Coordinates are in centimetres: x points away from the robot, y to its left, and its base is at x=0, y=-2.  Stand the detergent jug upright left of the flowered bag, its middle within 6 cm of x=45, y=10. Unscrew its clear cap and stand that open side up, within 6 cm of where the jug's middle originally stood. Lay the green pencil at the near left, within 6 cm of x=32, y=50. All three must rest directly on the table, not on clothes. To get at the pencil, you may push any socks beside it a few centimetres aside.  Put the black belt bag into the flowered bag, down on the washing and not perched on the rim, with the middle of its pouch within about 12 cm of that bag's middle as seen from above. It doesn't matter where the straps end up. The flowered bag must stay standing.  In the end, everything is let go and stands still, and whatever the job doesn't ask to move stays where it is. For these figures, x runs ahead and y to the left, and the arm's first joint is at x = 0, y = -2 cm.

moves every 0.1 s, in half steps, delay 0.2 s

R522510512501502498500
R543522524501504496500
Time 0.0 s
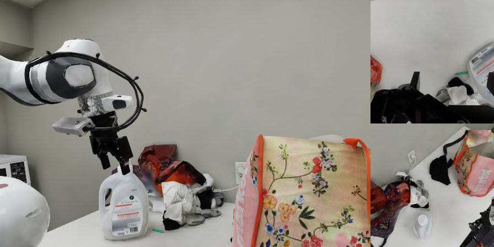C500 R450534412511596525424492564089e392465286

R567534536501506496500
R582544542500508494500
R590546544500508494500
R591546547500508494500
R591542548498506493500
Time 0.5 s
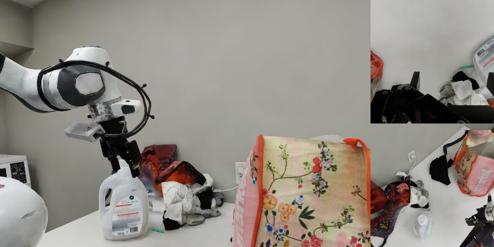C500 R457538417514595527426492567089e394461293

R592540551498506493500
R592536553498506493500
R593538555500506494500
R593538557500506494500
R591540557500506494500
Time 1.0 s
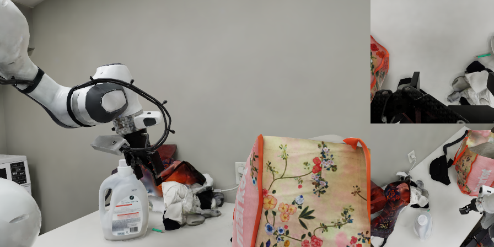C500 R472546424519595527430494571089e401451309

R590540559498506493500
R590540559498508493500
R565528546499506496500
R564528548501508496500
R568530549502508494500
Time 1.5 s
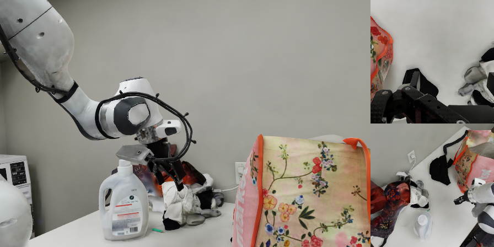C500 R487553432523594526432496573089e412446325

R579532554502510492500
R561526543501508496500
R565530546501508496500
R570530549501508496500
R579534554502508494500
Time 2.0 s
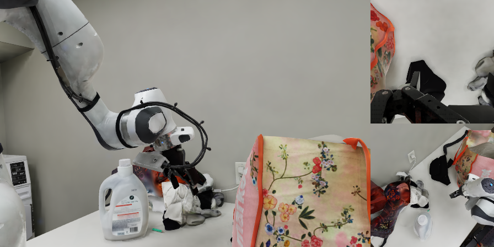C500 R498559438527593526435497576089e423445337

R561526545503506497500
R564530548503506497500
R569532551503508497500
R579534556503510495500
R586538558503510495500
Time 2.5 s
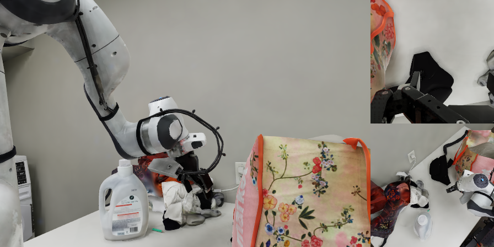C500 R509565445530592525438499578089e434447346

R592542559503510495500
R596544560503510495500
R572532548503508495500
R568534549503506495500
R569534551503506495500
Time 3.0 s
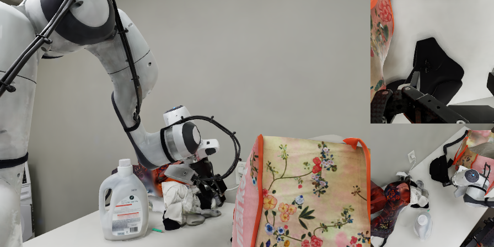C500 R523571452534591525442499582089e448453354

R579538554503508495500
R563530543502506494500
R565536544502506494500
R563540543502504494500
R565538544502504494500
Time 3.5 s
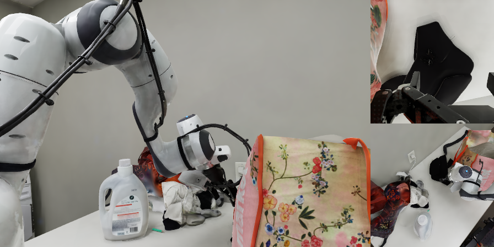C500 R534578458537590524445499584089e457459362

R553530536502504494500
R547530533
R540528527
R535524524
R532522521
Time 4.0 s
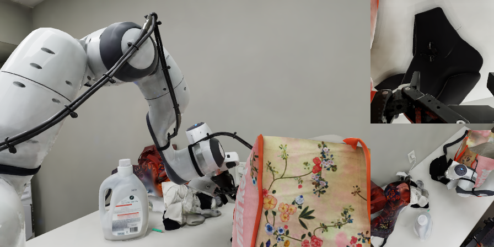C500 R542584463538589524447500585089e463466367

R528518518
R527516517
R525514517
R523512514
R523512514
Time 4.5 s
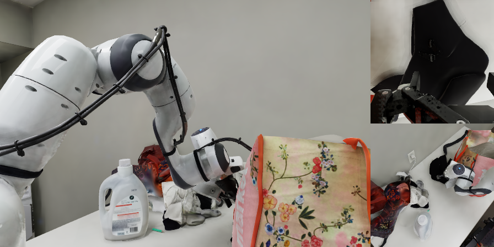C500 R546588465538589524448500585089e466470370

R520508511
R516504510
R513502507
R511500507
R507498504
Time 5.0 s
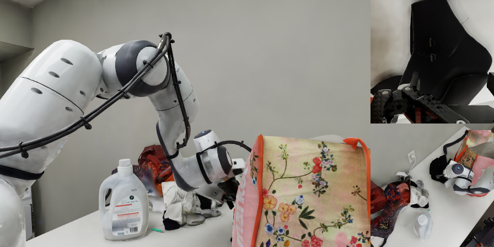C500 R548590467538589524448500585089e468472372

R505500503
hold
hold
hold
hold
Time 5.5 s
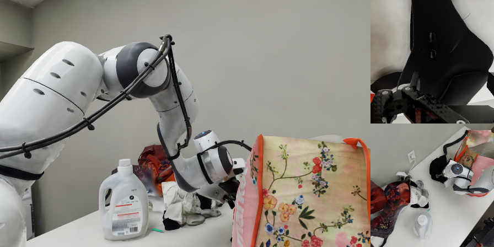C500 R549590468540588524447501585089e468473373

hold
R503516505502500499495
R510534511503500497495
R512550516503500497491
R515556521503500497495
R515550521
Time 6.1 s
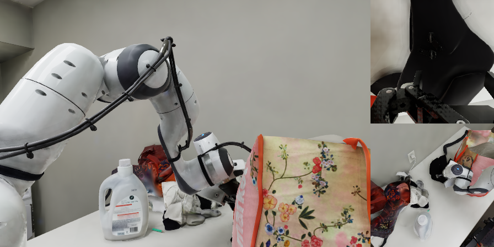C500 R550592468541588525448500585083e468474374

R514532518
R513524514
R513518512
R512516509
R511514507
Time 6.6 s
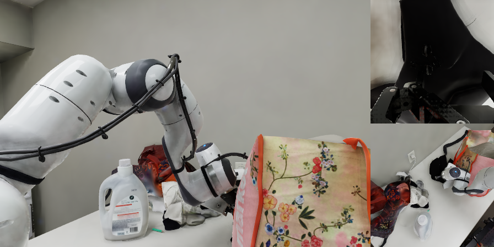C500 R551600470542587526447500585078e470480378

R509514506502500499495
R511514507502500499495
R511516507501500498495
R509514506
R507510506
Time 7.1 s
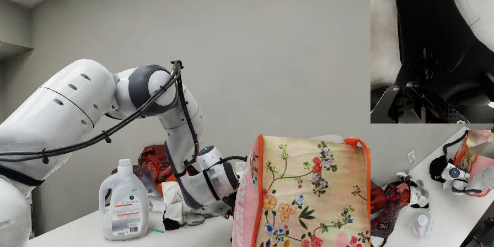C500 R553603471542587526447500585073e471483380

R505506503
R504502501
hold
hold
R502500501500500500460
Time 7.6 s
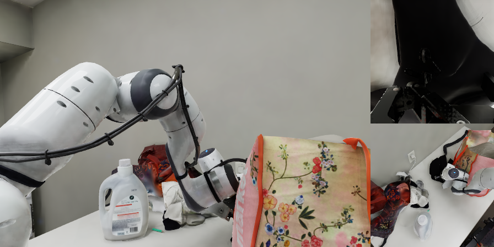C500 R553604472543587526447500585073e472485381

R500502500500500500460
R500502500499500502460
R500502500499500502460
R499504498499500502460
R497506497499500502460
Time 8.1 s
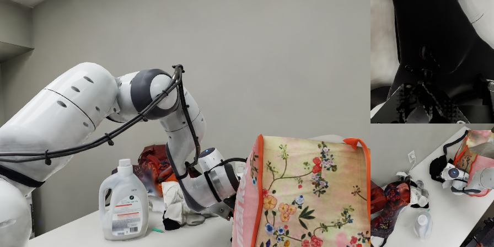C500 R554604473543586527447500585047e472485381

R495508497499500502468
R495510495499500502476
R495508495499500502476
R495508497499500502476
R495508497
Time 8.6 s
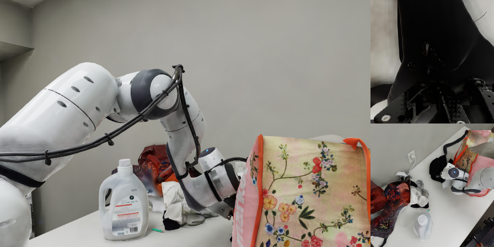C500 R554604473543586527447500585025e472485380

R495508497
R495508497
R495508497
R495506497
R495506497
R495506497
R495506497
R495506497
R495506497
R495506497
R495506497
R495506497
R495506497
R495506497
R495506497
R495506497
R501478498
R506452500
R513414499
R520378501
R527344501
R525360500
R523350498500496494490
R523342491500494494490
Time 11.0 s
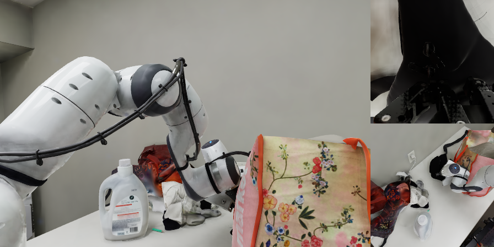C500 R556596473540588526448498585025e473481376

R523326483498492493490
R519352482498494493490
R517342473498492491490
R512334468499490489490
R513320460499486489490
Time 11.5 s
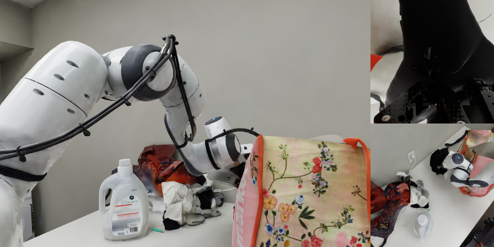C500 R560576472541587527446500584025e471473370

R507348465500490492490
R506342460498488491490
R510340455498486491490
R515326450499484489490
R513354458499488489490
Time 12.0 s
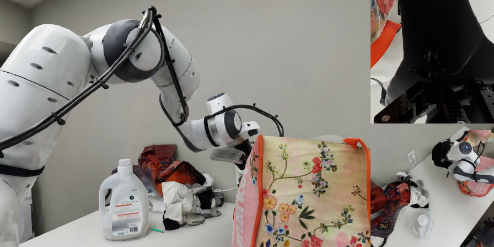C500 R563556467542586529441502581025e466465362

R519350451497486489490
R522348448496484491490
R534336441494482490490
R531358454496486491490
R539352452497484489490
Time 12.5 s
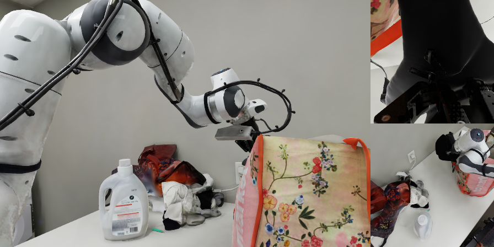C500 R567537459541586530435505576025e462459355

R544352450496482491490
R557342440494478490490
R545364454496484491490
R546364444494482490490
R544366435491478494490
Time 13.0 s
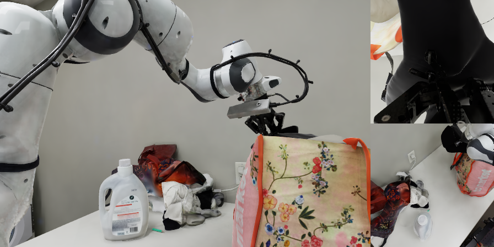C500 R575520448540587530428510569025e460457351

R538372425491476496490
R536374418491476496490
R529384419489476495490
R518404447493482496490
R508414444492482498490
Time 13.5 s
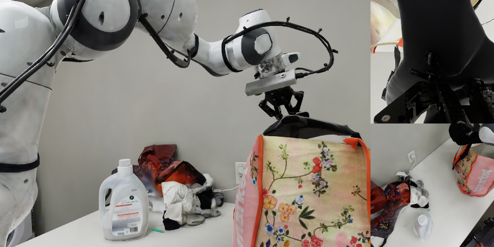C500 R583507434536589527421514559025e461456348

R504422437490480499490
R506422423488478499490
R507426440492484498490
R503428435492484498490
R498432429490482499490
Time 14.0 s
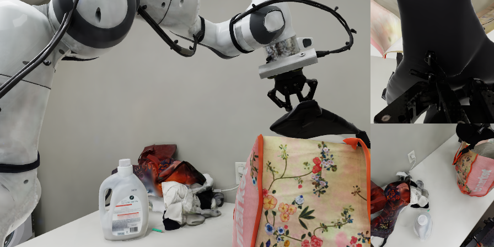C500 R584501420530593522414516549025e462457345

R495434416485480500490
R497436433490484499490
R496438429489486501490
R493440424487486503490
R493442417486484505490
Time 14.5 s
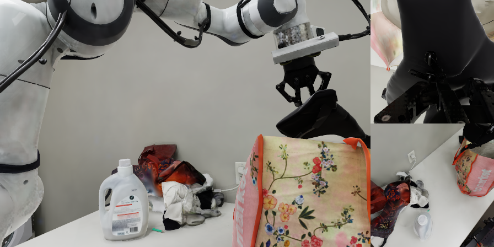C500 R584499407523596516409516539025e463457343

R493444409484486506490
R495448410484486506490
R499452417484488506490
R504454443487492501490
R506456452490494499490
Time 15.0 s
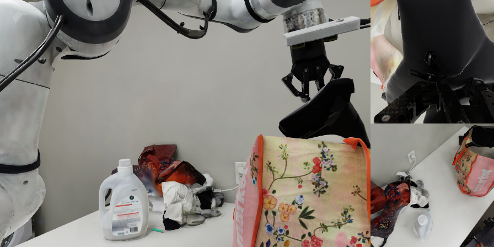C500 R580498392513599508405510530025e464457341

R505458458490494499490
R503458457490496499490
R503456457492496498490
R506456462492496498490
R505456466493496496490
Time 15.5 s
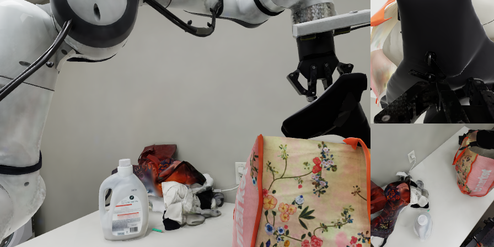C500 R579499384507600502404506526025e466458341

R504456468493498496490
R504456470493498496490
R504456468493498496490
R505456474495498495490
R506456479497498495490
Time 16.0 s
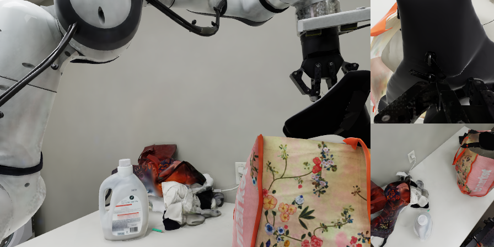C500 R579499380504600498403504524025e468459341

R506456485498498493490
R505456487498498493490
R505456489498500491490
R505454489498500491490
R504460491498500493490
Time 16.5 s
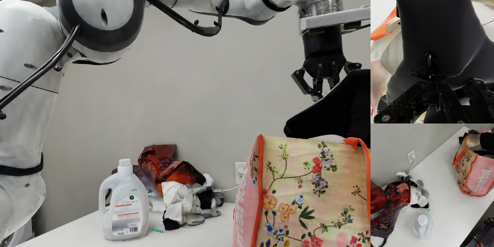C500 R579499378503600498403503524025e468460341

R502470494
R499482498
R499494502
hold
R500504500
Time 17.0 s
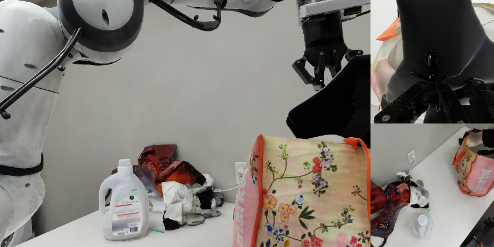C500 R579493376506600497403506523025e468460341

R500504500
R500504500
R500504500
R500504500
R500504500
R500504500
R500504500
R498528501492504500490
R496552501485508500490
R497576512481512503490
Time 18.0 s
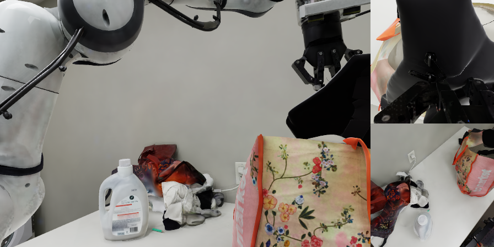C500 R579493376506600496403506523025e469460342

R498590522481514503490
R500578525485514502490
R506578533493512504490
R509576536499512504490
R509558527501510502490
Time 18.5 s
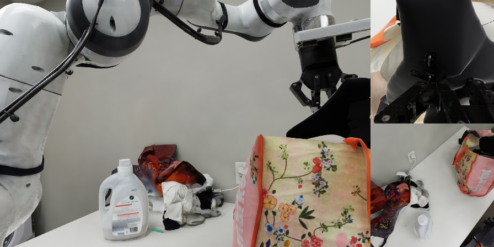C500 R578507379502599486404506527025e469461344

R515562529505508503490
R518568534509508504490
R524576535513504507490
R528584536516502508490
R529584530518498511490
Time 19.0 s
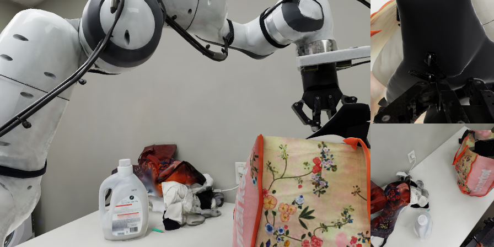C500 R581518384499599487404503529025e473464346

R531578525518496511490
R525558515516496510490
R523554506516494510490
R520552501514492510490
R518548503514492510490
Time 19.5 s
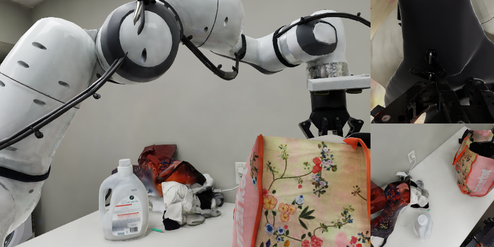C500 R586530388496600493404498527025e479469346

R511536507512496509490
R508530508512496509490
R506528508513496507490
R506530508513496507490
R506532508513496507490
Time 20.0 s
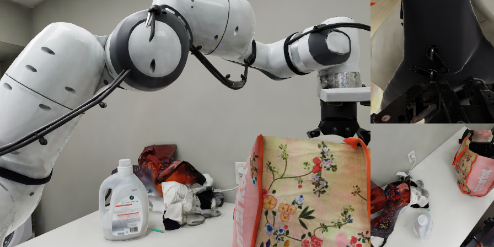C500 R589536387494600496403495524025e482473346

R508534508513496507490
R510536511513494507490
R507530512511496507490
R505526514511496507490
R502520515509498506490
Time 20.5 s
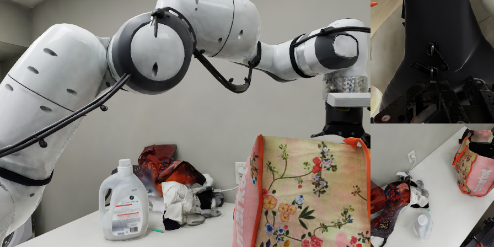C500 R590538386492600499403493521025e483474345

R502518517509498504490
R500516516509498504490
R500516516509498504490
R500514515507500504490
R501510511505500503490
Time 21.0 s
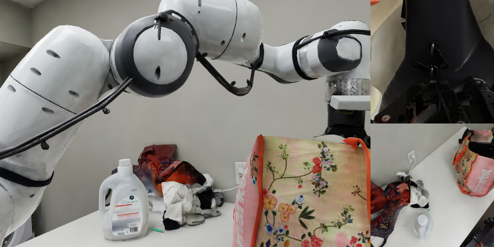C500 R590540386491600500402492520025e484475345

R500506508
R499502504
hold
R496496499
R496496499
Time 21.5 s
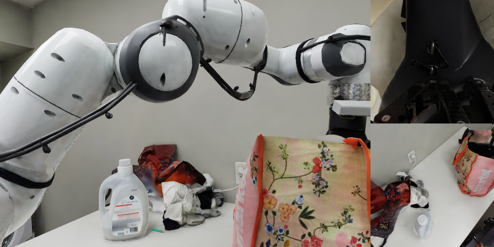C500 R591542388490599503403489520025e486477344

R496494499
R496494499
R496494499
R496496499
R496496499
R496496499
R496496499500500500520
R498496499500500500520
R498496499500500500520
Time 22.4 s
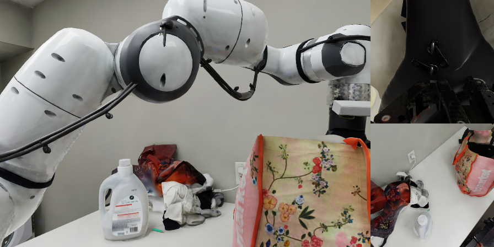C500 R591542388490599503403489520025e486477344

R502496499501500498512
R503496497
R503498497
R503500497
R501502496
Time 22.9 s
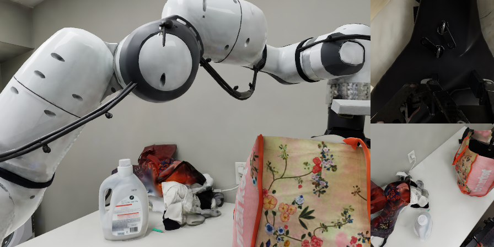C500 R590541388489599503402489519045e485476344

R501502496
R501504496
R501504496
R501502498
R501476498497498495500
R500450500497496489500
R498420501496494484500
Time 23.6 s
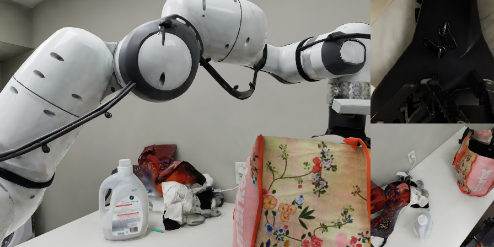C500 R591541388490599503403489519045e485476344

R495400505495492480500
R486382515494492476500
R479374524494494474500
R458382543496492474500
R438396556498488477500
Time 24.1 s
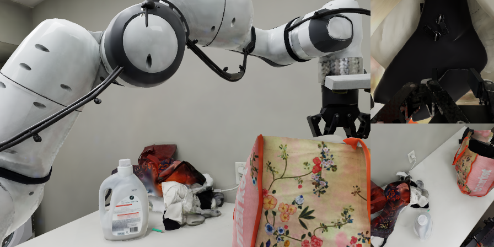C500 R591525390500600505401499516045e480470344

R422436562500484485500
R414472562500482494500
R413498558501480498500
R439510538500486500500
R439516538502484501500
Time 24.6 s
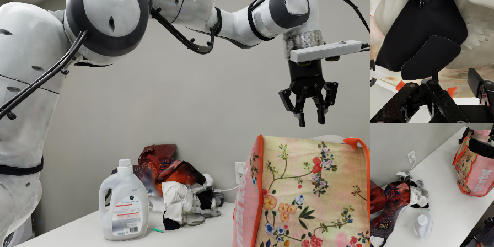C500 R580508401510599507401510508045e467460345

R436516541501482502500
R424516553503480503500
R439510542501484502500
R437508544502484501500
R434510547502482501500
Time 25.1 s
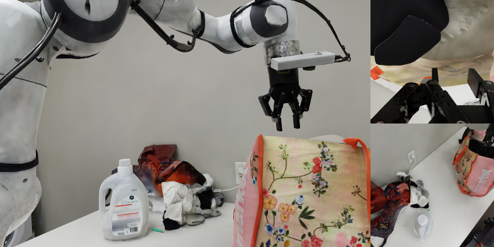C500 R568510409507599509400507497045e459455344

R426512555503478503500
R441508543502482501500
R441510545502482501500
R438514548502480501500
R428520556503478503500
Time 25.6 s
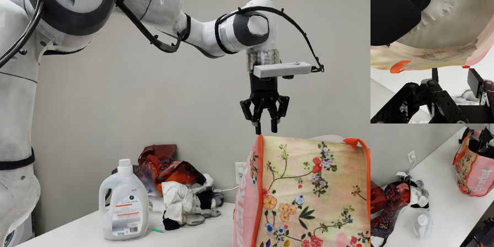C500 R557513418504599512401505486045e453452345

R443514545502482501500
R443518545502482501495
R440520546504480501495
R432526555504478501495
R445518544504482501500
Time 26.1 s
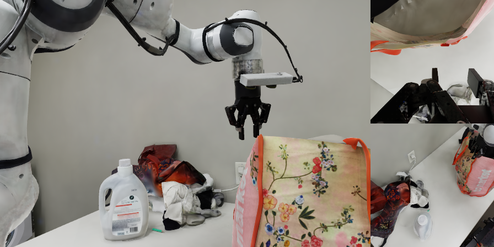C500 R546516426500599513403503476042e449451345

R445522544504482501500
R442526547504480501500
R434532553504476501500
R447524544504482501500
R445528544504482501500
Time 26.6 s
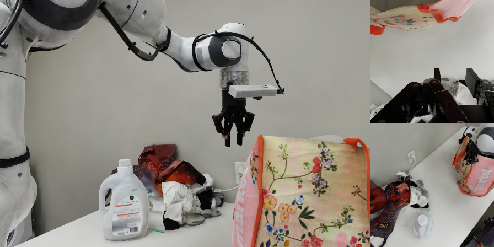C500 R535522433496599515407502465039e446450346

R445530546504480501500
R437538552506476502500
R450528543504482501500
R449530545504480501500
R449534547504480501500
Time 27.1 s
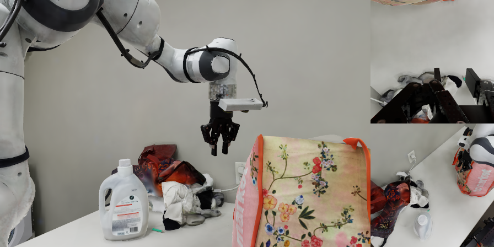C500 R525530441492598516411500454039e444450347

R440542555506476502500
R452532548506482502500
R452538549505480503500
R451542551505478503500
R446552558505476503500
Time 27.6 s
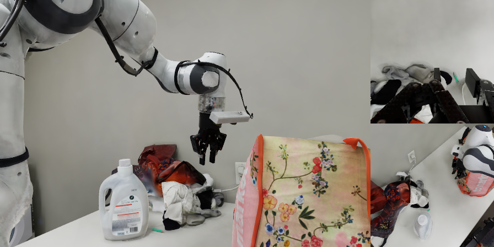C500 R515537447488598517417500444039e443450348

R457540553505482503500
R455544554505480503500
R454546556507480504500
R447554561507476504500
R458542551505482503500
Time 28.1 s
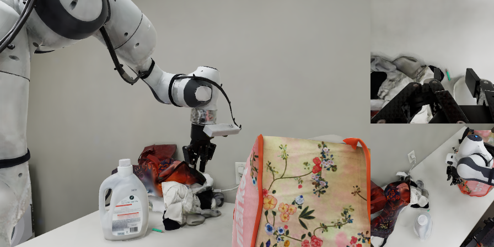C500 R506546453484597517424499435039e445451350

R455544554505480503500
R454546556507478504500
R447554563507476506500
R457542553505482503500
R456546557505480505500
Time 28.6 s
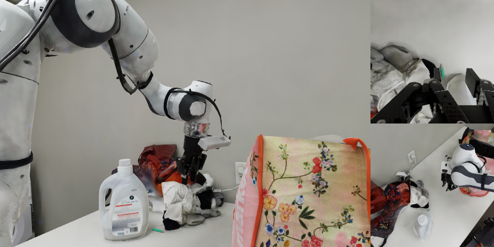C500 R498556459480597517432499427039e448452353

R454548558505478503500
R448556563507476504500
R459542553505480503500
R459546553506480502495
R459550555504480501495
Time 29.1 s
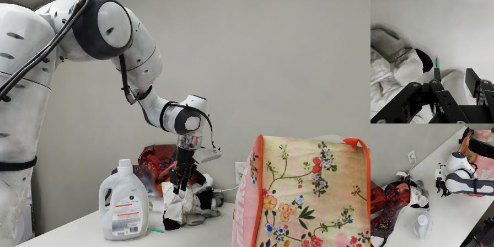C500 R489566465475595517440498420039e453456358

R451558560504478501500
R462546552504480501500
R461550554504482501500
R461552556504482501500
R462552558504484501500
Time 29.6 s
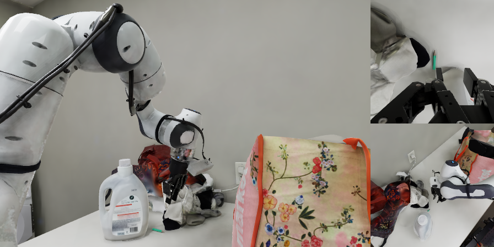C500 R480576470471594516448498415034e457460363

R457560561504486501500
R460562560504488499500
R465558557504490499500
R477540548502492499500
R483534543502494499500
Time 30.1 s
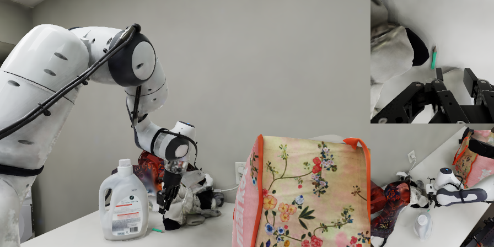C500 R472587475469594515454499411034e460465368

R489528543
R489526541
R490524539
R492522537
R495520536
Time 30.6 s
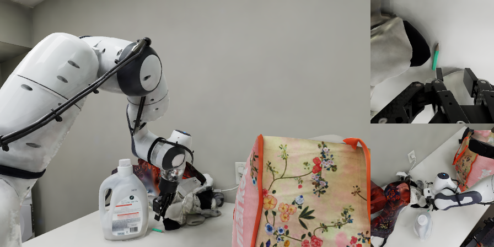C500 R468594478468593515456500410034e463468371

R497518536
R495518534
R495518534
R498514532
R500508531
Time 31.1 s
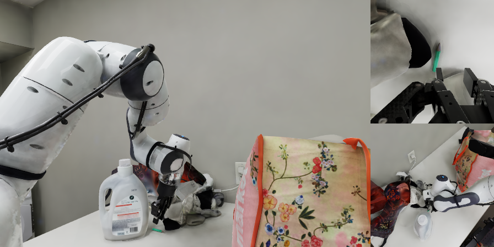C500 R466597479468593516457500410034e463470373

R502504532
R505502530
R505502530
R503502528
R502502525
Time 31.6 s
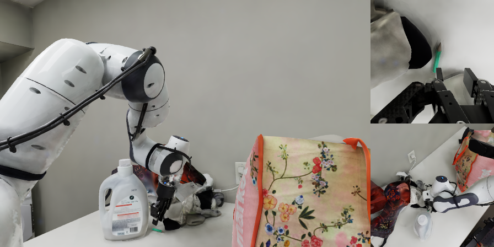C500 R465598480468593516457500410034e464471374

R500502516
R502502509
hold
R501498496
R500496494
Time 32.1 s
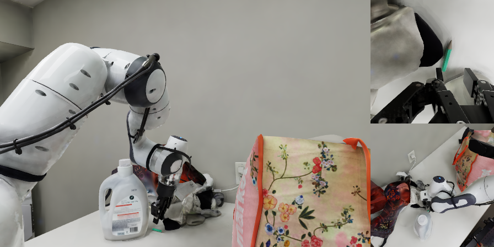C500 R466599484469594516456501410034e464473376

R498496493
R498496493
R499496496
R499496496
R499496496
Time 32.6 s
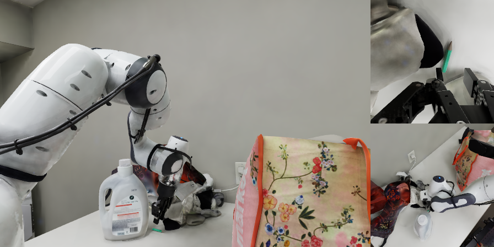C500 R466599484469594515457500410034e464473377

R499496496
R499496496
R492502500505504497491
R486508505510508494491
R481522510512512493488
R477532509512512493495
R478530505510510494500
R486530505507506498500
R495530505505504497500
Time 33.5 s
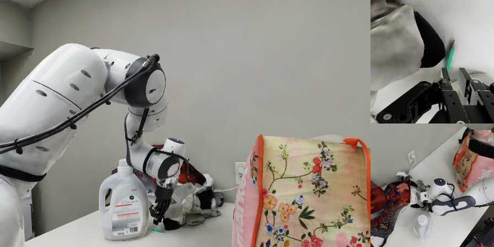C500 R464601485472594520453505412020e464473377

R498532506504504499500
R500532508
R498534508
R497534510
R497530510
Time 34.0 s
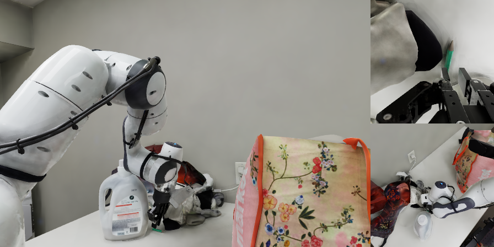C500 R463604485473594522452506412020e464474378

R499524510
R501520511
R501516511
R501514511
R501514511
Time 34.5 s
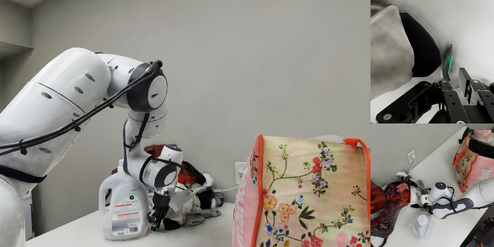C500 R462607485472594522452506413020e464475379

R501514511505502497480
R500514508503500497480
R501510504502500499484
R499506502500500500493
R500504500500500500495
R501504498500500500495
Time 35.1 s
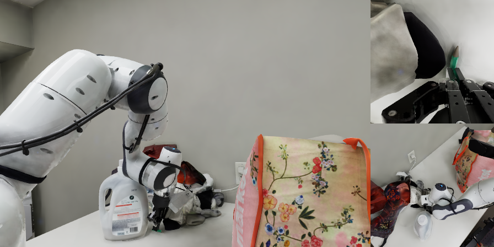C500 R462608486474594524452508413006e464476380

R500504500500500500495
R501504498
R501504498
R501504498
R501504498
R501504498
R501504498
R501504498
R501504498
R501504498
R501504498
R501504498
R501504498
R501504498
R501504498
R501504498
R501504498
R501504498
R501504498500500500514
R501504498500500500507
R501504498500500500507
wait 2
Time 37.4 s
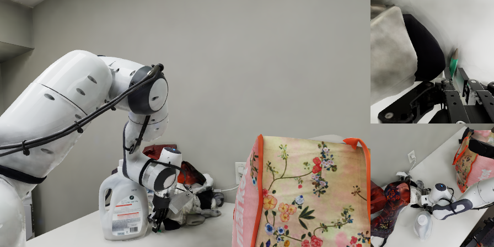C500 R463609486474594524451508413014e465477380

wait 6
R498498499496500501500
R498498499493498502500
R496498499489496503500
R498498499487496503500
R499498502489498503500
R501498504491498502500
R501498504494500500500
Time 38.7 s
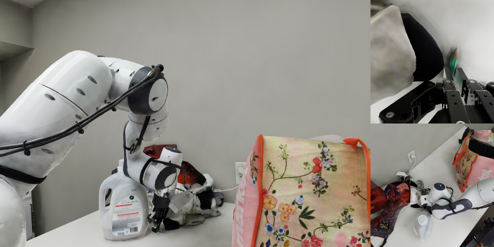C500 R462609485473594520453505412012e464477380

R501498504
R501496504
R501496504
R501496504
R501496504
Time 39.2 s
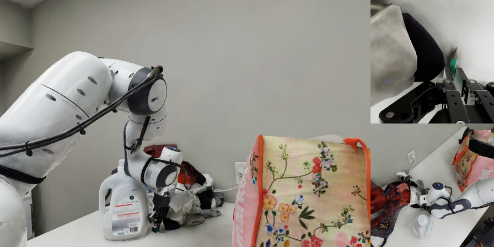C500 R462609485473595518453503412012e464477381

R501496502
hold
hold
hold
hold
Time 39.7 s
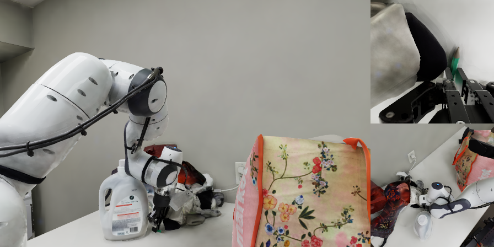C500 R462609486473595517453502412012e464478382

hold
R501498498500500500488
R501498498500500500488
R501498498500500500491
R501498498500500500493
R501498498500500500493
R501498498500500500493
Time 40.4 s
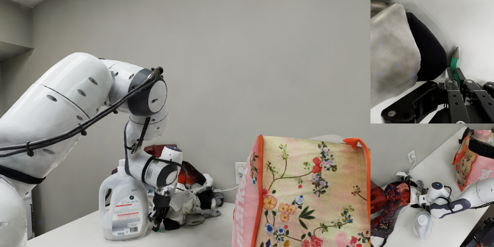C500 R462609486473595517453502412007e464477381

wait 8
R507476487
R514454479
R519428466
R518412455
R505418433501510502493
R493430417503520503493
R485454422501518502493
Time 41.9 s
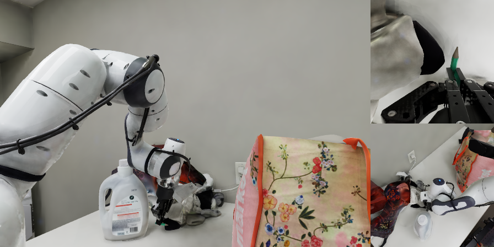C500 R467600483474595517451502413007e462472376

R477472415502526501493
R469484411504536499493
R470490424504534499493
R461492420502540499493
R455490418503544497493
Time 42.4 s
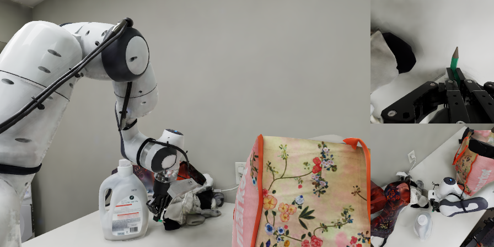C500 R465592470474595520439500421007e456461366

R462490439503536497493
R452490440503538495493
R445488442503544495493
R455490457503536495493
R445490457502538494493
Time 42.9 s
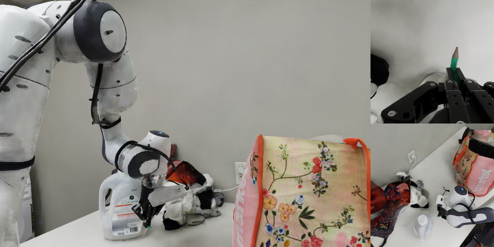C500 R457592459479594525423500437007e446454360

R438490461502542494493
R444490471503536495493
R431490472503538495493
R426490475504542493493
R437490479503536495493
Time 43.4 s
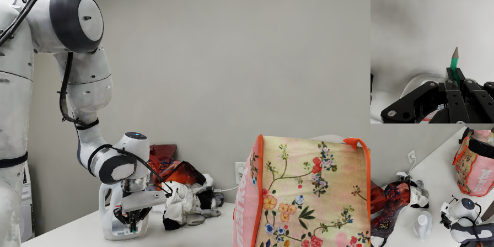C500 R446592452485595529410499456007e436450356

R428492481503538495493
R425490487503542495493
R438492490503536495493
R431492496503538495493
R425492501505544495493
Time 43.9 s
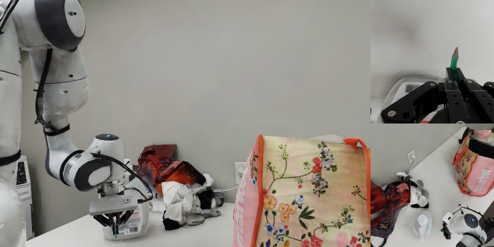C500 R432591449493595530403500477007e428449354

R439492505505538497493
R421494510507546498493
R402496518506552500493
R410494520506548500493
R401496532506552500493e487508528
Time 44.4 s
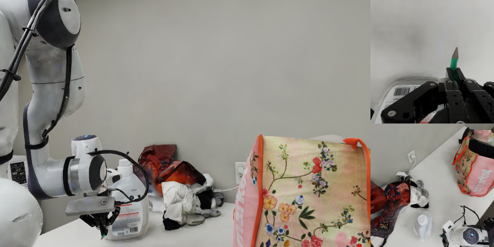C500 R423591449501595530400502495007e426448354

R394498543504558499493
R410498545504548499493
R405502554504548501493
R406506560501546502493
R422512552499536504493
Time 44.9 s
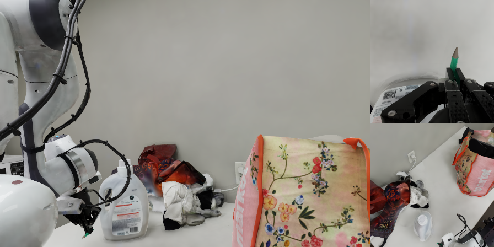C500 R409590451511595531403504522007e424449355

R419516555499534504493
R413518556499536504493
R417518549499532504493
R408520551497534503493
R404522551497536505493
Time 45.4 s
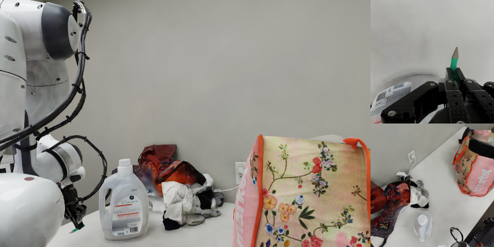C500 R398589459519594529412503547007e421451362

R412522545497532505493
R405532548496532507493
R403544547494532507493
R408548542494530507493
R418562537494522507493
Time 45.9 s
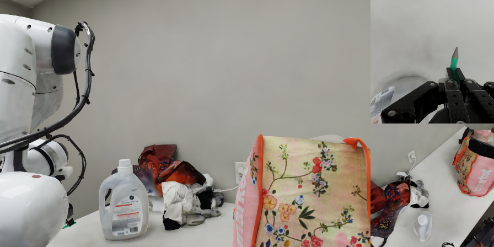C500 R386589467525593526423503564007e418456371

R433570528494514507493
R447572521493508504493
R458568520495504505493
R466554518
R471546515
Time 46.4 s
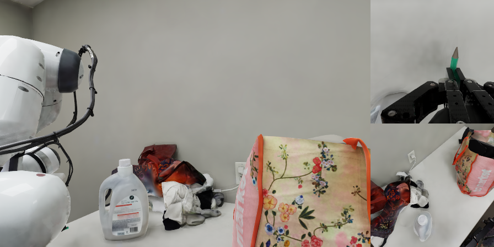C500 R376596472526594522432502573007e414463381

R474542512
R475540508
R476536506
R476536504
R476538504
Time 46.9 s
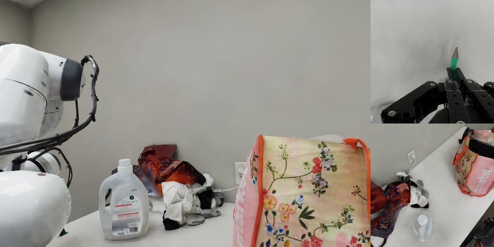C500 R375601474526594521433503574007e413467386

R478534505
R478532505
R478528505
R476526504
R476524504
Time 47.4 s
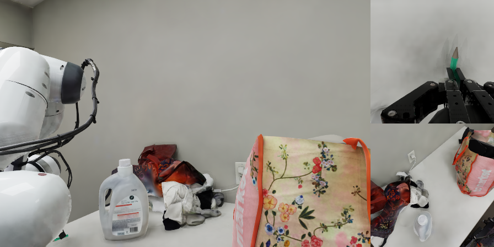C500 R375604474527594520433503574007e413468387

R477524502
R477522502
R477522502499496504514
R479520503499496504513
R487516503499498502512
R493508504
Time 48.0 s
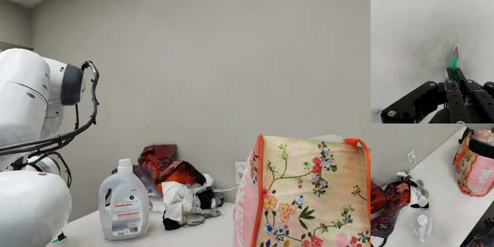C500 R373606474526594520432503574012e412469388

hold
hold
R502496501
R502496499
R503498497
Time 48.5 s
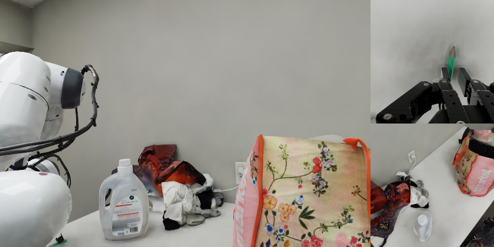C500 R371607475525595520432502573019e412471390

R503498497
R503498497
R503498497
R503498497
R503498497
R503498497
R503498497
R501498496
R501498496
R501498496
R501498496
R501498496
R501496496
R501496498
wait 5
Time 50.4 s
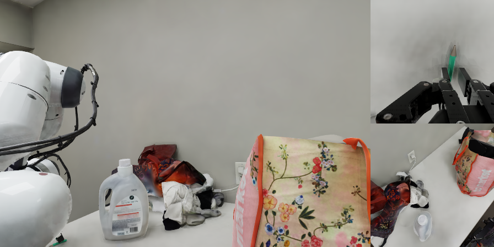C500 R372607474525595520432502573019e412470389

R502474499
R502446499
R518414496506500491507
R532390490512500485507
R553386481521500474511
R569388474528500466505
R577394473533500461509
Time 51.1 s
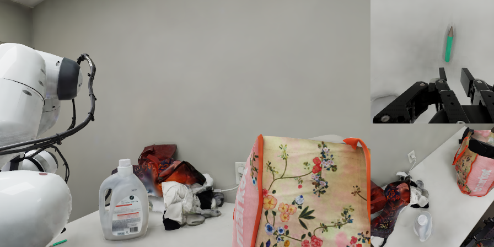C500 R374596476529592525432501573027e412465383

R582400472535500460505
R585402477537500460510
R584402479537500460506
R584402479537500460510
R580402479539500461505
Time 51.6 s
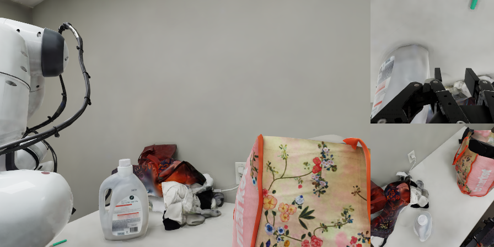C500 R387577473549575544432502573040e411455369

R577402481539500461508
R577402481539500461505
R575402482537500460509
R575404482537498460505
R574408486537498460509
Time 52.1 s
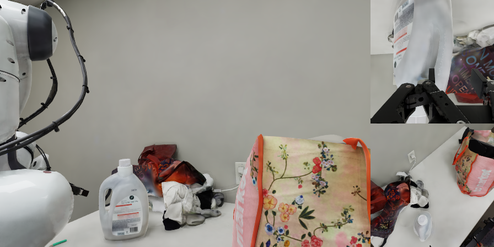C500 R402559470566547559433501574053e411450358

R573410490537498460505
R574420503537498460509
R573426513535498460505
R558450521529498468510
R543472526521500476506
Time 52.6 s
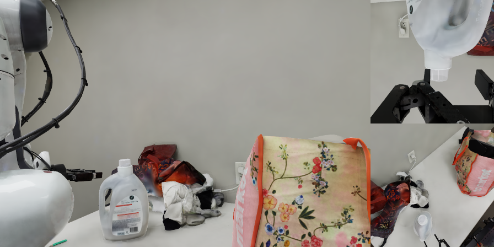C500 R417542469573513567433500574065e412449352

R528492528513500483505
R520500528510500486500
R515506529507500489500
R515506529506500491500
R515506529504502491500
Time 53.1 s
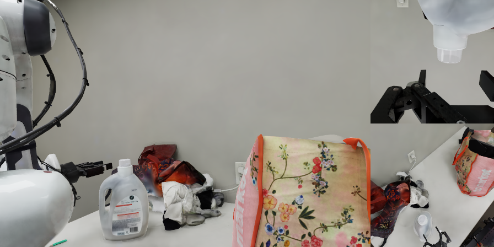C500 R425535471573493568432499573073e413449355

R515506529504502491500
R513506528504502493500
R507508527502502494500
R504510526
R500510523
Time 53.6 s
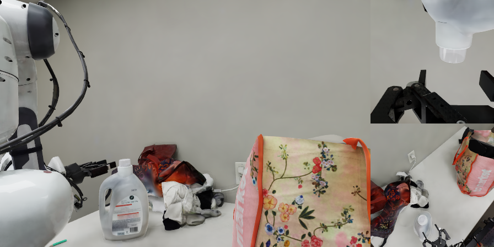C500 R428534472573487568432499573073e412450358

R500510523
R501510521
R501510521
R501510519
R500508515
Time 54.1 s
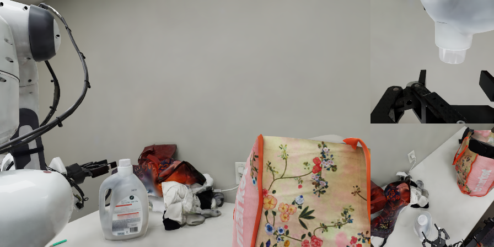C500 R428534473573486567432499573073e412451359

R498504508
hold
R496496499
R497496497
R497496495
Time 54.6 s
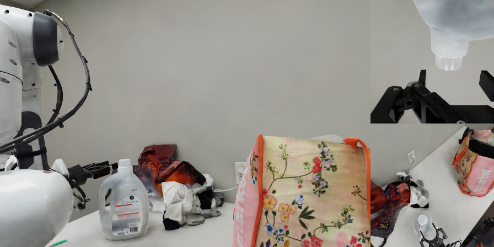C500 R429536476573486567433499574073e412452363

R497496495
R499496496
R501496496
R503496495
R503496495
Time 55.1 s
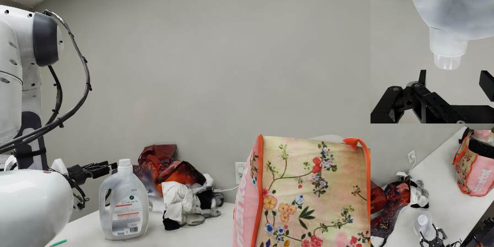C500 R428536476573486567432500574073e412452363

R502496494
R501498496
R501500496
R502502494
R501502496
R501502496
hold
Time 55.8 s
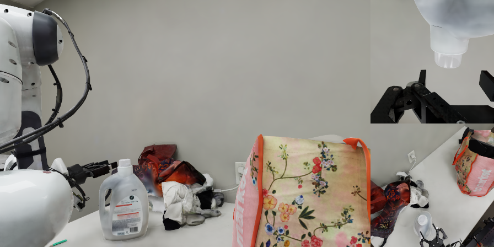C500 R428535475573486567432500574073e412452362

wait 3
R518502517
R532504529
R535504534
R535502542
R530502543
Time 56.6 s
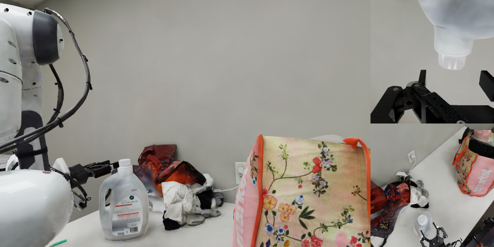C500 R431535476573486566433501574073e413452362

R526504544
R522506541
R513508537
R512508534500498500493
R509510536500498500493
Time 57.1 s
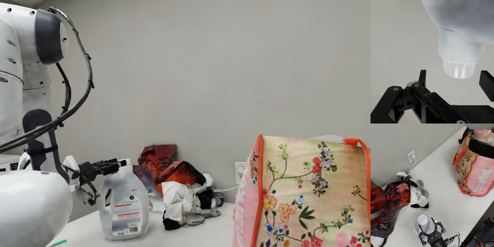C500 R436534479574486566433500574073e415452363

R513510537500498500495
R513510537
R511510536
R508512533
R505512530
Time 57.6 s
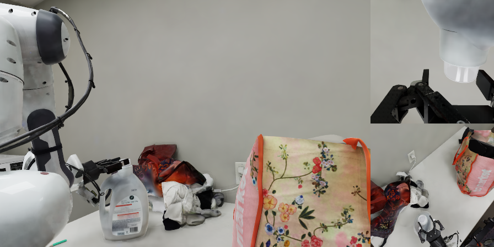C500 R438534481574486566433500574066e415452363

R503512528
R502512525
R502512525
R503510521500498500460
R500508516500498500460
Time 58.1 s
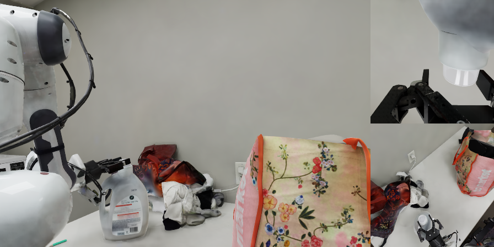C500 R439534483573486566433500574066e415452364

R498504508500498500460
R496500501500500500460
R497500497500500500460
R497500495500500500460
R497500495500500500460
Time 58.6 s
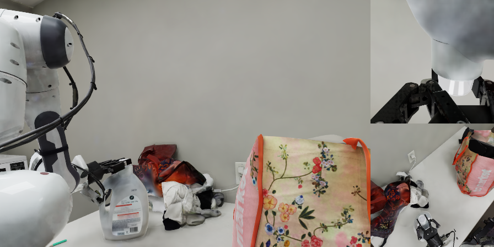C500 R439535486573486567432500574046e416453366

R497500495
R497500495
R497500495
R499500496
R499500496
R499500496
R499500496
R499500496
R499500496
R499500496
R499500496
R502500494
R502500494
R502500494
R501500496
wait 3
R506480491502504501490
R510460486502508501490
R520454472500522500490
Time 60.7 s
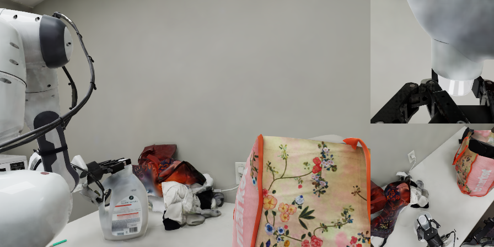C500 R439535485573486567432500574045e415453366

R529448462501534498490
R534448455501544496490
R536450458502550494490
R534452463504554493490
R535458468502556492490
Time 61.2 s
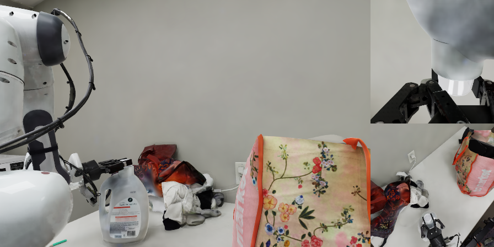C500 R444534476583490554445500584045e415453365

R534466472502558492490
R534472472500558494490
R534474474500558494490
R534474472500558494490
R534472472500560494490
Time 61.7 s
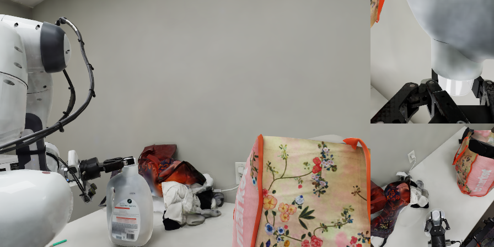C500 R450532465596489524476500597045e413455370

R539474471500560494490
R541474471500562494490
R543476470499562496490
R543476468499562496490
R543478468499562496490
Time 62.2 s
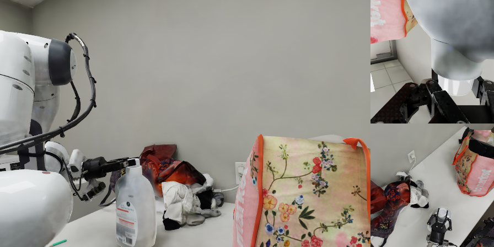C500 R456532455599488490510500600045e412461378

R542478465499562496490
R540478465499564496490
R540478465499564498490
R538480464499564498490
R538480464499564498490
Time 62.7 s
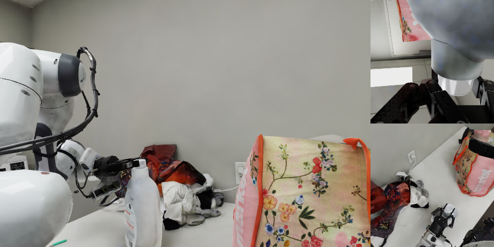C500 R463531445589487457543500590045e414467386

R538480464499562498490
R538482466499560498490
R535486468499556498490
R525486482499544498490
R519494490499532498490
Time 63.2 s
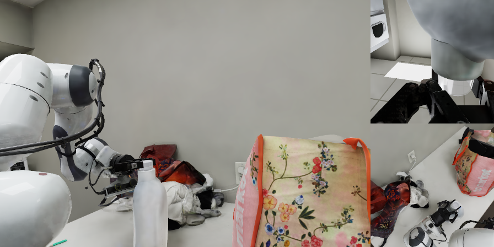C500 R469531435569487429572501570045e418473393

R511500497499522498490
R509504498499516496490
R506498502499514496490
R508496502500512494490
R509496504500510494490
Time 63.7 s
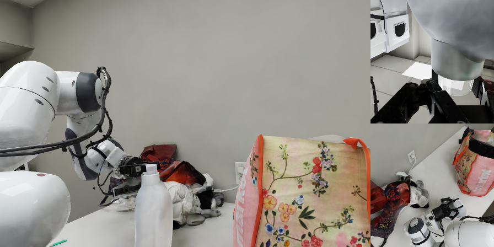C500 R472534432559488420581502559045e421477396

R509496504502508494490
R509502506502508494490
R509508506502508494490
R511510507502508494490
R511510507502508494490
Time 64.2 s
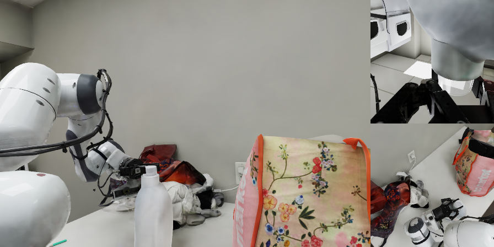C500 R471535431558487419582502558045e421478397

R511510507501506496490
R513510507501506496490
R513510507503506497490
R513510507503506497490
R513510507503506497490
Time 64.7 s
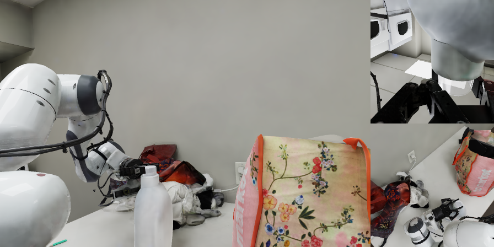C500 R471535431557486419582502557045e422479397

R511510505
R509510504
R507510504
R503510503
R503510503
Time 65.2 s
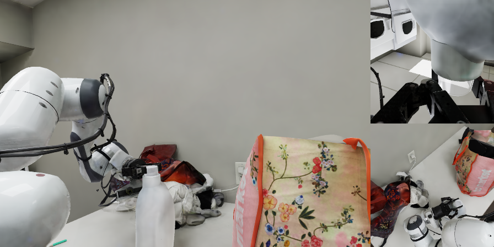C500 R472535432554485417584501554045e423481399

R503508503
R503508503
R503510503
R503510503
R503510503
R503510503
R503508503
R503510503
R505510503502480501490
R505510503502464501490
R507508504502450501490
R507508504501438502490
R508508502503432505490
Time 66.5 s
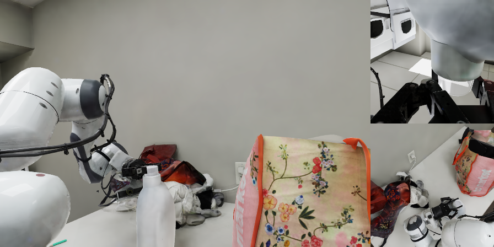C500 R472535432556484419582499557045e422480398

R506508500502430507490
R505510497502428509490
R505510497500428508490
R505510497500428508490
R503510497500428508490
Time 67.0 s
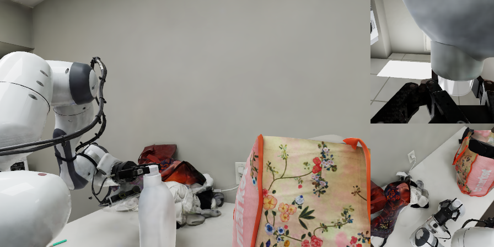C500 R473535434578483440561498580045e419471390

R501510496498428508490
R499508496498428508490
R497508495498430508490
R495508495496430507490
R493508494496430507490
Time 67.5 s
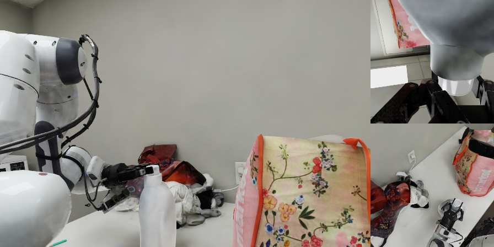C500 R474535435594483470530498595045e418460377

R492508492496430507490
R490508491494430507490
R488508491495430505490
R486508490495430505490
R487508488493432504490
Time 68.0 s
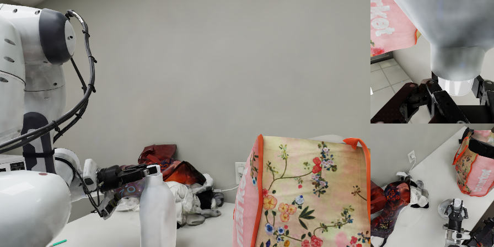C500 R475535437599484504496498600045e418452363

R487508488493434504490
R487508486493434504490
R486506484493450504490
R487502480491466504490
R485492478491480502490
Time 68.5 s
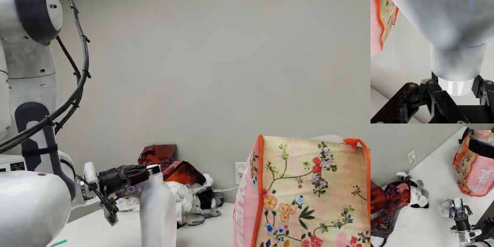C500 R475535438591484538461497592045e420447347

R489482479492486500490
R490468481492490498490
R492456481493492496490
R492462481491492496490
R491472479489492493490
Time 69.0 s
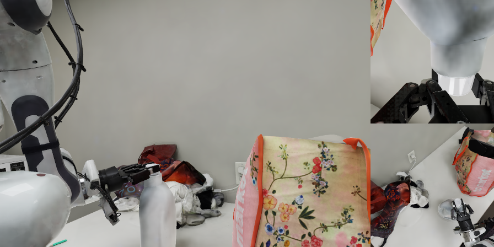C500 R474533438588486545454495589045e421445338

R491484479489492493490
R490490481489492493490
R490494483489492493490
R491494485489492493490
R491490485493492496490
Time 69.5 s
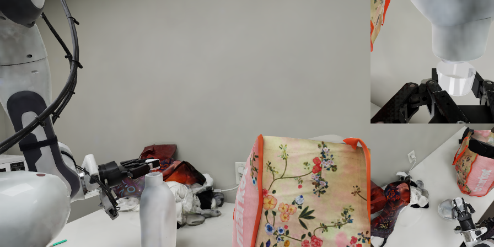C500 R474530437588486545454495589045e421445333

R495488488497494497490
R498486493
R499490498
R502496501
R501500504
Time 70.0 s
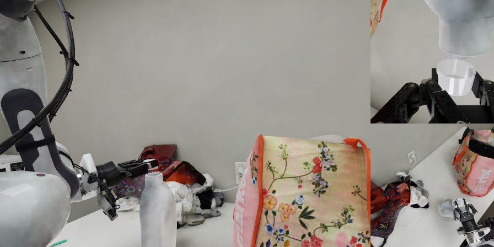C500 R473530435586486549451500587045e421445328

R501504504
R501504504
R501504504
R501504504
R501504504
R500504506
R500504506
R500502506
R501500504
hold
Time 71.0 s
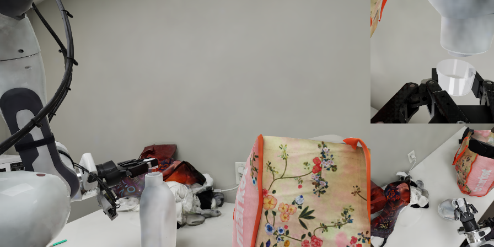C500 R473529435586486549450500587045e421445327

hold
hold
hold
hold
R492498506493502496490
R486498515483502494490
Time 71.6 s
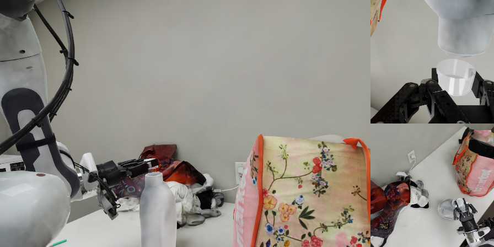C500 R473529436586486549451500587045e421445328

R474496530469504486490
R462496544457506483490
R453500552449506481490
R449506555447506482490
R447514552445506482490
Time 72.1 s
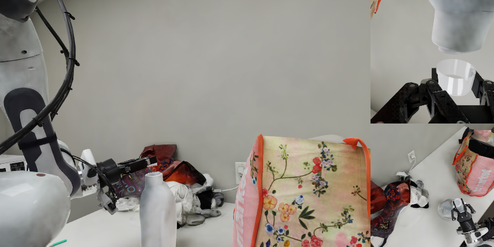C500 R471528440586487550452514587045e421445330

R448520550443506481490
R448526550443506479490
R448532550443504481490
R450538549443504481490
R450542549443504481490
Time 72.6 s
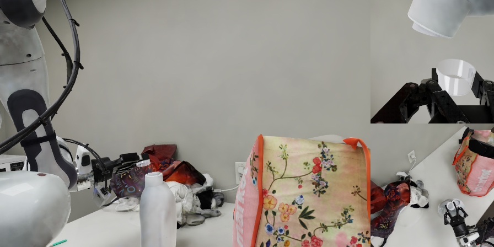C500 R464530450585492551458546578045e420445336

R450542549443502481490
R448542548441502480490
R448542548441502480490
R447542546443502481490
R447544546443502481490
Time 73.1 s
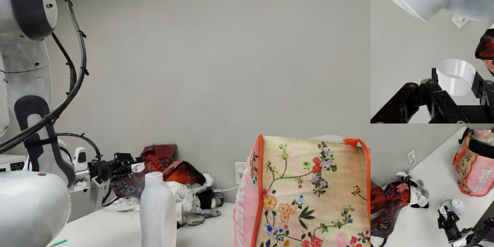C500 R457536459585498553466574558045e419447346

R447544544443502481490
R450546543443502481490
R452548541442500483490
R453550539442500483490
R456550536443500481490
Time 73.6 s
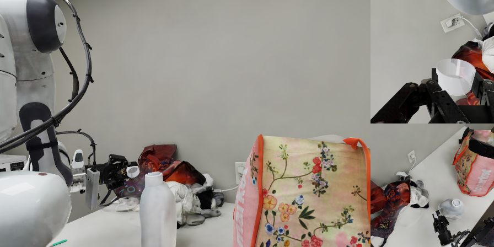C500 R451542468585504553477593530045e418449356

R457550532443498481490
R455552530443496481490
R458554526443496481490
R459554524443496481490
R461556521443496481490
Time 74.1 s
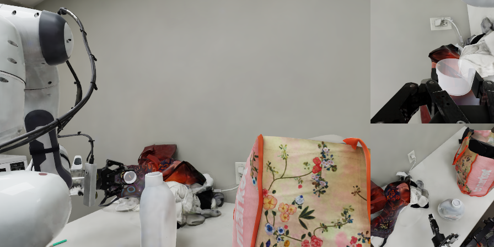C500 R446550475584510553490599497045e417453365

R462558519445494482490
R464560518445494482490
R465560516445492482490
R466560512445492482490
R466560510444492483490
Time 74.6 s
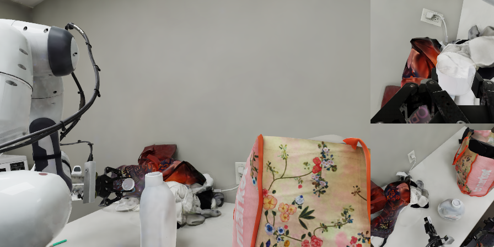C500 R443560479584516553504594466045e416457372

R469562508444490483490
R471562507444490483490
R474562504445490482490
R479564503445490482490
R481566503444490483490
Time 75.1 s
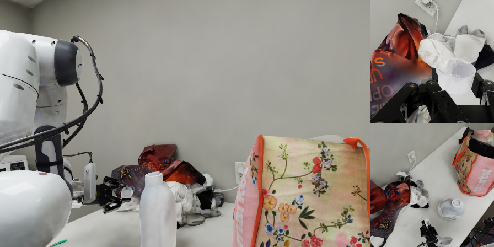C500 R440570482582522553519577439045e415461379

R481566503444490483490
R482566504444490483490
R482566504444490483490
R483566502446490484490
R483566502446490484490
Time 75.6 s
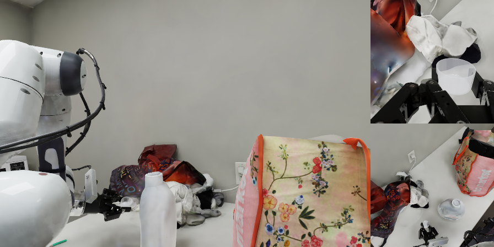C500 R438581483581527551534550420045e415466385

R483566502446490484490
R481566503444490483490
R481566503448490486490
R481564503455492488490
R483552502467494493490
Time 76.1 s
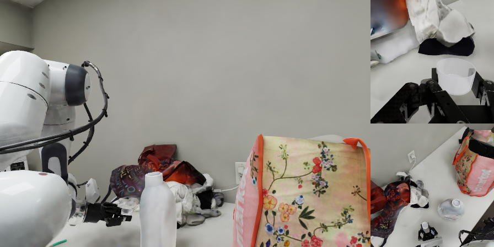C500 R438592484581533548545518412045e415471391

R484546498478498496490
R485538496485500500490
R485534496491502502490
R483530495493502502490
R482526497493502502490
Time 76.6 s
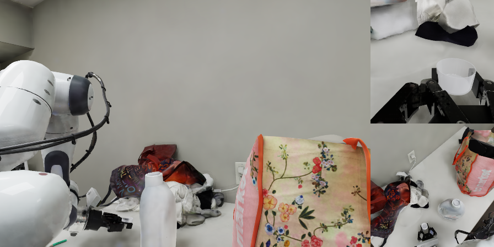C500 R438600484581536546549502413045e414477395

R482524497
R483522495
R483518495
R483514495
R483510495
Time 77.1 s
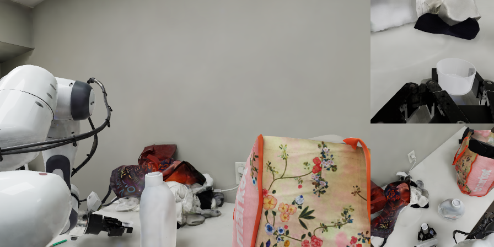C500 R438605484581536545548501412045e414480397

R483506495498500501517
R483504495498500501517
R483502495498500501517
R482500497499500502511
R485500496
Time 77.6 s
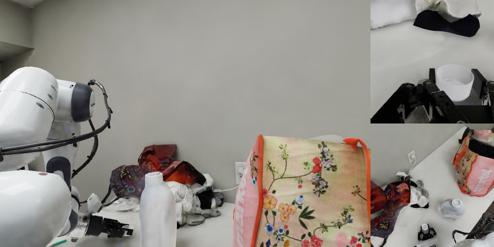C500 R438606484582537545548500412056e414481398

R489502495
R495502497
hold
hold
hold
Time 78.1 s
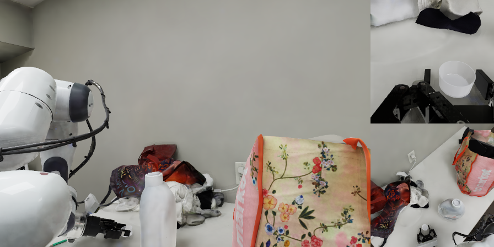C500 R435606484581537545548500412063e413480398

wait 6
R489478493498500499505
R479458486498500499505
R466434481500500500509
R459414475500498500505
R457386466501498498512
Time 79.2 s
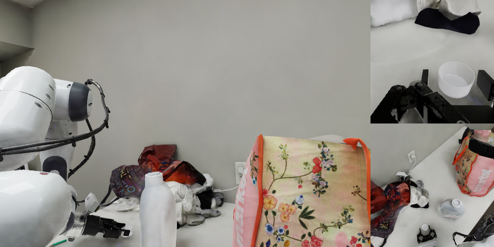C500 R435605484581538544547500412068e412479397

R459368460499498496508
R462350455499498496514
R463342453499498496508
R478380457502500494506
R495422464502500494500
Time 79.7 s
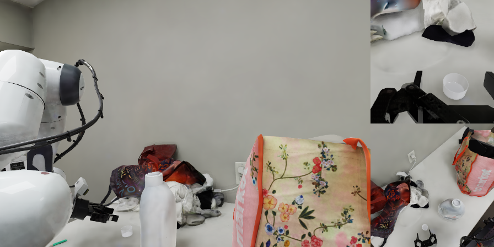C500 R425587482580540544548501412086e411469388

R506462469500500494500
R511486474498500493500
R509492480498500493500
R508490484
R505488487
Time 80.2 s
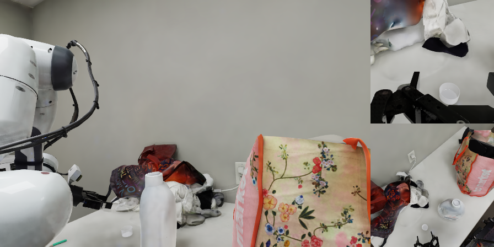C500 R423576479580539545548501412089e411462380

R502488492
R501490496
R502494499
hold
hold
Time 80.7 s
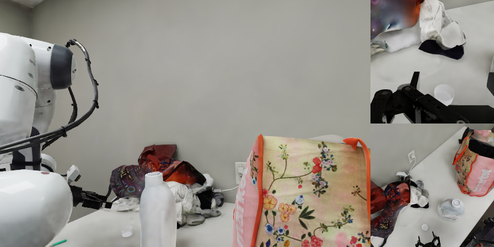C500 R423575477581537544548499412089e411461379

R501502502
R499504504
R497502503
R497502503
R499502504
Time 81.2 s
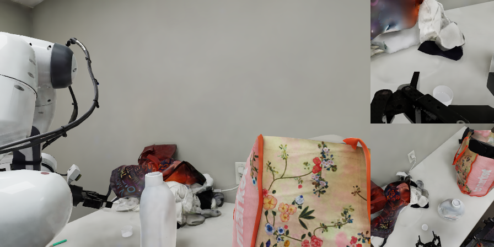C500 R424574477582537544548499412089e412461378

R499502504
R499502504
R499502504
R499502504
R499502504
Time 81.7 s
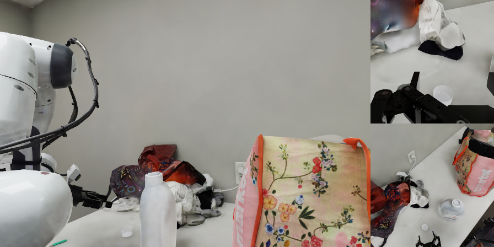C500 R424574477582537544548499412089e412461378

R499502504
R499502504
R499502504
R499502504
R499502504
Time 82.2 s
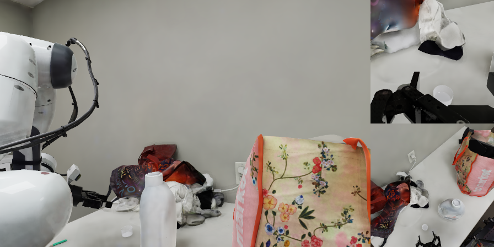C500 R424574477582537544548499412089e412461378

R499504504
R499504502
done
